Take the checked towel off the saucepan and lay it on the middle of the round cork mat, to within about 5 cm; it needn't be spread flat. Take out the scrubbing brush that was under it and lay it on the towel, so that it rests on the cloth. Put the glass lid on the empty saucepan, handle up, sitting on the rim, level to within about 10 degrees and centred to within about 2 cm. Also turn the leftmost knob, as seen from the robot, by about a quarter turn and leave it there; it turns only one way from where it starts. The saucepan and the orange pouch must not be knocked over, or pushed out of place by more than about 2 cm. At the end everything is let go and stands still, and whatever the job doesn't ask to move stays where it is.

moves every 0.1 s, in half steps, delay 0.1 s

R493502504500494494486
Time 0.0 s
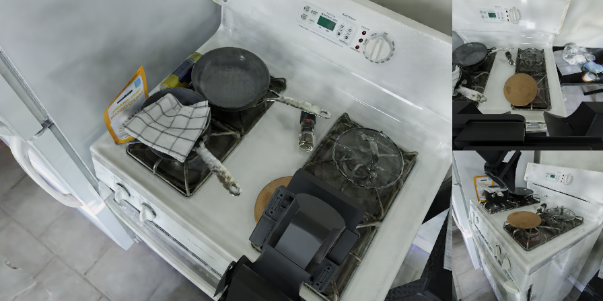C561 R531643289544568559580499440073

R484504510502490488486
R471514514500482479500
R456536514493476475500
R450554512486472471500
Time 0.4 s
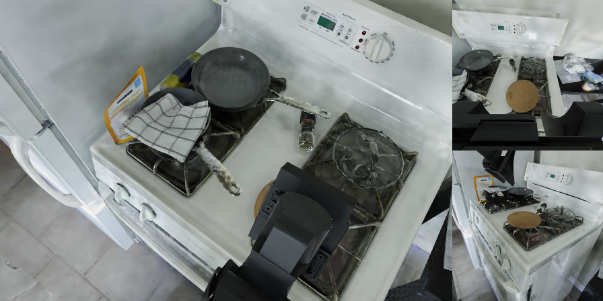C561 R528639294546558567585494447061

R452558513485472466500
R455556511486470462500
R455554510485470460500
R456556508485472460500
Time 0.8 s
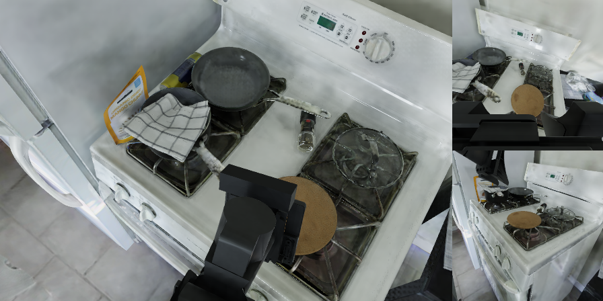C561 R519642299544547576590477463060

R455558510483472459500
R458558508484472457500
R460558509484472457500
R460558509484472456500
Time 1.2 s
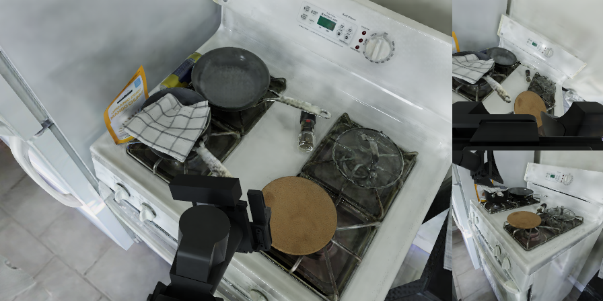C561 R511644304539537584588458478060

R459558511484472456500
R457560510485470454500
R457560510485470454500
R457562510485470454500
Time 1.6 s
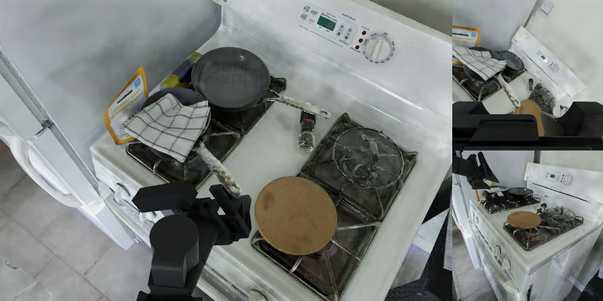C561 R504646309532528590581442490060

R457564512483470453500
R454572515481470452500
R453578517479470452500
R452580515479468452500
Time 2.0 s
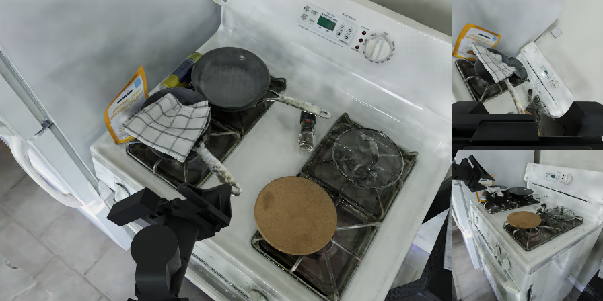C561 R495647314521519596565424501060

R451578517481468451500
R451576519481466451500
R450578520480464450500
R457578527481462451500
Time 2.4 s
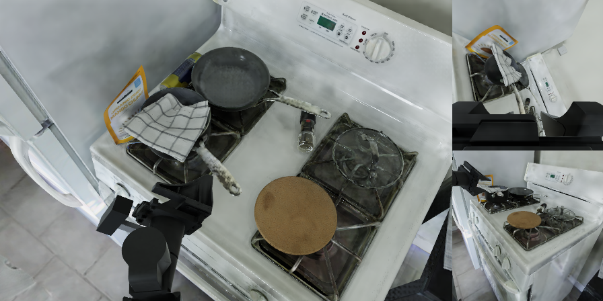C561 R488651319510515598545411509060

R461576532483462451500
R469576533483462453500
R477574529482466455500
R484562525486470462500
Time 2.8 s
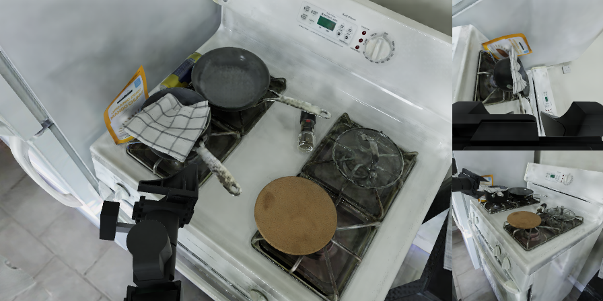C561 R483655326498516599525405516060

R485550523488474469500
R488540519491478474500
R488530519494482479500
R492524520495484482500
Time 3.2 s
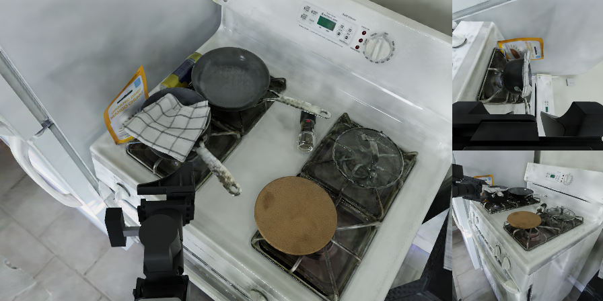C561 R482660329488521597508403522060

R493522517496488486500
R495524517496488486500
R495526517496488486500
R498526514495490488500
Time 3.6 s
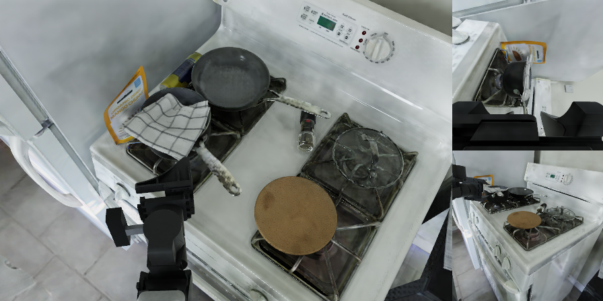C561 R481660332484521597501402521060

R498526508494494492500
R499524504493496494500
R501522502495498496500
R501524502494498498500
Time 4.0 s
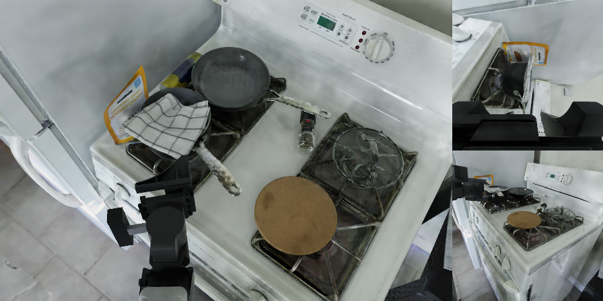C561 R480660333482521596498402521060

R501524502494500498500
R502520501494500498500
R502512501
R500506500
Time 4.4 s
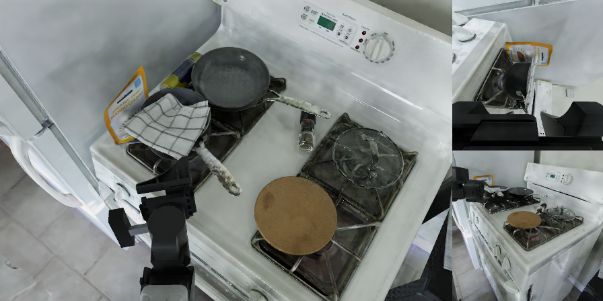C561 R480663333482523596497403523060

R500506500
hold
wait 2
R496502513
R494504527
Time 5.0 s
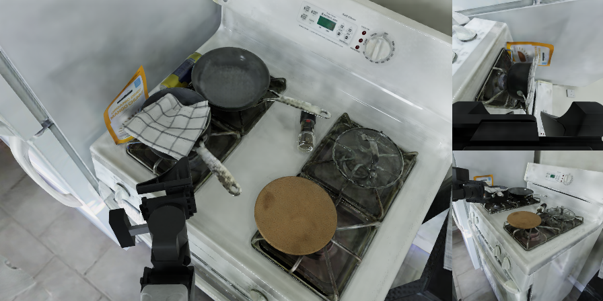C561 R480663333482523596497403523060

R490504539
R488502540
R487500529
R486500525
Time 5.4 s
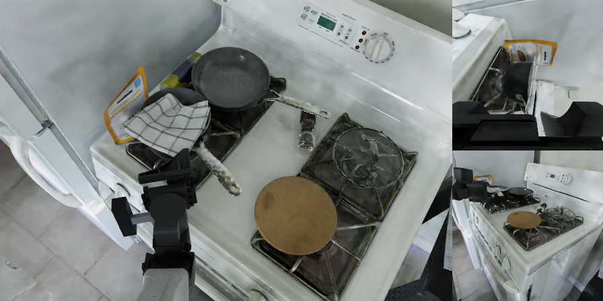C561 R480665340482524595496403524060

R485500523
R487500523
R488500519
R490500512
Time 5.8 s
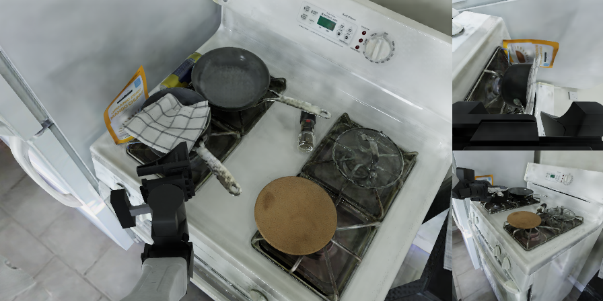C561 R479665344482524595496403523060

R488502511
R487500515
R487500517
R488502513
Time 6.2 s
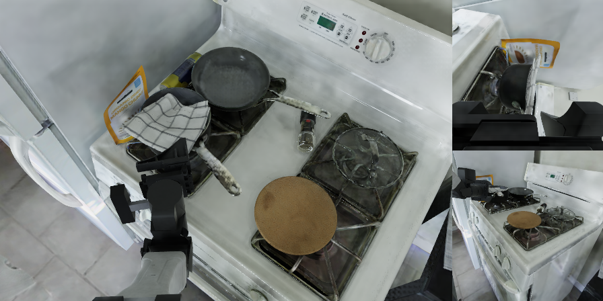C561 R478665346482524595496403523060

R489502507499500502460
R491504502499500502460
R492502500499500502460
R492502500499500502476
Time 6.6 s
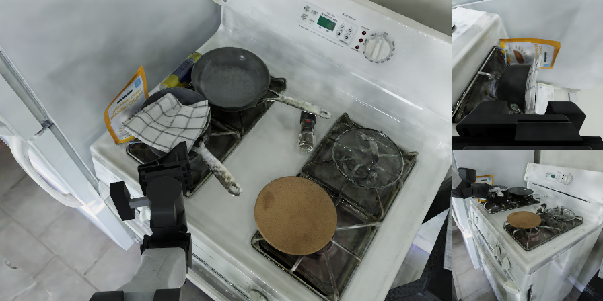C561 R478664347482523596496403523017

R492508498498500501490
R492508498498500501490
R494508498498500501491
R496506499
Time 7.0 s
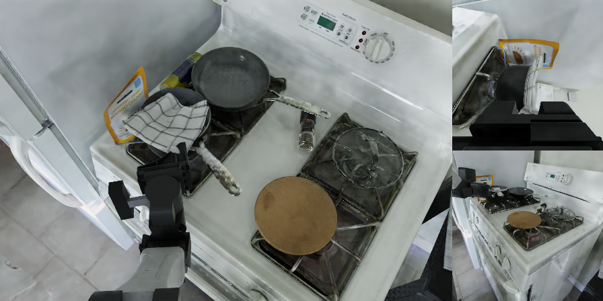C561 R477664347482523596496403522009

R497506497
R499504498
R499504498
R498504499
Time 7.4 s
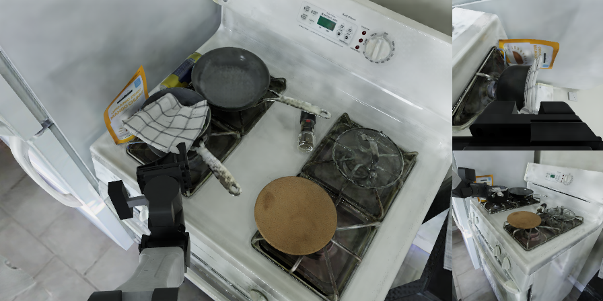C561 R477665347482523596497403523009

R498504499
R498504499
R499504498
R499504498
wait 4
R499482502498502499491
R499460504498506499491
R499420510502510501491
R500382513506512500491
R504346516514514502491
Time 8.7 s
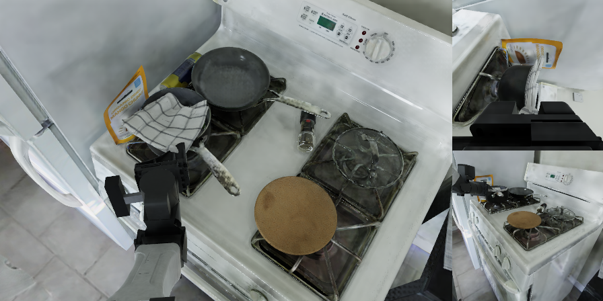C561 R477664347485531594496405531009

R508352515522512502491
R514334515527514502491
R524328505521516500491
R520350504521514500491
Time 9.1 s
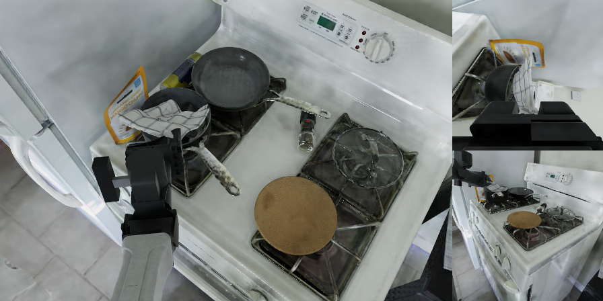C561 R476652349489535593497406535009

R525318501529516500491
R524356497523512501491
R530338492523514501491
R537314488523518501491
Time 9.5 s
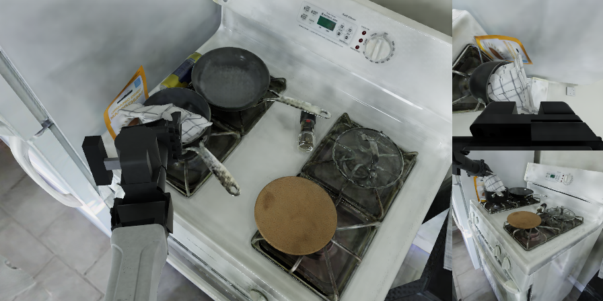C561 R478640350493533594498406533009

R534330489525516499491
R528354490531512501491
R559368478525516499491
R590368473517520499491
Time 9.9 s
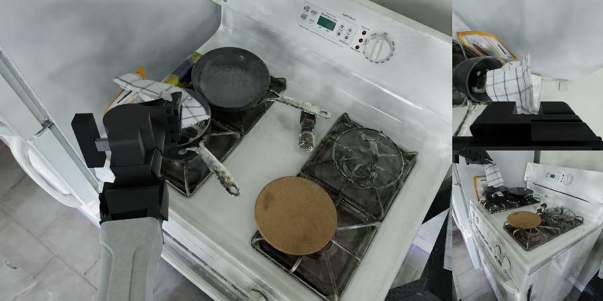C561 R480626350497531595499405531009

R580372476521518500491
R587374474527516500491
R586398470523514499491
R593412467520512498491
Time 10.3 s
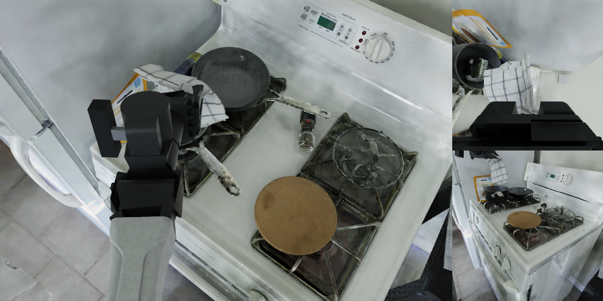C561 R492619348505530595502405530009

R578416471520510498491
R574414470520508496491
R575414466520506496491
R584416465521506494491
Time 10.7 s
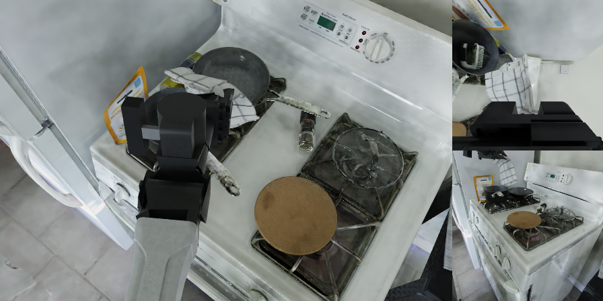C561 R505620346511531594506405530009

R570416467521506494491
R567424466519506491491
R570432462519506491491
R579440459519506491491
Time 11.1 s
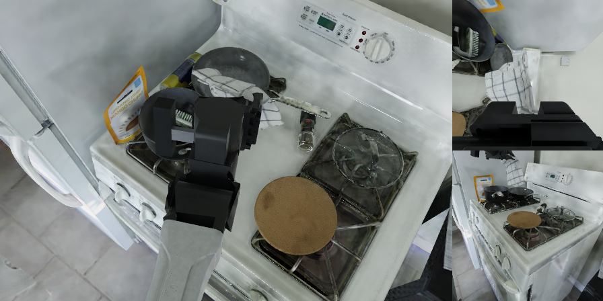C561 R517618344516529594508404528009

R566446459516506490491
R559470457513506491491
R557486455511506491491
R563498450509506490491
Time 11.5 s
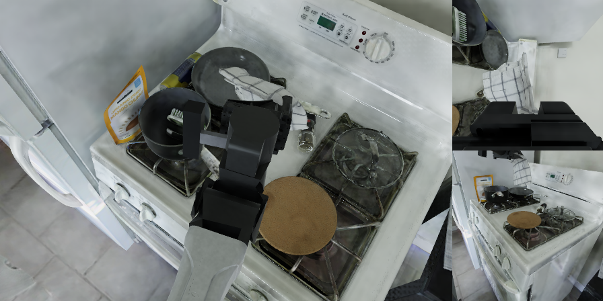C561 R527618340520526594509403524009

R554490453509506490491
R548492452509506490491
R544496451511506491491
R550506444509508490491
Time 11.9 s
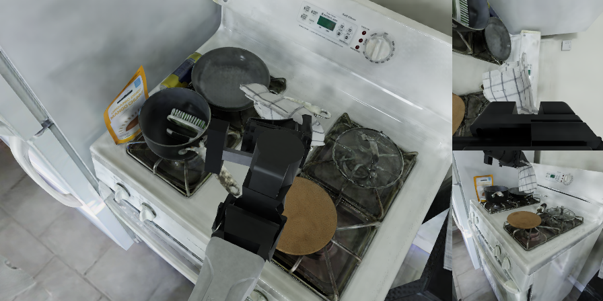C561 R537625335525525594511403523009

R542498452507508490491
R539504453507508490491
R538504451510506488491
R546520443507508490491
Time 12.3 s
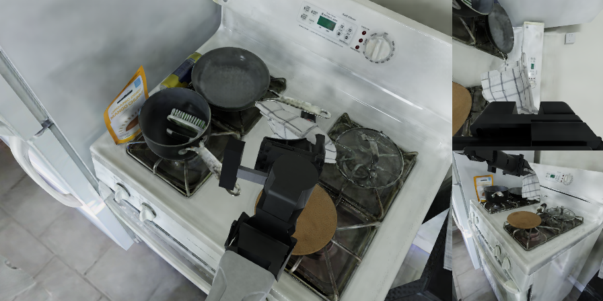C561 R543633330529524593511403522009

R538510451507508492491
R535508454507508492491
R537512455507508490491
R545530447505508491491
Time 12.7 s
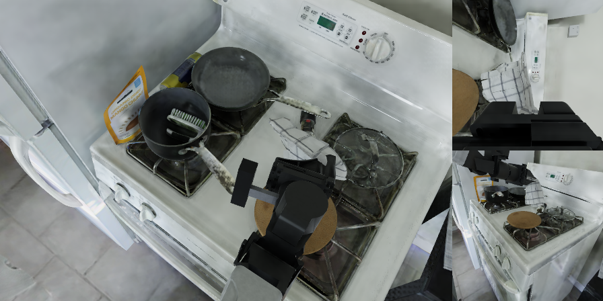C561 R549640323533523591512403520009

R539526455502508492491
R518536455497506495491
R500544450493504496491
R495544446493502496491
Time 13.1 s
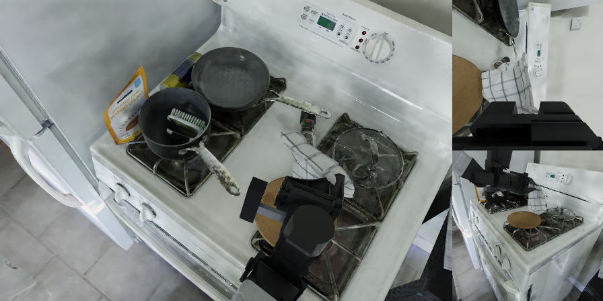C561 R552647318537524590513403520009

R484528441493502494491
R470510441495502494491
R464504447495500494491
R466516448493502496491
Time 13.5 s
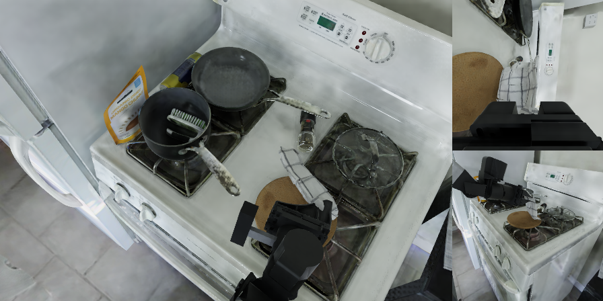C561 R547658308536532588517405527009

R464528447491502495491
R468522455492500493491
R473526458492500493491
R478526462492502493491
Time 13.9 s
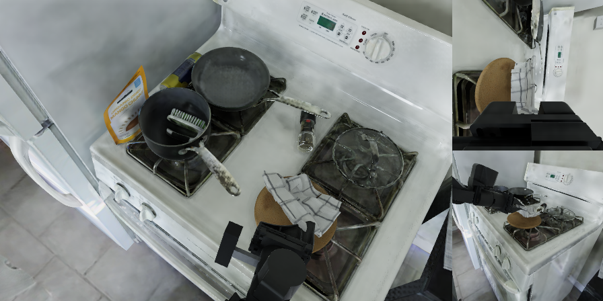C561 R541666302534538586520408533009

R482520470494502492491
R489516476497502491491
R492512479498502491491
R493512481496502493491
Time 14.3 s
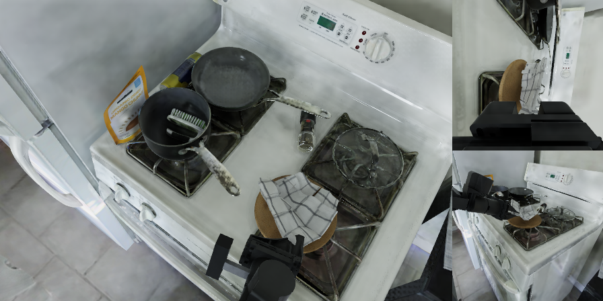C561 R537674297533544584521410538009

R495512482496502493491
R500506485498502491491
R500506485498502491491
R502506488498502493491
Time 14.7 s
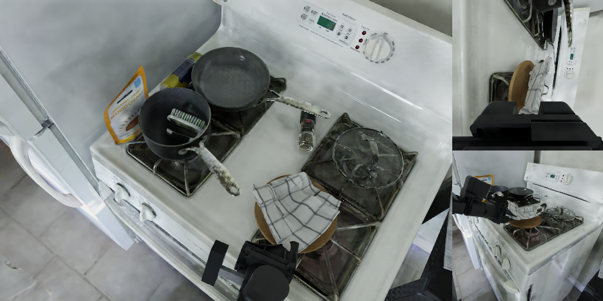C561 R535677296533545583522411540009

R502510488496502493491
R502510488496502493491
R500510487496502493491
R501504490498502493491
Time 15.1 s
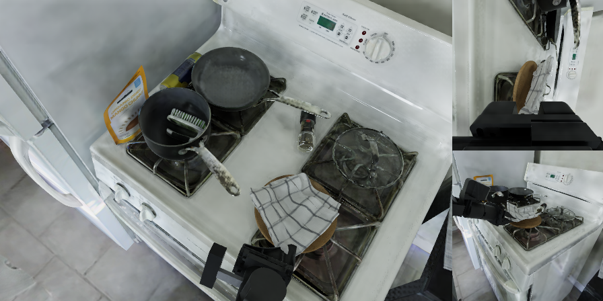C561 R534679295533547582522412541009

R505500491498502493491
R506496493500502494491
R506494493500502494491
R506494493500502492491
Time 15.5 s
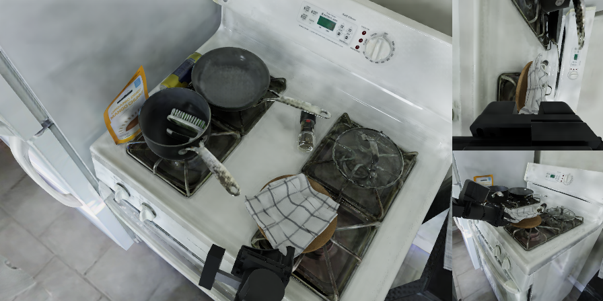C561 R534680295533547582522412542009

R506494493500502492491
R506496493500502494491
R506496495
R505496497
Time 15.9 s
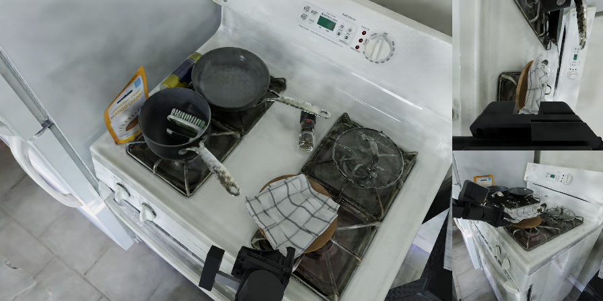C561 R534680294534547582520412542009

R505496497
R503496497
R502498499
hold
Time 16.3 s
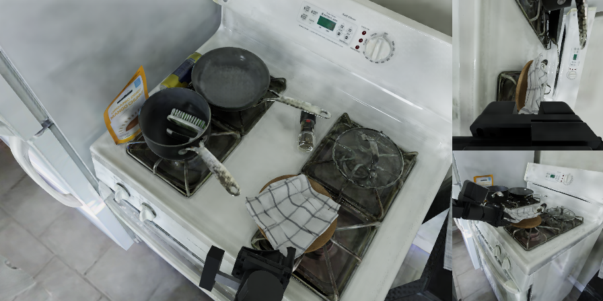C561 R534679294535546582519411542009

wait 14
R500498500500500500538
R500498500500500500538
R500498500500500500532
R500498500500498500510
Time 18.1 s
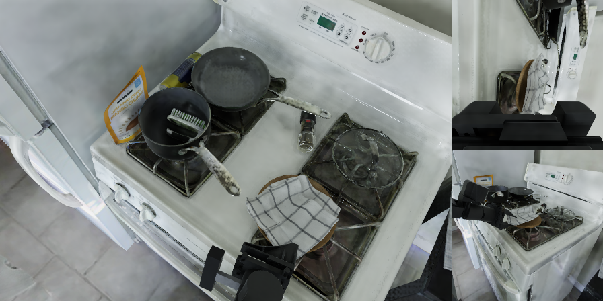C561 R535679294535546581519411542043

hold
hold
hold
hold
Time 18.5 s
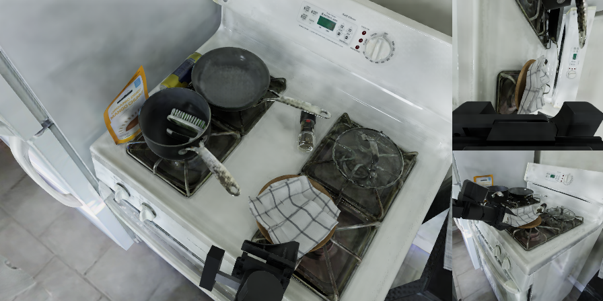C561 R535679294535546582519411542047

hold
hold
hold
hold
hold
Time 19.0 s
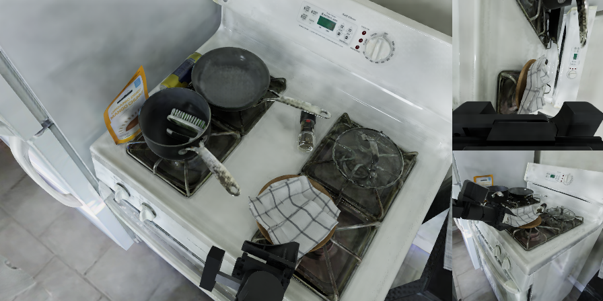C561 R535679294535546581519411542047

R492490485
R485480466
R472458448
R459446435499498502500
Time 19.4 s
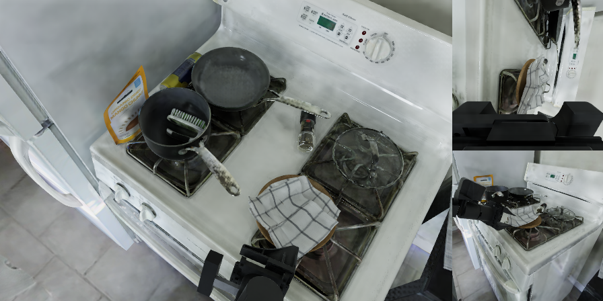C561 R532676288535548581520412543047

R453424482498494508500
R456402537496488513500
R461378582497486516500
R465364596499490516500
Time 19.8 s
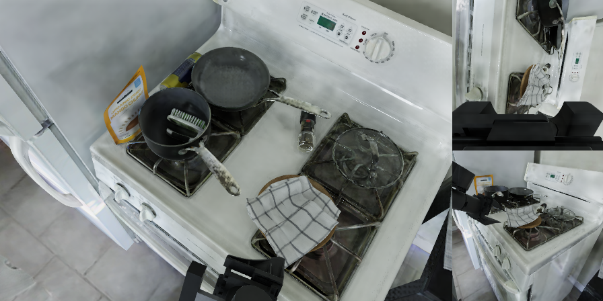C561 R524668286526556579524417551047

R467400588497496518500
R470434581494500519500
R469456574492500519500
R483470551494502513500
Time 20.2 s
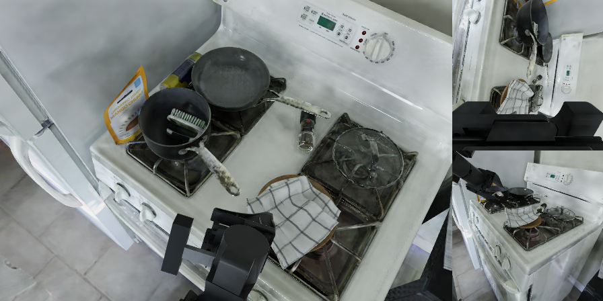C561 R516651301513562578528423557047

R480476559496502513500
R475484568493500515500
R464486585493498517500
R475490563496500513500
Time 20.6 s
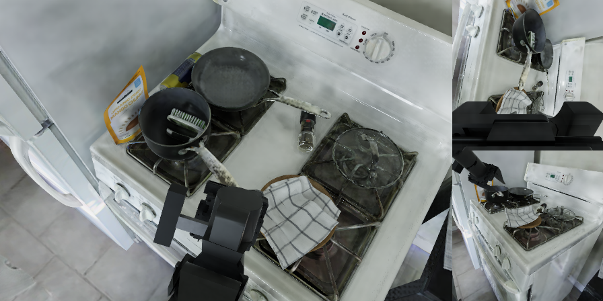C561 R512649311506566575531427561047

R474496565496500513500
R470502570493500515500
R459508588491496516500
R468508566494498513500
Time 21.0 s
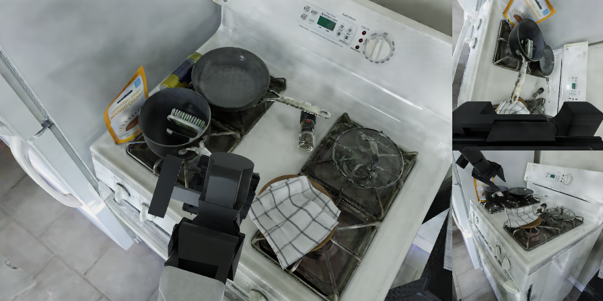C561 R508649321500569572534432565047

R470506566494498513500
R466506573493498515500
R456506591493496517500
R461512568495496515500
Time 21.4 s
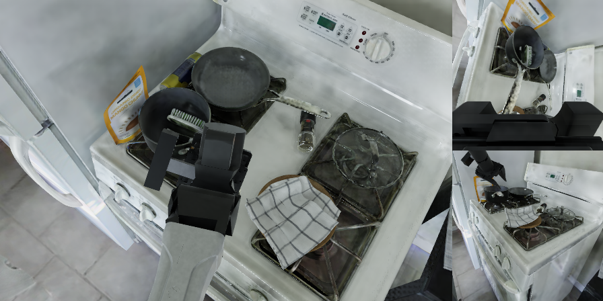C561 R504650329496571570535436568047

R461514568495496515500
R459512575493496517500
R449512593492494519500
R456514570493494515500
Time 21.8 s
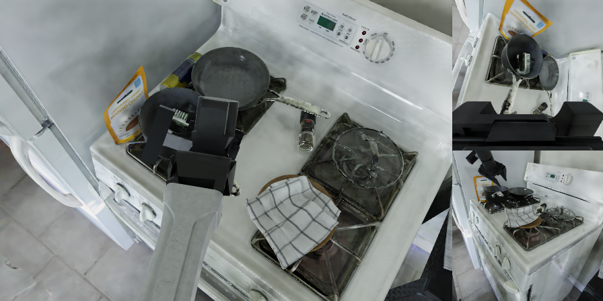C561 R499651341489574566538441572047

R457516568493494515500
R455516574493494517500
R451516588494494519500
R453522567493494517500
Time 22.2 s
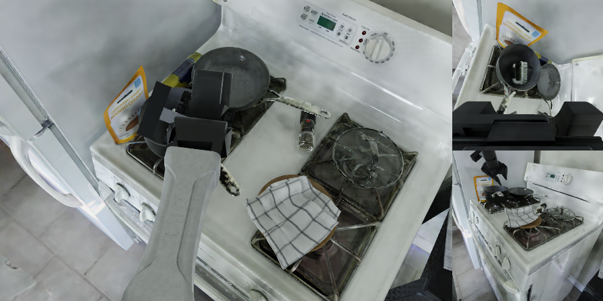C561 R494652351481575563539446575047

R457524558493496515500
R461520553494496513500
R462518556495496511500
R463520547495496511500
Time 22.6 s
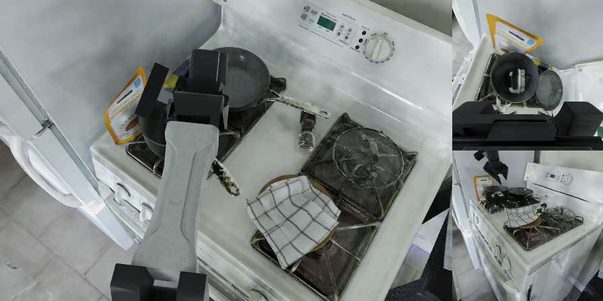C561 R491653358476576561540451577047

R466522542495496509500
R471522533495498509500
R474522530496498507500
R473522527496498507500
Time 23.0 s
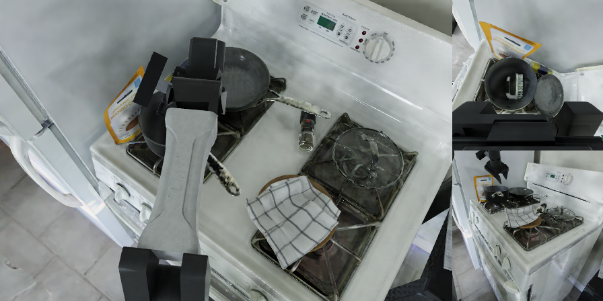C561 R489653362473576559540453579047

R472524529496498507500
R470526529496498507500
R470528529494498507500
R475528522494500505500
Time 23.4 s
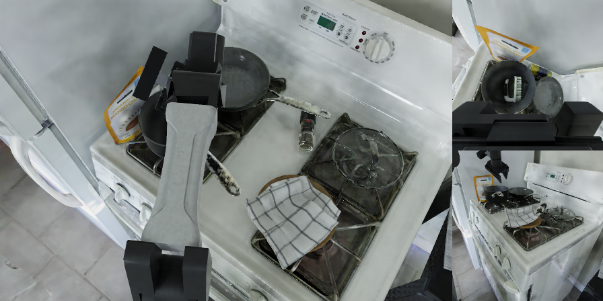C561 R487653365471576559540454579047

R478526518
R481524513
R483524514
R483524514
R483524514
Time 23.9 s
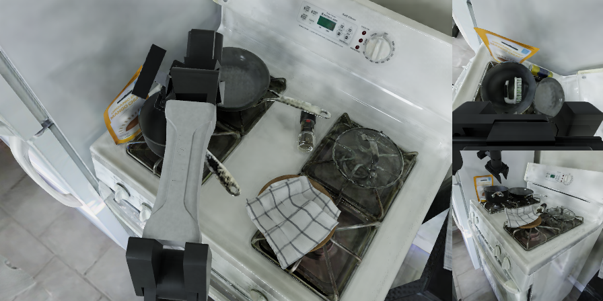C561 R486653366470576558540455580047

R486522512
R491514508
R498504506
R501494502
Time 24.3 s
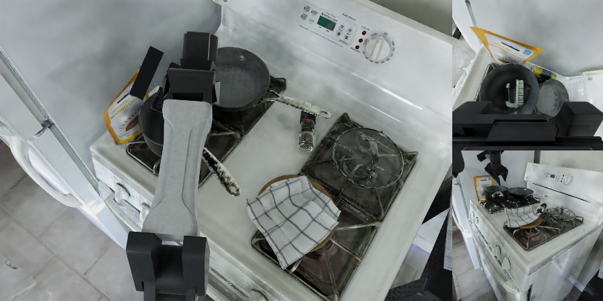C561 R484657367469577556541457581047

R501494502
R502498501
hold
hold
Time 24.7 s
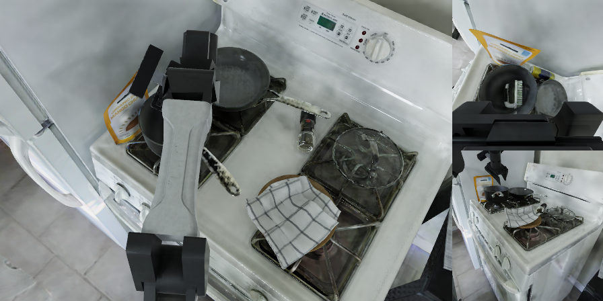C561 R484656367469576557541456580047

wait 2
R502504499
R502504499
R502504499
R493520504498502501500
R483536509
R467562511493504504500
R456578508486506506500
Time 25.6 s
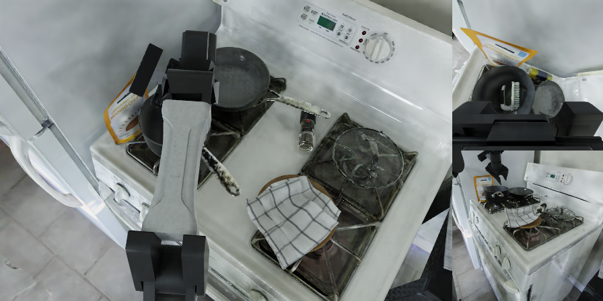C561 R483658370470575559541454579047

R453580511488508507500
R454588513488508507500
R464592508486510506500
R471588506484508506500
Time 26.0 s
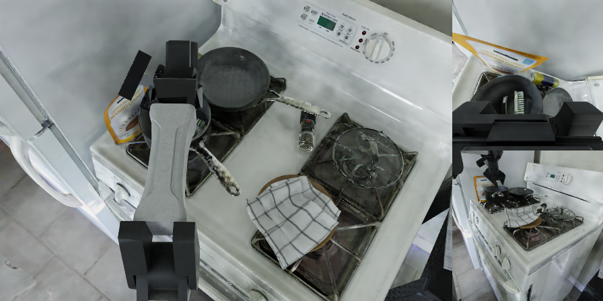C561 R474668374469574559544456578047

R484566499486508504500
R491552503491506503500
R495536509496504501500
R496526505
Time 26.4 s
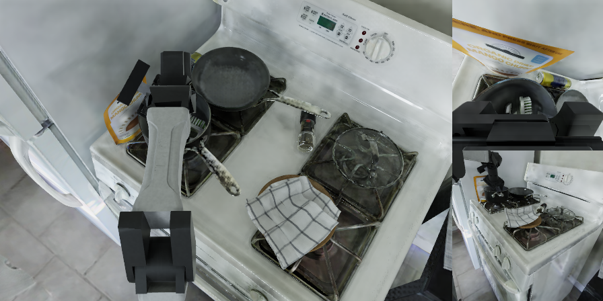C561 R472676375469577556547461579047

R495528509
R496520513
R497512516
R496506513
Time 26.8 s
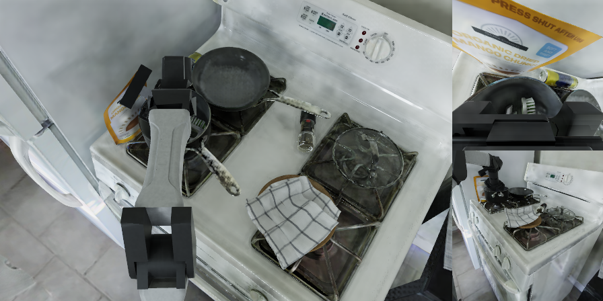C561 R473682375470578554547463580047

R498504512
R500504515
R502508515
R502510513
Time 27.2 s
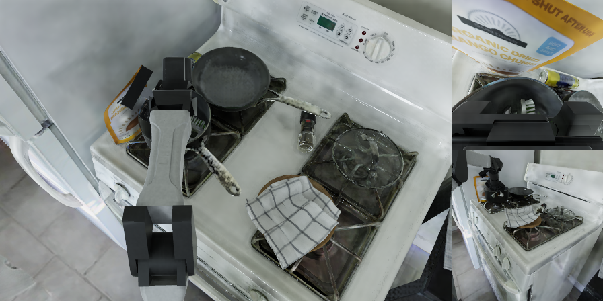C561 R473683377470578555547462580047

R502506509
R502500507
R502500507
R502500507
R502500507
R503500505
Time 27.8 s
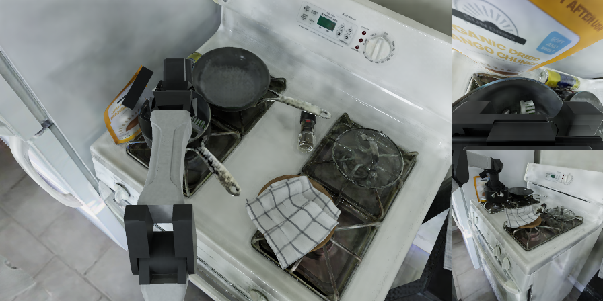C561 R473684378470578555547462580047

R503500503
R503500503
hold
hold
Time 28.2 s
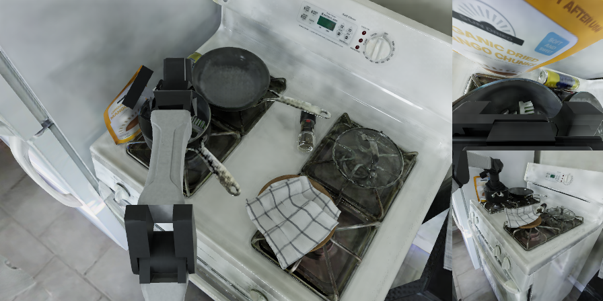C561 R473684378470578555547462579047

hold
R502500499499502502460
R502500499499500502460
R501500498500500500468
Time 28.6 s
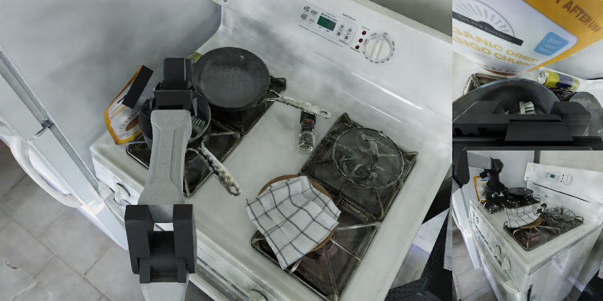C561 R473684378470577556547461579029

R499504498498500499474
R499504498498500499474
R501504498500500500474
R501504498
R499504496
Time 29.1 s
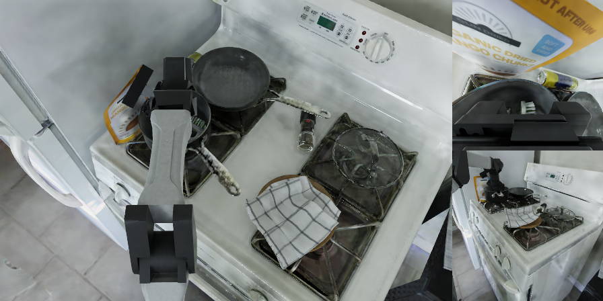C561 R473683379470577556547461579026

R500508492
R500508492
R500508492
R500508492
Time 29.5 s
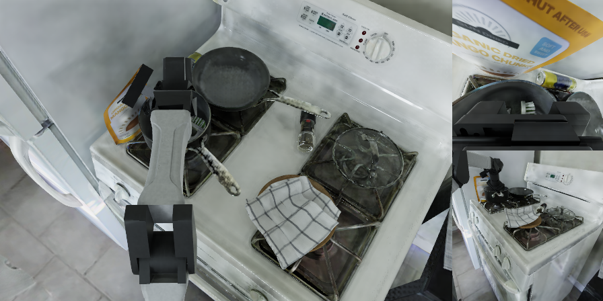C561 R473683379470576557548460578026

R500508494
R500508494
R500508494
R500506494
R502506494
R501506496
R499506496
R499506498
R501506498
R501506496
R501504498
R501504498
R501504498
R501506498
R499504498
R501504498
R501504498
R495486490500506500490
R487466481502512501490
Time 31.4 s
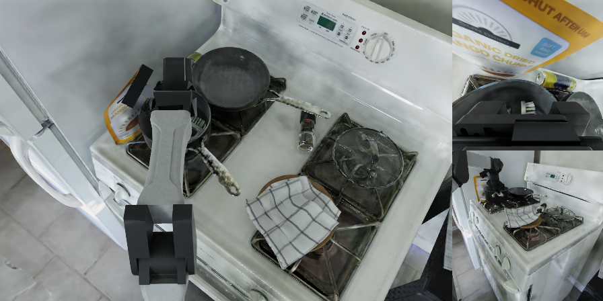C561 R473683379470576557548460578026

R486436477504524499490
R482408482511532499476
R483374493517538499477
R489340503525540499477
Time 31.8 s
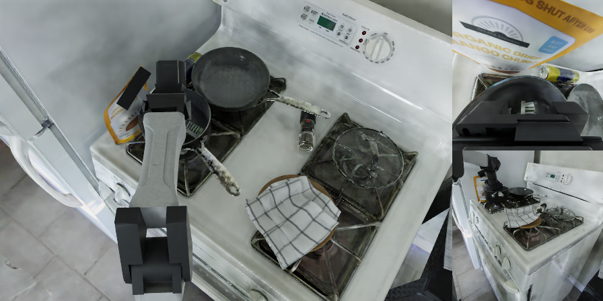C561 R472682371478581554556465575023

R494340519531530501490
R500340534539520501490
R502352536539512503490
R501334525539518503490
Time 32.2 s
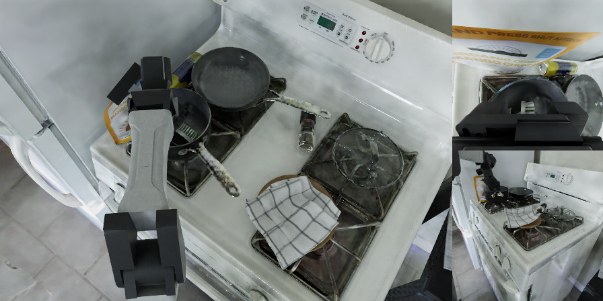C561 R472678369487582555563464569023

R499340525537516503490
R496346528537512503490
R491356529537506503490
R494334521539514503490
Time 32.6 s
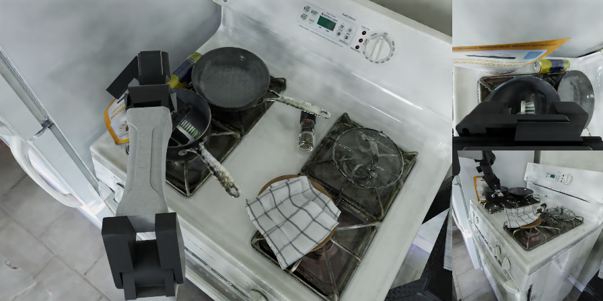C561 R473674369491582556567463565023

R492338520539512503490
R491344524539510503490
R502348501536512505490
R512348474532514505490
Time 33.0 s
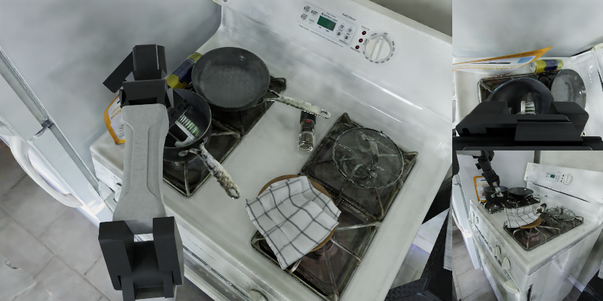C561 R473669368494581558569461561023

R509358478532512505490
R516360467529516507490
R513382483527512506490
R525394474523514507490
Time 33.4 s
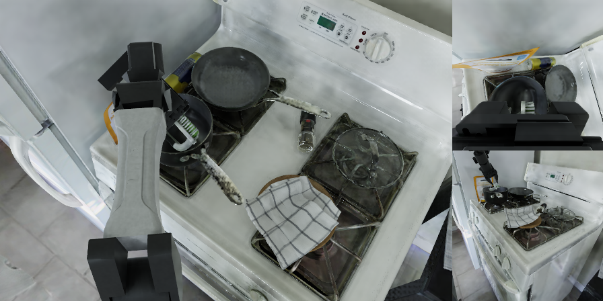C561 R475660361496579561573461556023

R540398464523516507490
R554394452523520507490
R547390470525518506490
R552392480527518506490
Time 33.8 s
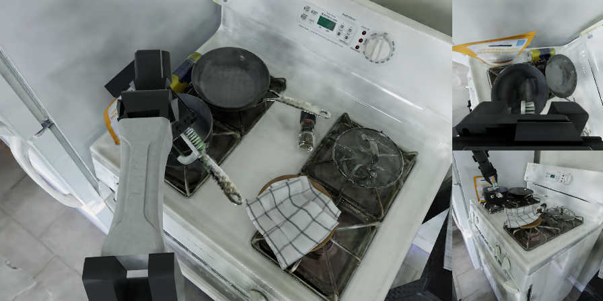C561 R481657352500581559578463551023

R559406476525518506490
R570418467521518506490
R556420479523514507490
R555416483525512507490
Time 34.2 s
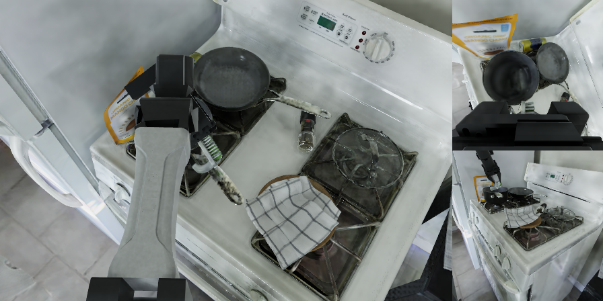C561 R491656346504582558582464545023

R554418479525512507490
R560418474525514507490
R550420486525512506490
R553420484524512505490
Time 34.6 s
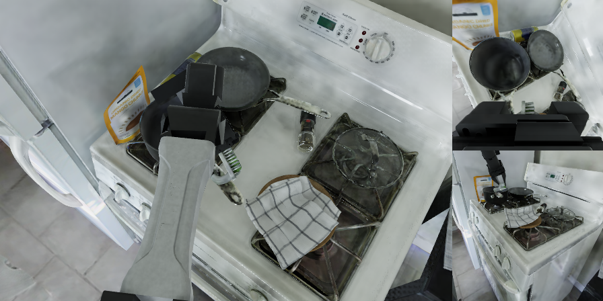C561 R501655340507582556586467538023

R556424479524512505490
R563426471522512504490
R552424480522510502490
R553424483522508502490
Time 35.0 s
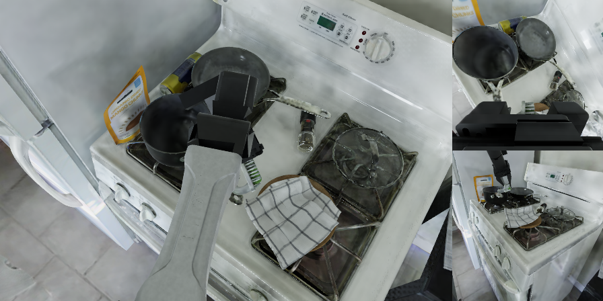C561 R511655334509583555590470530023

R556428481522508502490
R562430475522510502490
R553430483521508498490
R550442486521508498490
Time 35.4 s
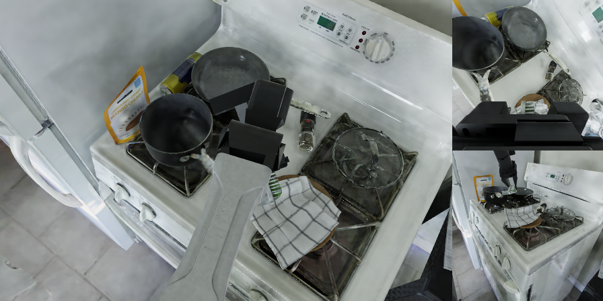C561 R523655327512584552594474521023

R552456486521508498490
R558468486520510498490
R552458495520508496490
R548468502521506494490
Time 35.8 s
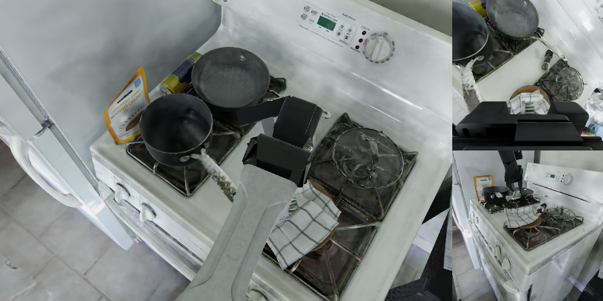C561 R530659321512586550596477515023

R546486507523506494490
R545504503518508497490
R543506502516508496490
R538502511518508495490
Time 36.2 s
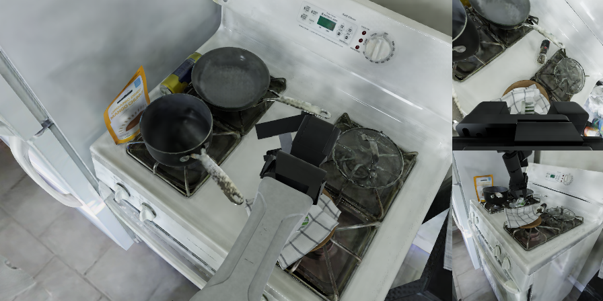C561 R536666318514586549597478510023

R526494518518504495490
R519494520516502496490
R518492524516502494490
R518492524516502494490
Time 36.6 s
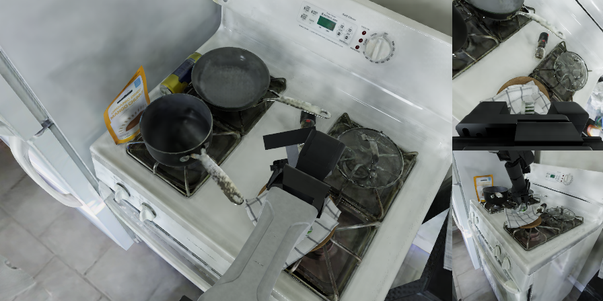C561 R539673317516585550597478507023

R516492522516502496490
R518482524516500496490
R517478526516500496490
R517480528516500494490
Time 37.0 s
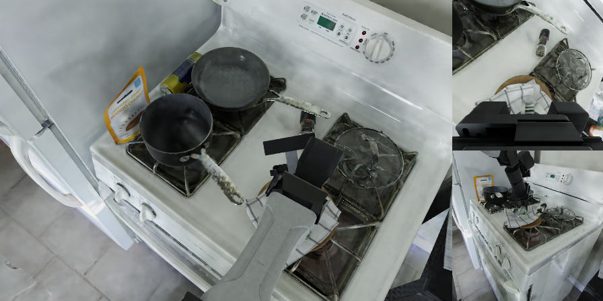C561 R539676316516585550597478506023

R515486527514500494490
R513488527514500496490
R515486527514500496490
R515484527514500496490
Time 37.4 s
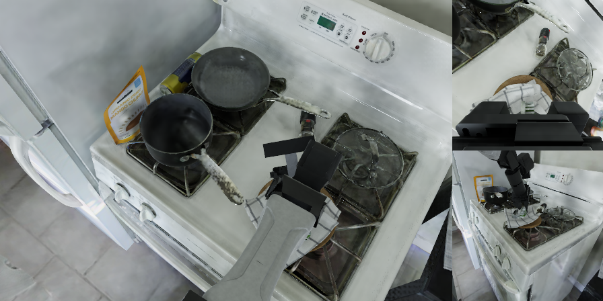C561 R540678316517585550597478506023

R513482527514500496490
R513480527514500496490
R513480525512500495490
R513478525511500497490
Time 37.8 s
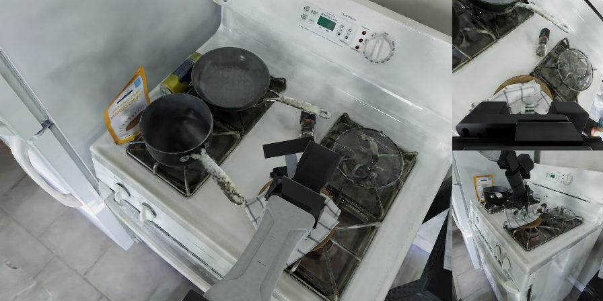C561 R540678316517585551597477506023

R513478525511500497490
R512480522511500497490
R511480520509500497490
R508482515507500498490
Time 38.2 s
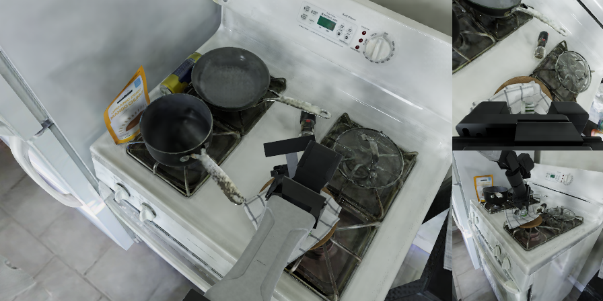C561 R540678318517583553597476506023

R507484511
R507484511
R506484508
R505486506
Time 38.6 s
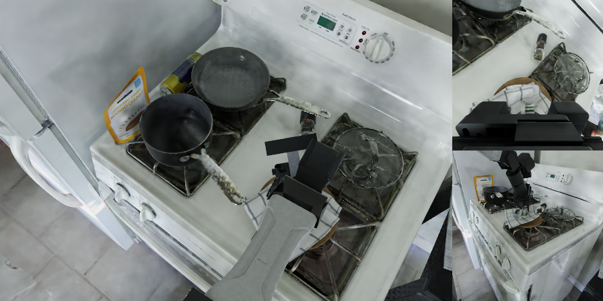C561 R541677319517582554597476505023

R501490502
R500494500
R500496500
R500496500
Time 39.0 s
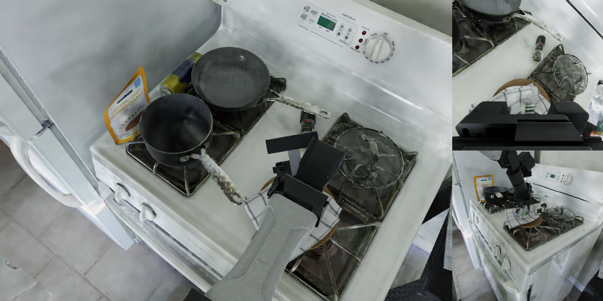C561 R541676319517582555597476505023

R500496500
R500496500
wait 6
R500496500500500500518
R500496500500500500518
R500496500500500500517
hold
hold
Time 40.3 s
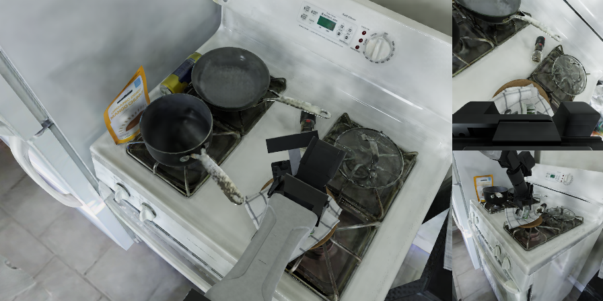C561 R541676320518582555597476505042

hold
hold
hold
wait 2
R493478494
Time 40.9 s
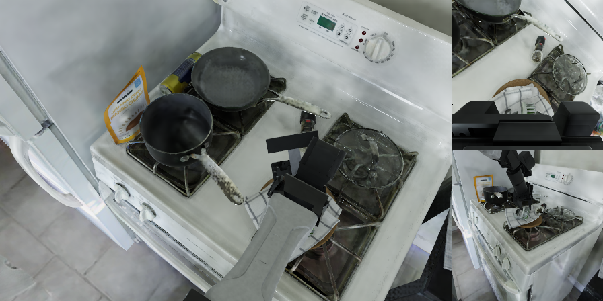C561 R541676320518582555597476505042

R489458488
R484422483
R480388482507500496500
R513396506521504498500
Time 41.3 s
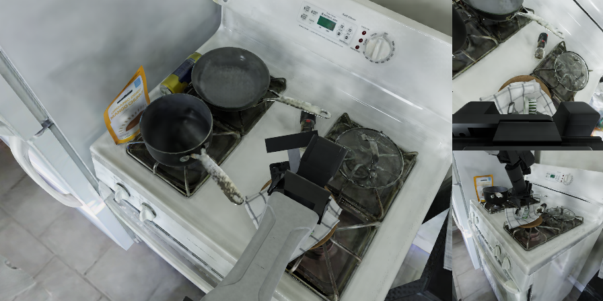C561 R538669315515585551598479506042

R545422532533508502500
R543466530525508507500
R545506530519506514526
R549532546520504516526
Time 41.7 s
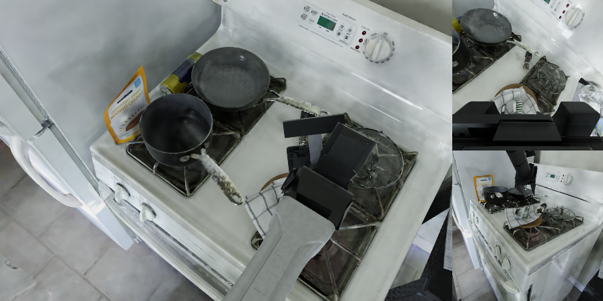C561 R546655319520575563597477497047

R559546555523504520514
R540550535513504519500
R539546537515504519500
R546536547520504518500
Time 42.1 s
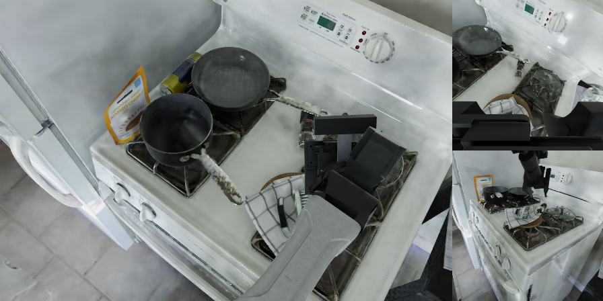C561 R556658326518567572598483490068

R556536557523504520500
R541542537515504519500
R534546531513502519500
R529540534512502516500
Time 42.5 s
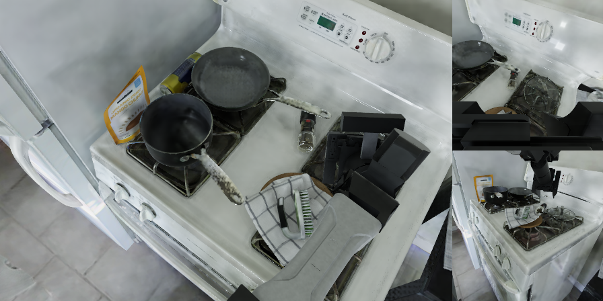C561 R565660332517558579598491485068

R531536534512502514500
R527538527511502514500
R523540521507502512500
R514540517505502512500
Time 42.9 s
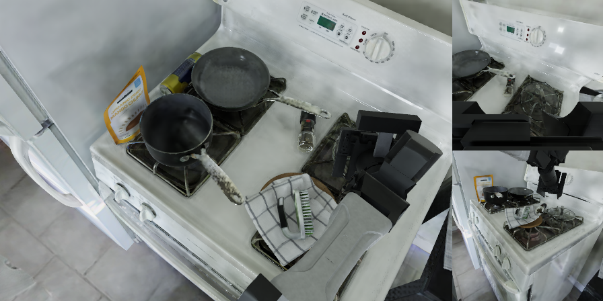C561 R570660337517552584598495483068

R512538516503500509500
R512538514502500509500
R514540515502500509500
R517542513502502509500
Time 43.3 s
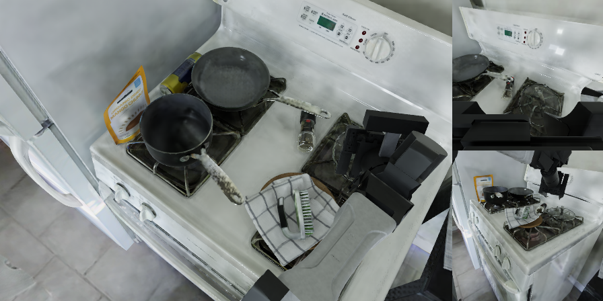C561 R572660339516549585598498482068

R517542513502502509500
R514540510502502509500
R508538509500500506500
R505536506498500506500
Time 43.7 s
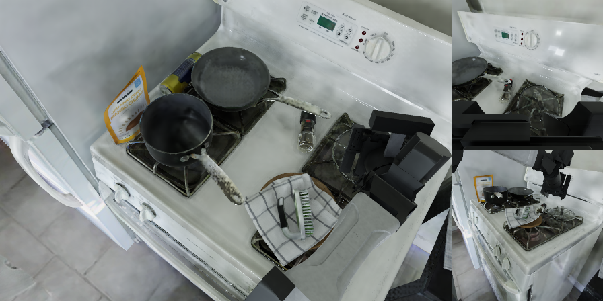C561 R574661340517548586598500481068

R503538505496500505500
R503538505496500505500
R503538505496500505500
R501534502
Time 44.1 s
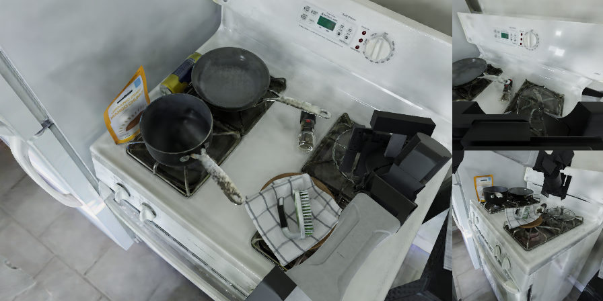C561 R574662340516548586598501481068

R499522502
R499508502
hold
hold
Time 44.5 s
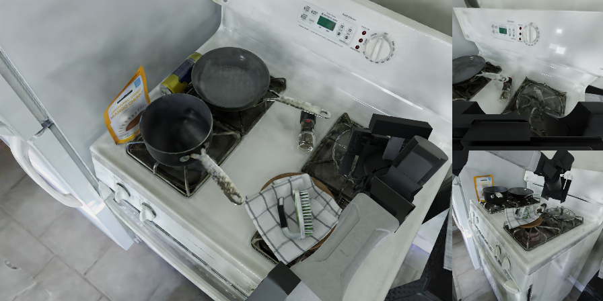C561 R574665340516549586598502481068

hold
R511510514502492499500
R524518526506486500500
R540530539511480499500
R544536540511476499500
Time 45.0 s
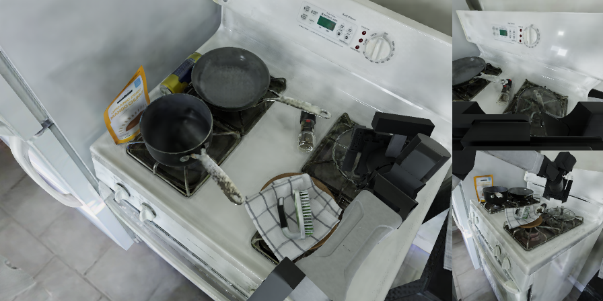C561 R578667345512545588599503486068

R532528526507480498500
R520522523506482495500
R516514524506486495500
R511506518506488493500
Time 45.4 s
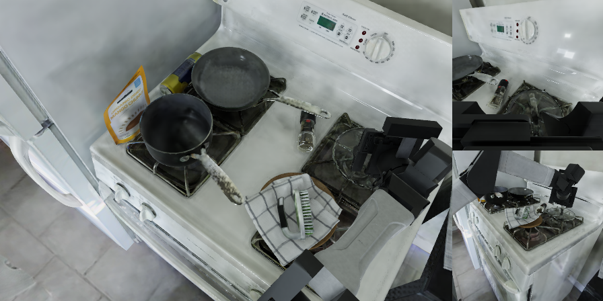C561 R583673349505543590600505492068

R509516511503492497500
R510522507501494496500
R513522506
R511520503
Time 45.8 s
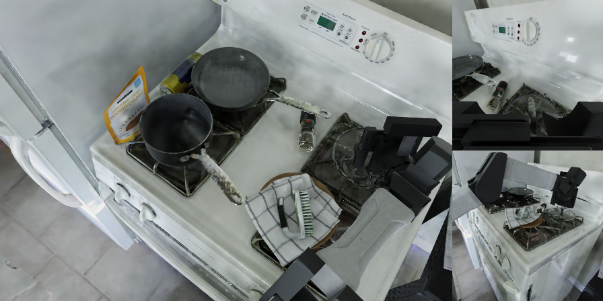C561 R584675352502540592600504496068

R510518501
R510516501
R512516502
R512518502
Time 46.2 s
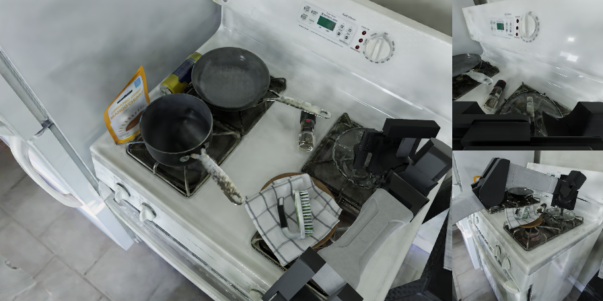C561 R586678353502540592600504497068

R509516498
R507512498
R505506497
R505502497
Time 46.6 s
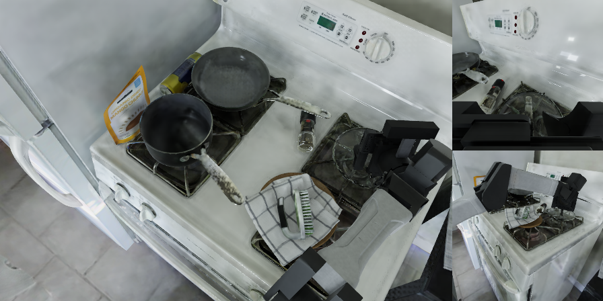C561 R586680354501540592600504497068

R506502495
R506502495
R503504497
R503506497
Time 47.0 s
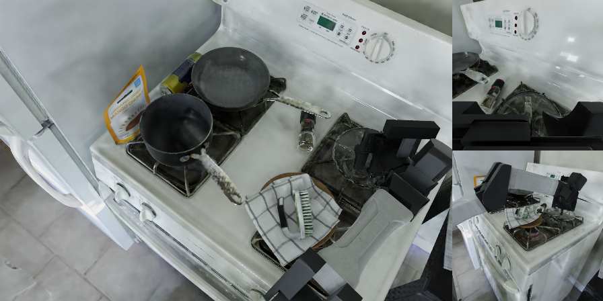C561 R587679354502540592600503497068

R501506498
R498504499
hold
hold
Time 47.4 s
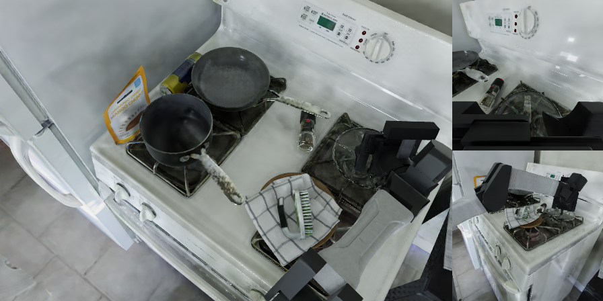C561 R587680353502540591600502497068

hold
R500500500499500502460
R500500500499500502460
R502498501500500500460
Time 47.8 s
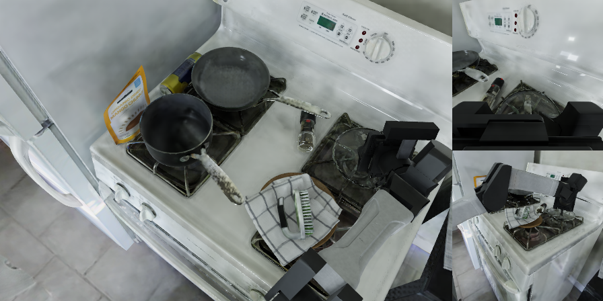C561 R587680353501541591600503497031

R500496500500500500469
R500496500500500500486
R502496501500502500487
R502498501500502500487
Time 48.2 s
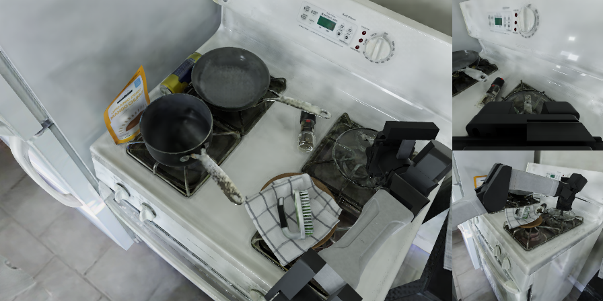C561 R587680353501541591600503498013

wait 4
R497476497
R492456493
R486422485
R477386479
R469346472504500495490
R478348483509500490490
R490356493515498484490
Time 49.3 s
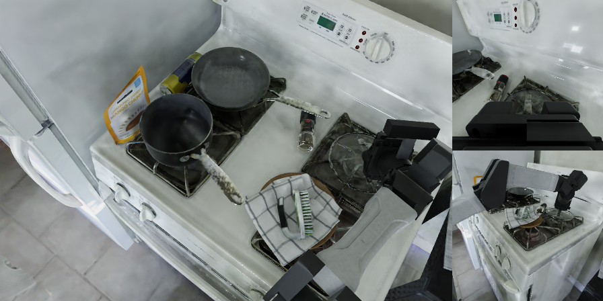C561 R583678349499548588599510496013

R479332485517498484490
R477352487514498488490
R463326478514498488490
R467346484514498488490
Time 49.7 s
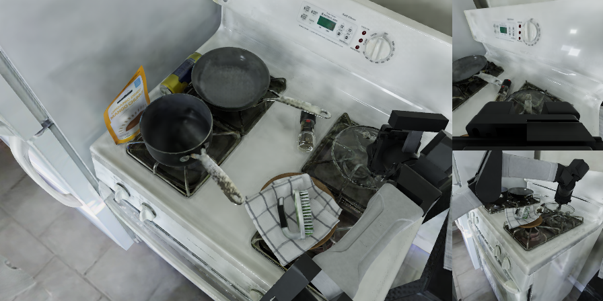C561 R582668348500547588600508495013

R454326478514496489490
R461354482514496489490
R444362492514496488490
R427360501517496484490
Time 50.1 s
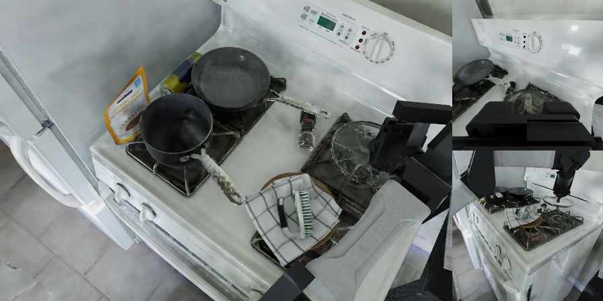C561 R578659345501548588600508495013

R430372498514496488490
R413374505516494490490
R429394506513494491490
R419414505510496495490
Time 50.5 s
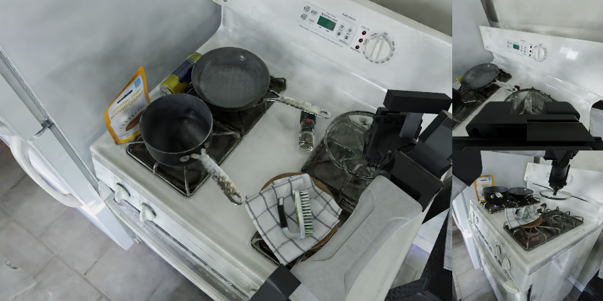C561 R570649345502545589600505496013

R408424508510496495490
R393426510510496495490
R408420508512496493490
R406414507513496491490
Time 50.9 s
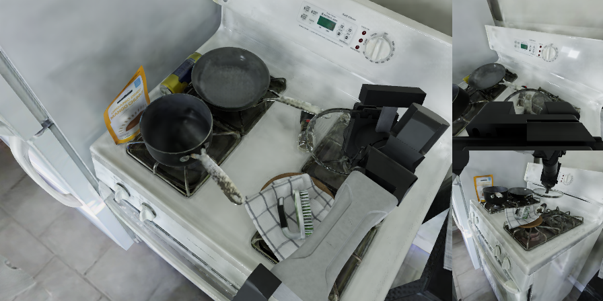C561 R559650348500547588600506497013

R407414503513498491490
R399418503512500493490
R416422502512498493490
R411424503512498495490
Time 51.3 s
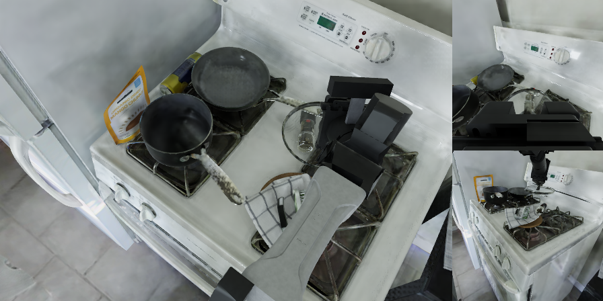C561 R547648350500547588600505498013

R410428502512500493490
R401428502512500493490
R416426500514498494490
R414426501514498496490
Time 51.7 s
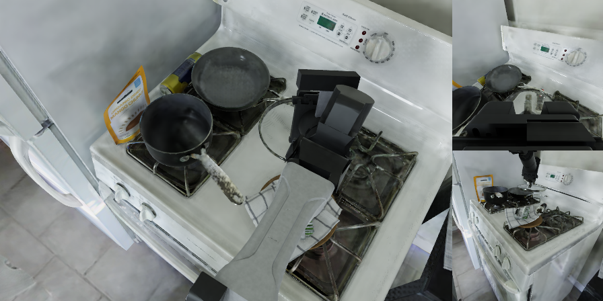C561 R535647353499547588600504499013

R415428499514500496490
R406430499512502495490
R420430497514500496490
R417428498514500496490
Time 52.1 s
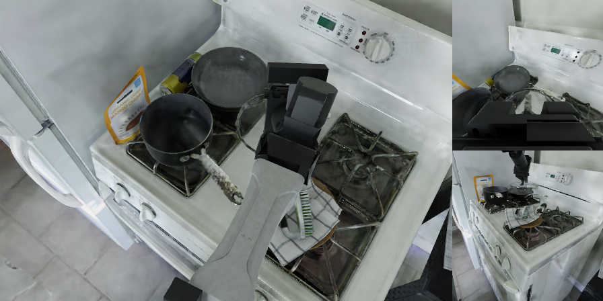C561 R525647355499548588600504499013

R418430496516500496490
R409430498514502494490
R423432493514500496490
R420434495515500498490
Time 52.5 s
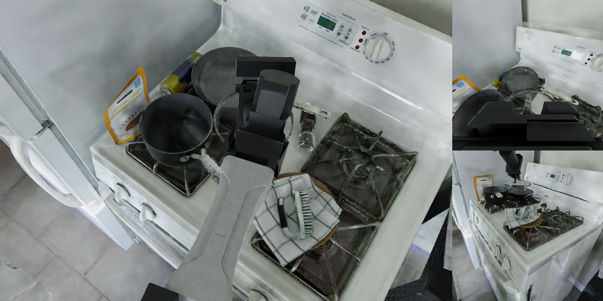C561 R513646357499548588600503500013

R420436495515502498490
R413440497515502498490
R426438495515502498490
R424444496515500498490
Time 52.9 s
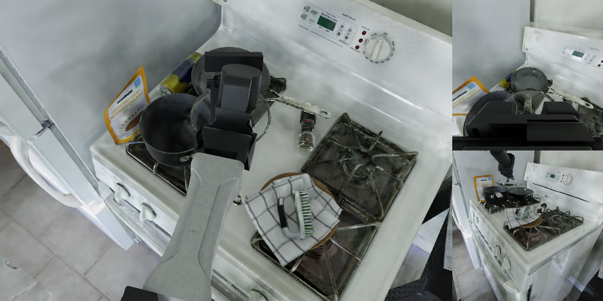C561 R499647360497548588600502502013

R426448497515502498490
R419454499515504498490
R433454494513502500490
R432464498513502500490
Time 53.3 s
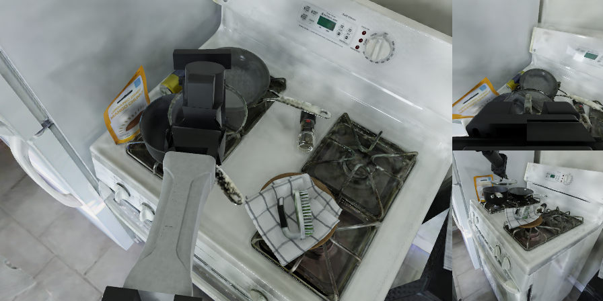C561 R489647362498547588600501502013

R437472502513504500490
R436482504511504499490
R446490500508502500490
R457506498
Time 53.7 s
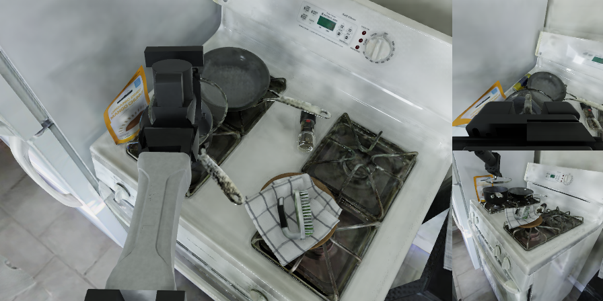C561 R478645365498543590600500502013

R471520498
R478528496
R478526496
R476518495
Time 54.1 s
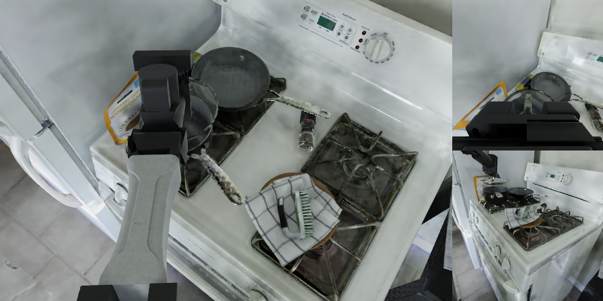C561 R475649366499543591600500501013

R481512494
R483508493
R488510492
R488514492
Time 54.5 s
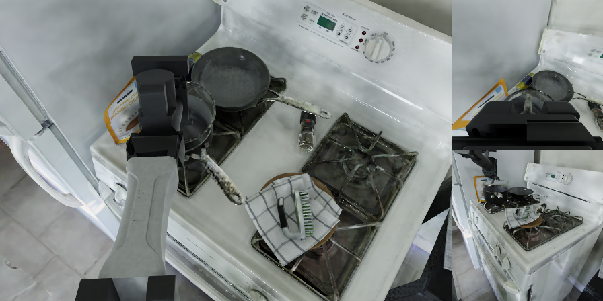C561 R474652366500542591600500501013

R486514492
R486508492
R486504492
R485496493
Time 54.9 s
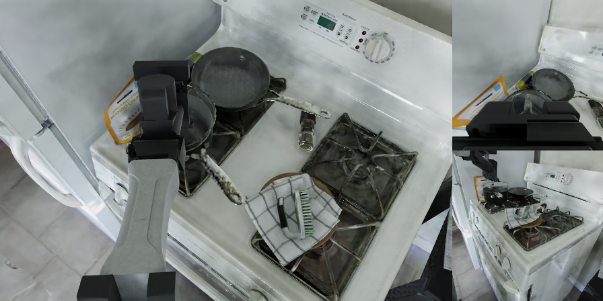C561 R474654366500543590600500500013

R485494493
R485494493
R485494493
R488494492
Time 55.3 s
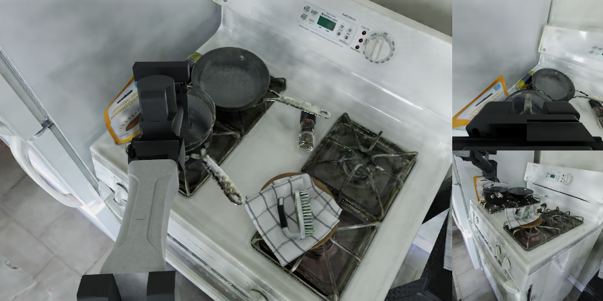C561 R474655366500543590600500500013

R493488494
R499482498
R502478499
R502480499
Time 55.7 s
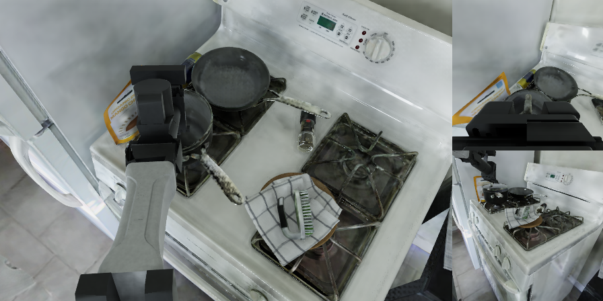C561 R472657365499543590600500501013

R501480498
R501482498
R501482498
R502490499
R502498499
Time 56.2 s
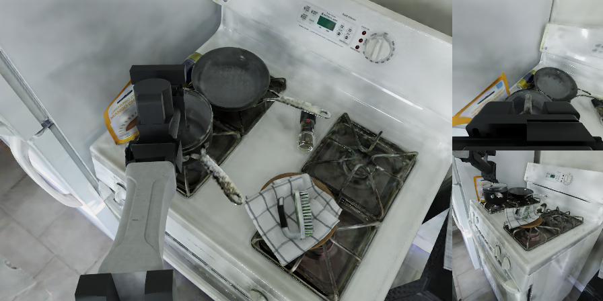C561 R472656365499542591600500501013

R502510501
R502516499
R502520499
R504520501
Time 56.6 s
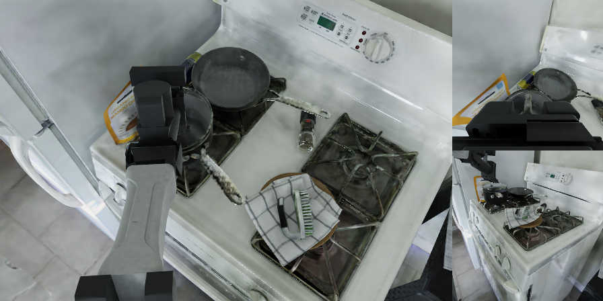C561 R472656365499541591600500501013

R503522503
R503520503
R504520501
R504520501
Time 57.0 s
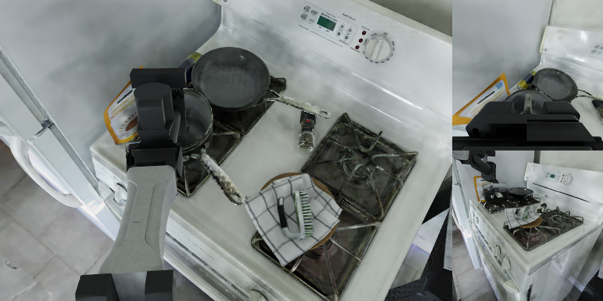C561 R472657365499540592600500501013

R504520501
R504518501
R504516501
R504516501
R503516503
R501516502
R499516502
R499514502
R499514502
R499514502
R499514502
R499512502
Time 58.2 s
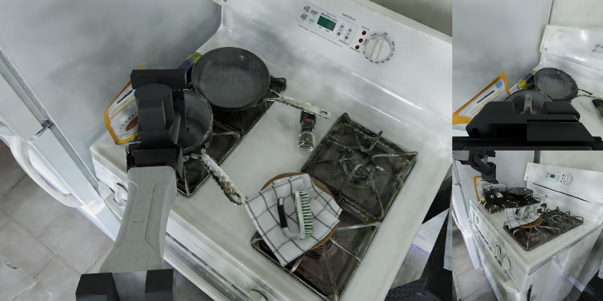C561 R472658365499541591600500501013

R499506502
hold
R500502500498500499531
R500502500498500499531
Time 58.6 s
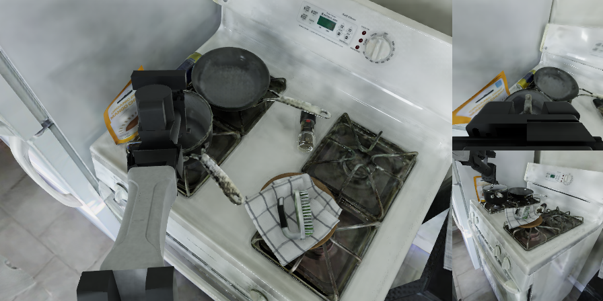C561 R472658365499541591600500501015

R500502500498500499527
R500502500498500499506
hold
hold
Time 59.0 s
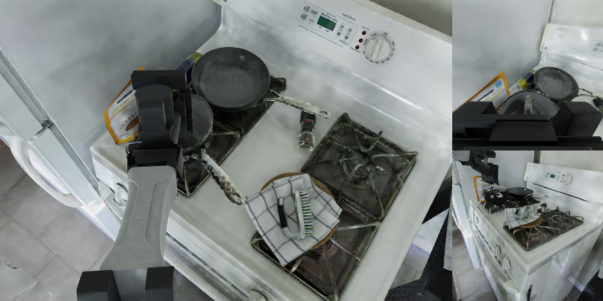C561 R472658365499541591600500501045

hold
hold
hold
hold
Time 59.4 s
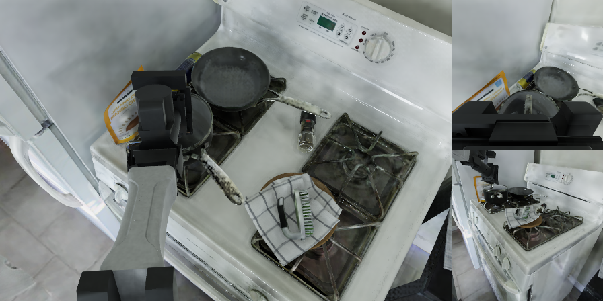C561 R472658365499541591600500501045

hold
hold
hold
hold
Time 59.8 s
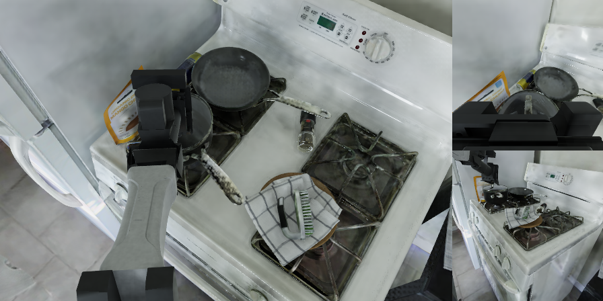C561 R472658365499541591600500501045

R500486485
R500468471
R502444444504502501500
R503416420510502501500
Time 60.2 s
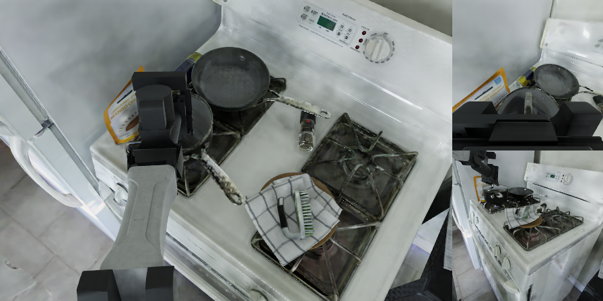C561 R472660363499545589600500501045

R507422402518506501500
R510450397521508500500
R511492395517512499500
R507516421506510500500
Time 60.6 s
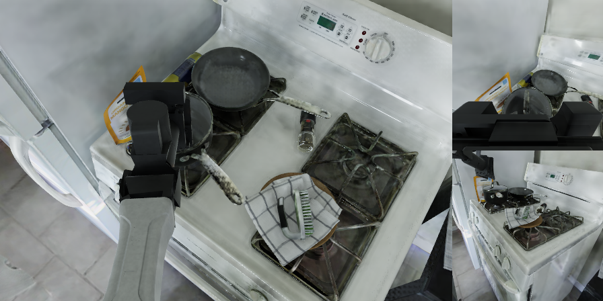C561 R474649349501534594600500499045

R504526424506510500500
R507524421514512502500
R509528407516514503500
R507548433512512502464
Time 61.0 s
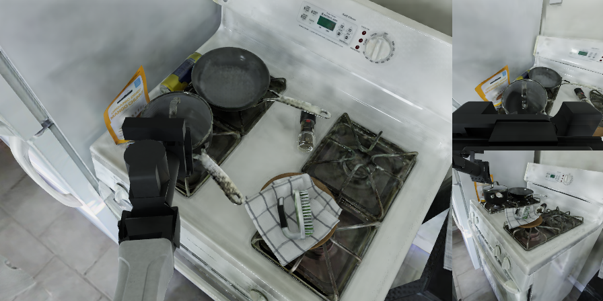C561 R475653340505529595600499495045

R509566463508510502464
R507572477499508502479
R506584487493506502500
R505582491491504502500
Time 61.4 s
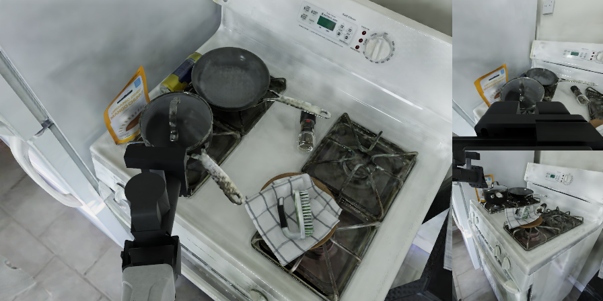C561 R476658337508521597600500492006

R505574491491502502500
R505564489493502502500
R503554489493502502500
R503546484493502502500
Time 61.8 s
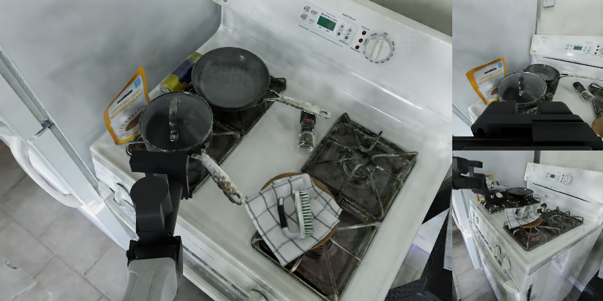C561 R476666339508522597600500492008

R503542484493502502500
R503538484
R503542484
R503542484
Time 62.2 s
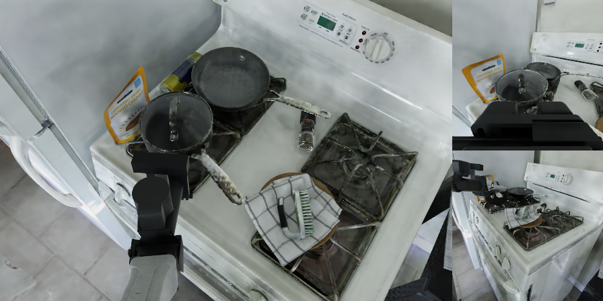C561 R476669340508523597600499492008

R505544485
R504538480
R504532478
R504526478
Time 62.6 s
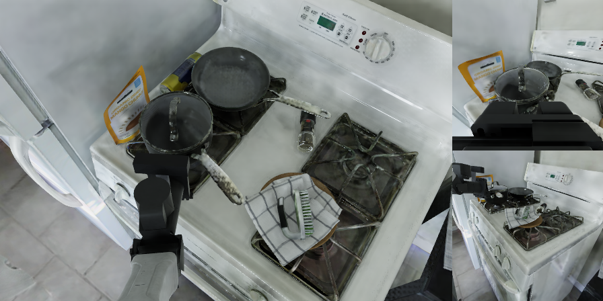C561 R476671340508523597600499492008

R504524480
R504524480
R505520483
R503508490
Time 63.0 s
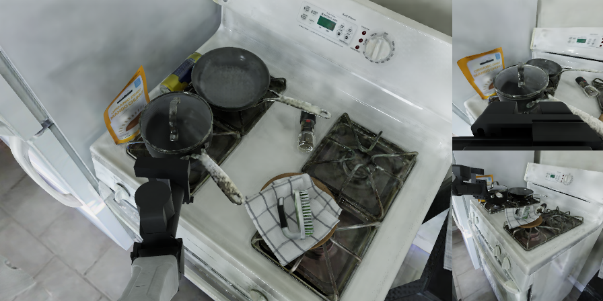C561 R476674338508525596600500491008

R503500497
R502496499
R502496499
R502496499
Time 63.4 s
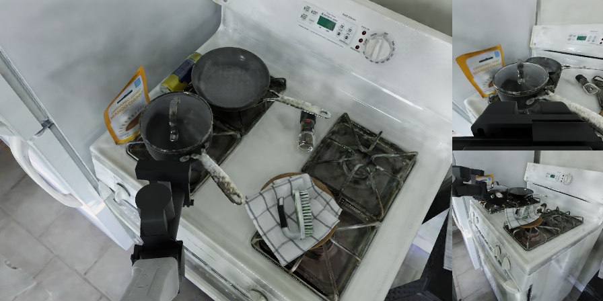C561 R476675338509526596600500491008

R502496501
R502494501
R502494501
R502496501
R500496500
R500496500
R502496513
R503496526
R502494536
R499494544
R497494539
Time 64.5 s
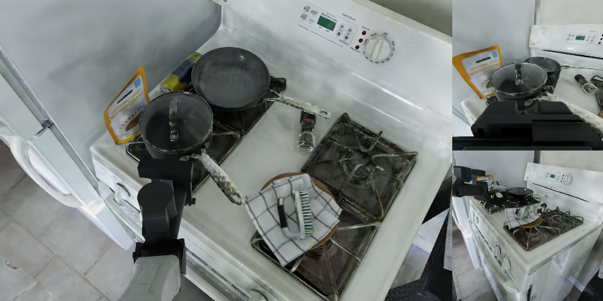C561 R477675339510526596599500490008

R496498534
R495500532
R496500528
R493498529
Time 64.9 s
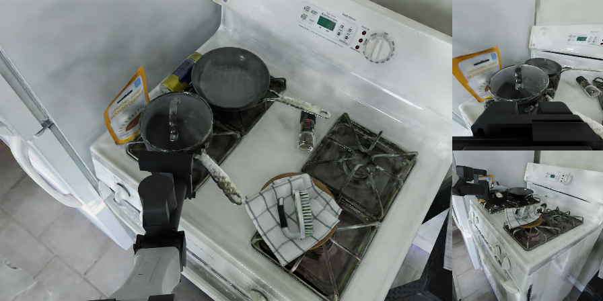C561 R477675342510525596599500490008

R493498531
R493498529
R491498531
R490498534
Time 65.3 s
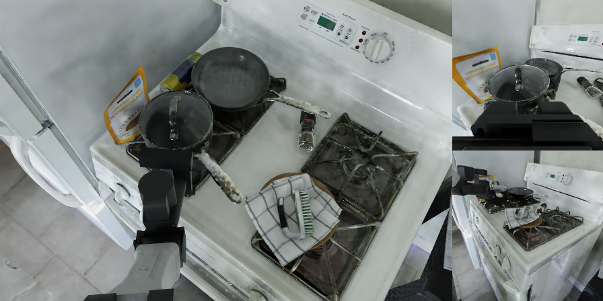C561 R477675344510525596599500490008

R490498533
R492496527
R492498520
R492498520
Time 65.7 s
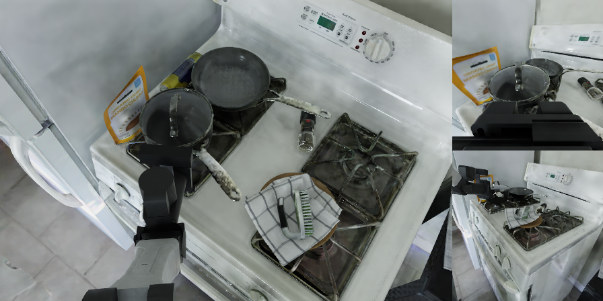C561 R477675345510526596599500490008

R492498520
R492498520
R493498515
R495498509
R496498505
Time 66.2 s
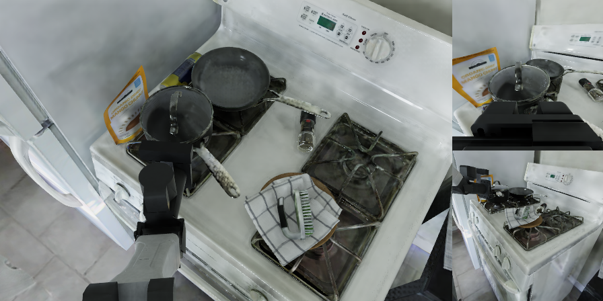C561 R477675348510525596599500490008

R497498503
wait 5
R493498481
R486496462
R473498438502500499536
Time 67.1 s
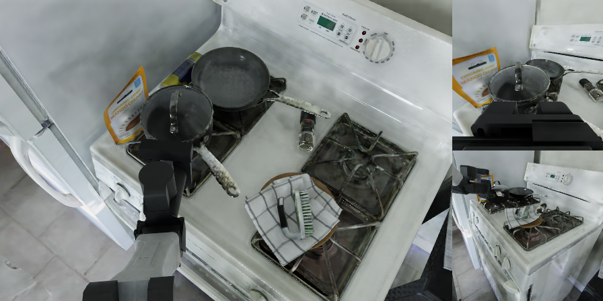C561 R476675348510526596599500490008

R463498414502502501536
R472494419500504500522
R467494428502512501500
R460500432502516501500
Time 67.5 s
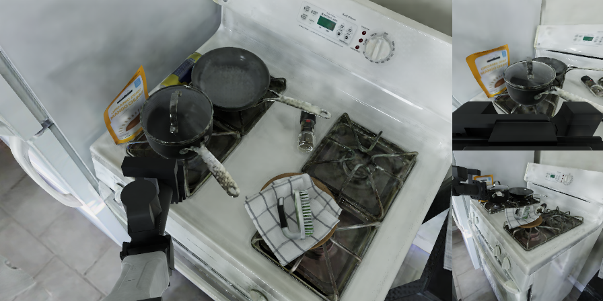C561 R469675339508525596600499492045

R450510429500520500500
R452518436499524502500
R457520443501528502500
R462524447502528501500
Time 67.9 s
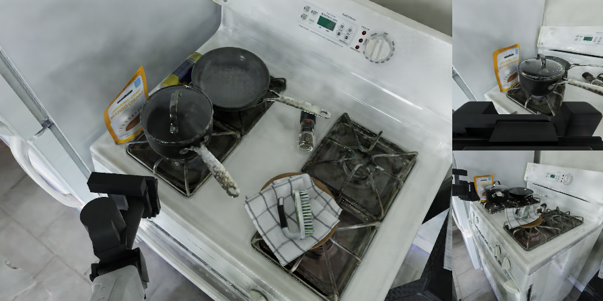C561 R456676332511525596599499489044

R463542457500530500500
R464558466498530499500
R463558478498530499500
R461544490503530503500
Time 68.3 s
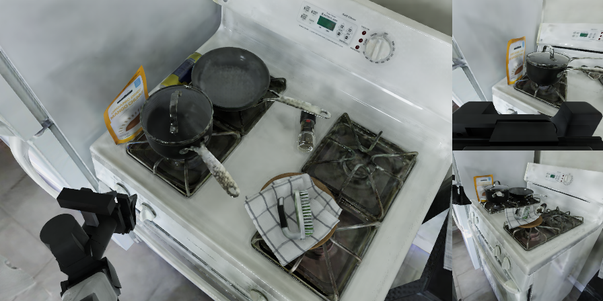C561 R445683326520526595598496480044

R459540498507528504500
R461546497505528504500
R469560499504526501500
R472562502504526501500
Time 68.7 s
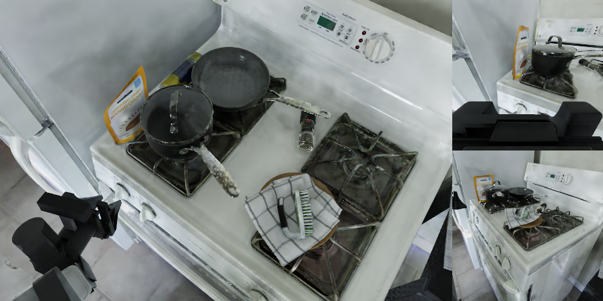C561 R435691327529525592596497471044

R480560504504524501500
R492540500505520504500
R498532501505518504500
R501530502506516502500
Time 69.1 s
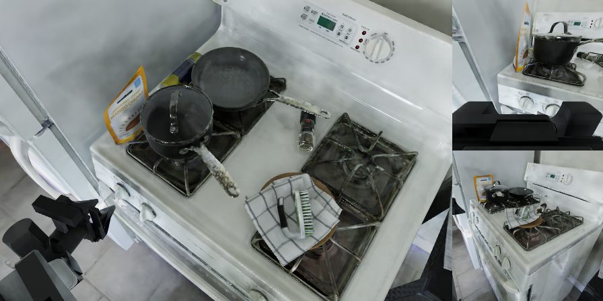C561 R430701328537524590593496463044

R499534504504512501500
R502534499502510501500
R503528497500508500500
R503518497502508501500
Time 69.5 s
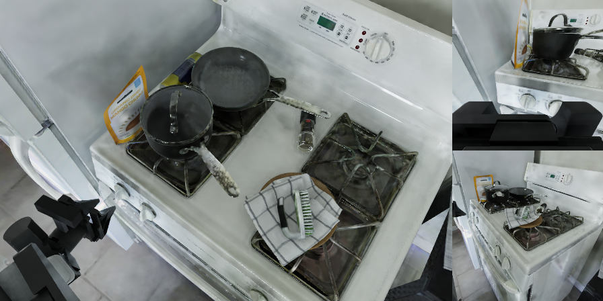C561 R429706330541524588591498458044

R503516497502506501500
R506518495
R506522495501506498500
R506522495501506498500
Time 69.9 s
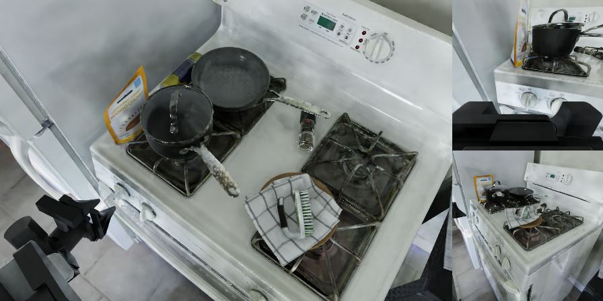C561 R429708331543523587590498456044

R506516495
R506510493
R507508492
R507506492
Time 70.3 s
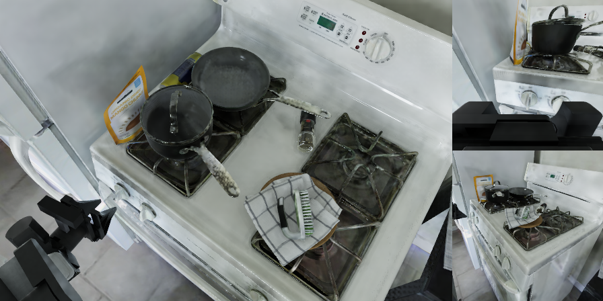C561 R428710331544523587589499455044

R507506492
R507506492
R507506492
R506506493
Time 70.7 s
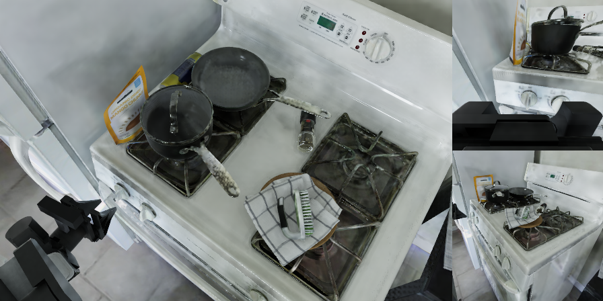C561 R428710331545522587589499454044

R506506493
R506506495
R506506495
R504506495
R504504495
R504504495
R504504495
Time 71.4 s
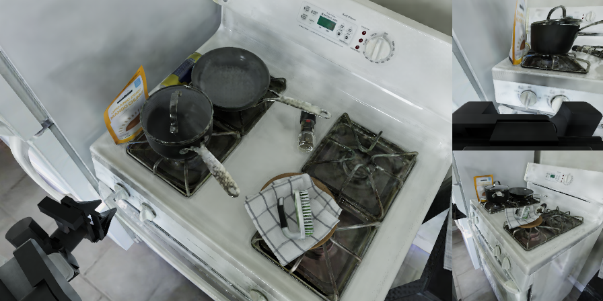C561 R429710331545522586589499454044

R503502497
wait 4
R505500512
R512502522
R512502522
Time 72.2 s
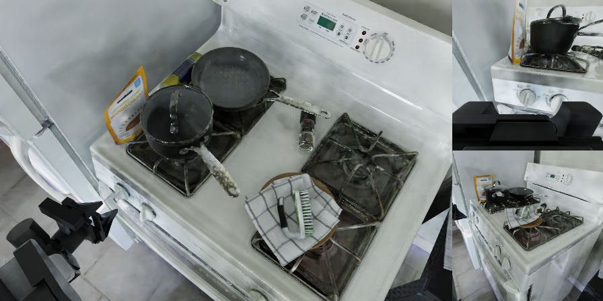C561 R429711330545522586589499454044

R512502529
R513500533
R511498534
R506496535
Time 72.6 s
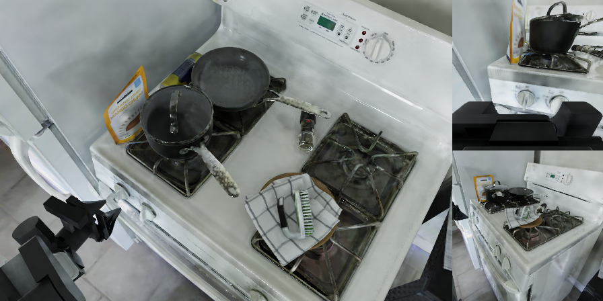C561 R432712332546523586588497453044

R502492536
R501490540
R500488542
R499488537
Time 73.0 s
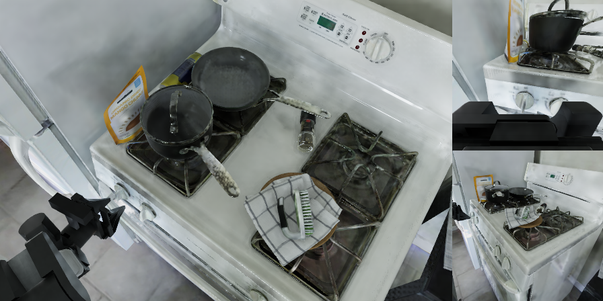C561 R433713334546523586588496454044

R497488532
R494488527
R492488527
R494486527
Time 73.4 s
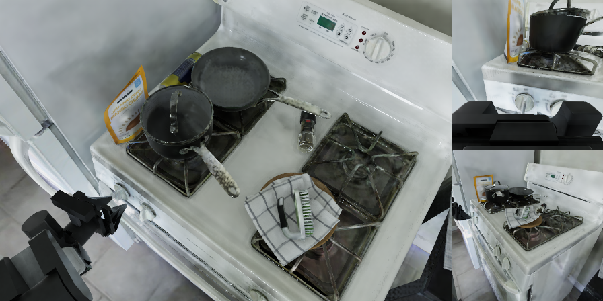C561 R434713335546524586589496454044

R494486527
R496488520
R498494512
R499498504
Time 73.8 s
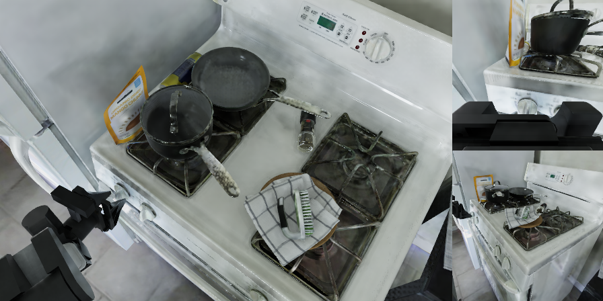C561 R433712338545523586589498454044

hold
hold
R500500500500502500493
R500500500500502500493
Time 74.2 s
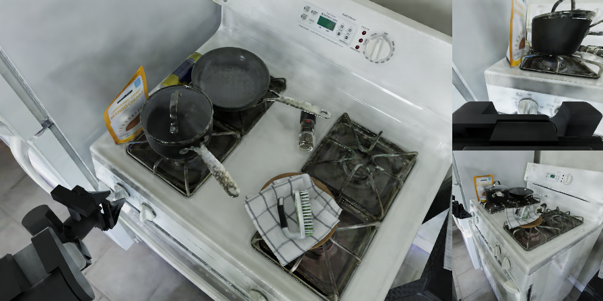C561 R433712338545523587589498455038

R500500500500502500487
R503502497498502499487
R503502497500500500487
R498500499501500502488
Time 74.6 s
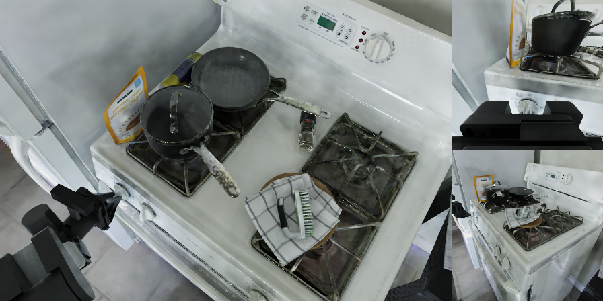C561 R433712338545523586589497454021

R498500499499500502488
R498502499499498502491
R498502499499498502494
R500502500499498502494
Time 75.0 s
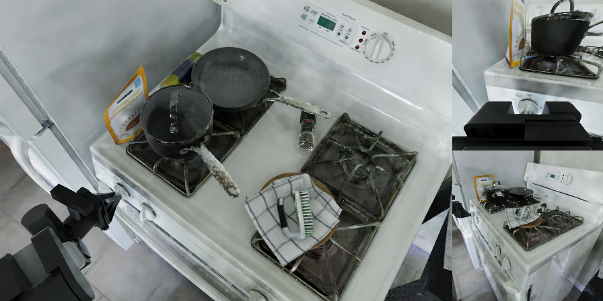C561 R433711338546523586589497454015

hold
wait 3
R501502498492496485490
R501500498484492470490
R501500498469484443490
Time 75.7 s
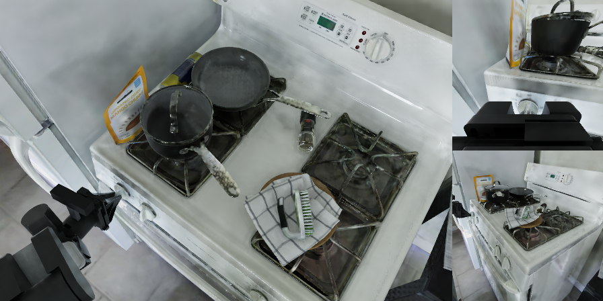C561 R433711338545523586589496454015

R500502500458478418490
R500502500448474395490
R501502498440470380490
R502500499435468374490
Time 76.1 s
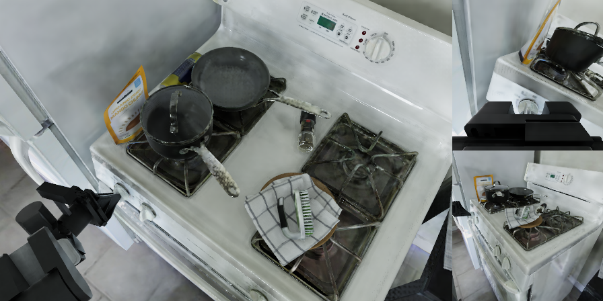C561 R432711338544523587584456469015

R502500499436468372490
R502500499443472385490
R504500499448476395490
R504498499458482416490
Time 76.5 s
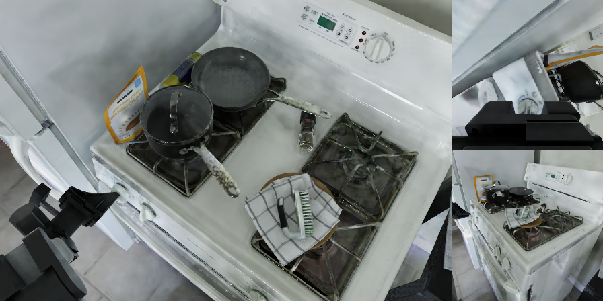C561 R432712338543524587548413500014

R506498500468486434490
R506498500478492454490
R506498500488498469490
R506498500493502481490
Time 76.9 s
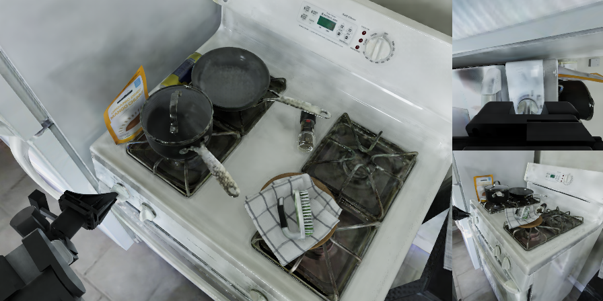C561 R432712338542525587521404518013

R506498500498504487490
R506498500499504489490
R506498500499504489490
R506498500500504492490
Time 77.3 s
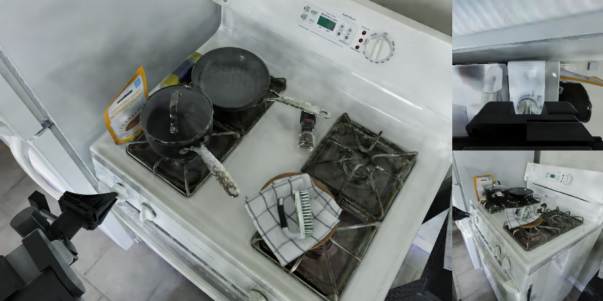C561 R432712338543524587517403519013

R506498500
R506498500
R506498500
R506498500
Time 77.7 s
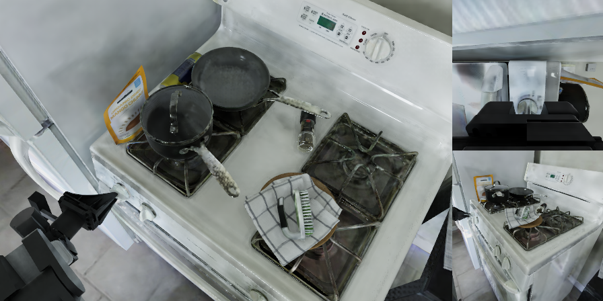C561 R432712338543524587515403519013

R506498502
R506498500
R502500501
R500502500500500500490
R500502500500500500527
R500502500500500500527
R500502500500498500523
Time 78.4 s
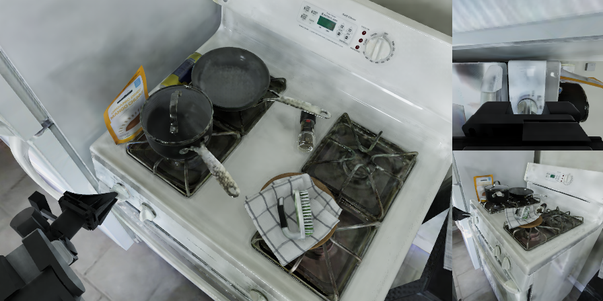C561 R433712338545523586515403518038

R490500497
R482496497499494502500
R485498495
R487498496
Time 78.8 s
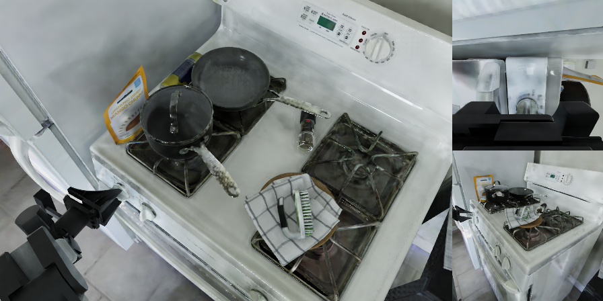C561 R434712339546523586514403518041

R479494487
R473492477
R466486467
R467480463
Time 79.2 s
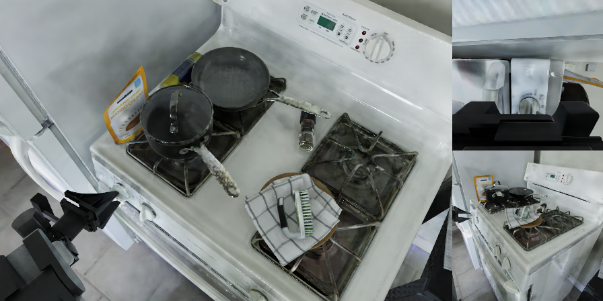C561 R432713337544524586512403521041

R473472465507502506500
R480466471508504509500
R484460476510506509500
R486456483511506512500
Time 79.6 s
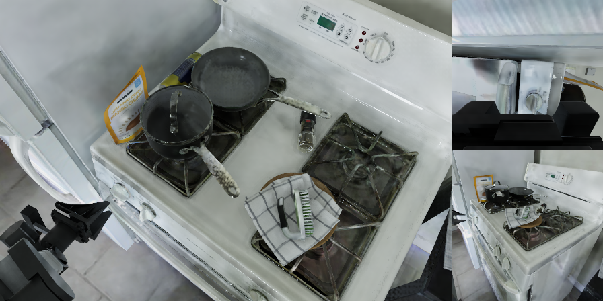C561 R427715330544525586509403524041

R486456485511504512500
R485458487512504510500
R486460485510504509500
R488462486508504509500
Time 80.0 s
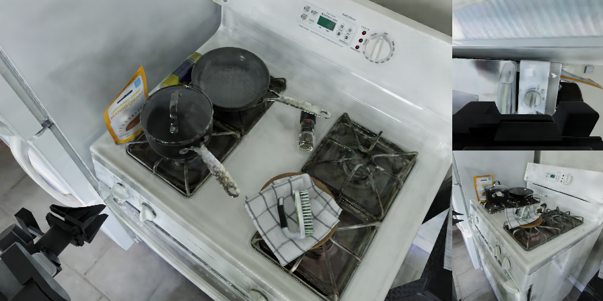C561 R425714328544525586510403523041

R488460490510504509500
R488458498511502512500
R491458502511502512500
R493460502510502509500
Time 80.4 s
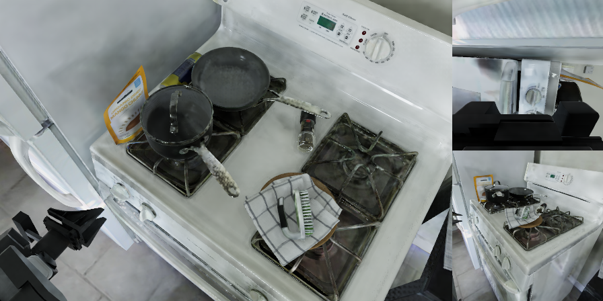C561 R425713327544525586510403523041

R493464502510502509500
R494464500508502509500
R494470500508502509500
R496482499505502506500
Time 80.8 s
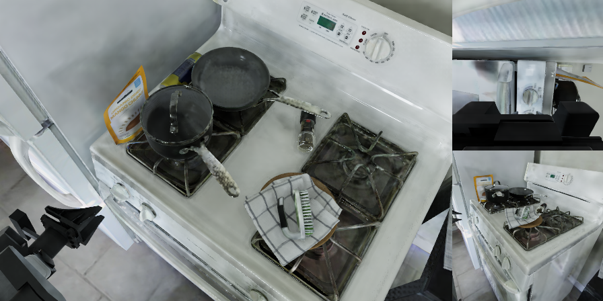C561 R424709327544523587514403519041

R501496498
R505506497
R504506499
R504506499
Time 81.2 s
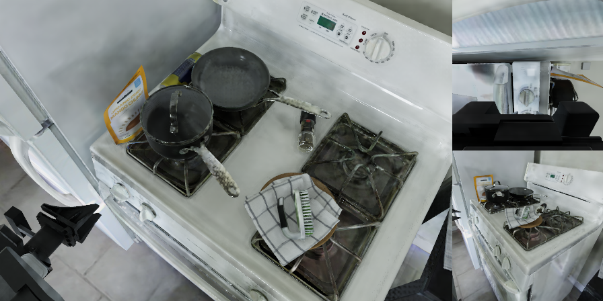C561 R423708327544523587516403518041

R502504499
R502504499
R502504501
R502504501
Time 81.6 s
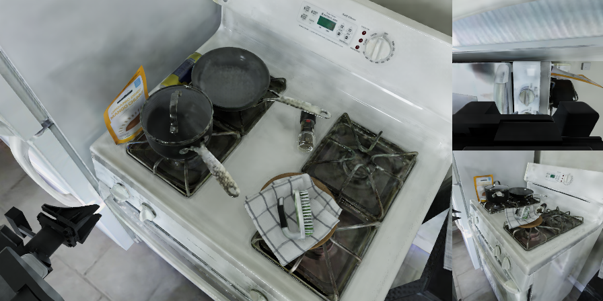C561 R424708327544523587515403518041

hold
R502504501
hold
hold
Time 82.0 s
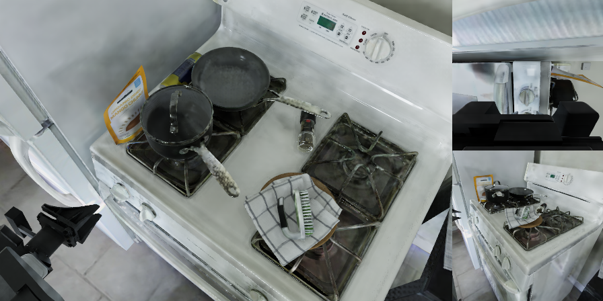C561 R424708327544523587515403518041

hold
hold
hold
hold
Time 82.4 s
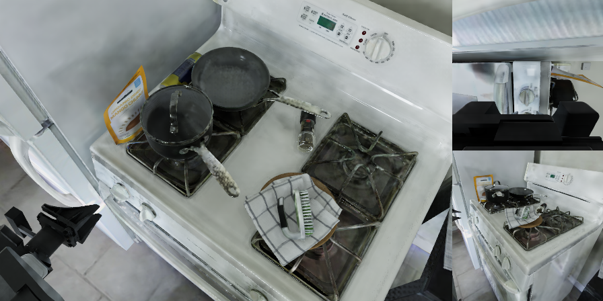C561 R424708327544523587515403518041

hold
hold
hold
hold
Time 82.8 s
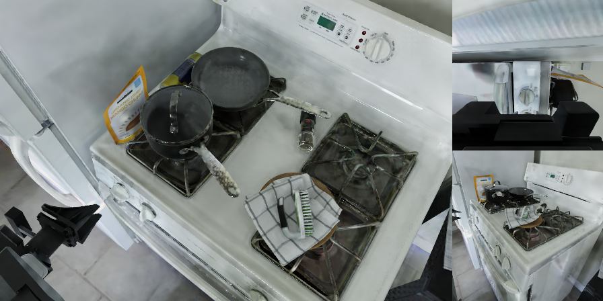C561 R424708327544523587515403518041

done
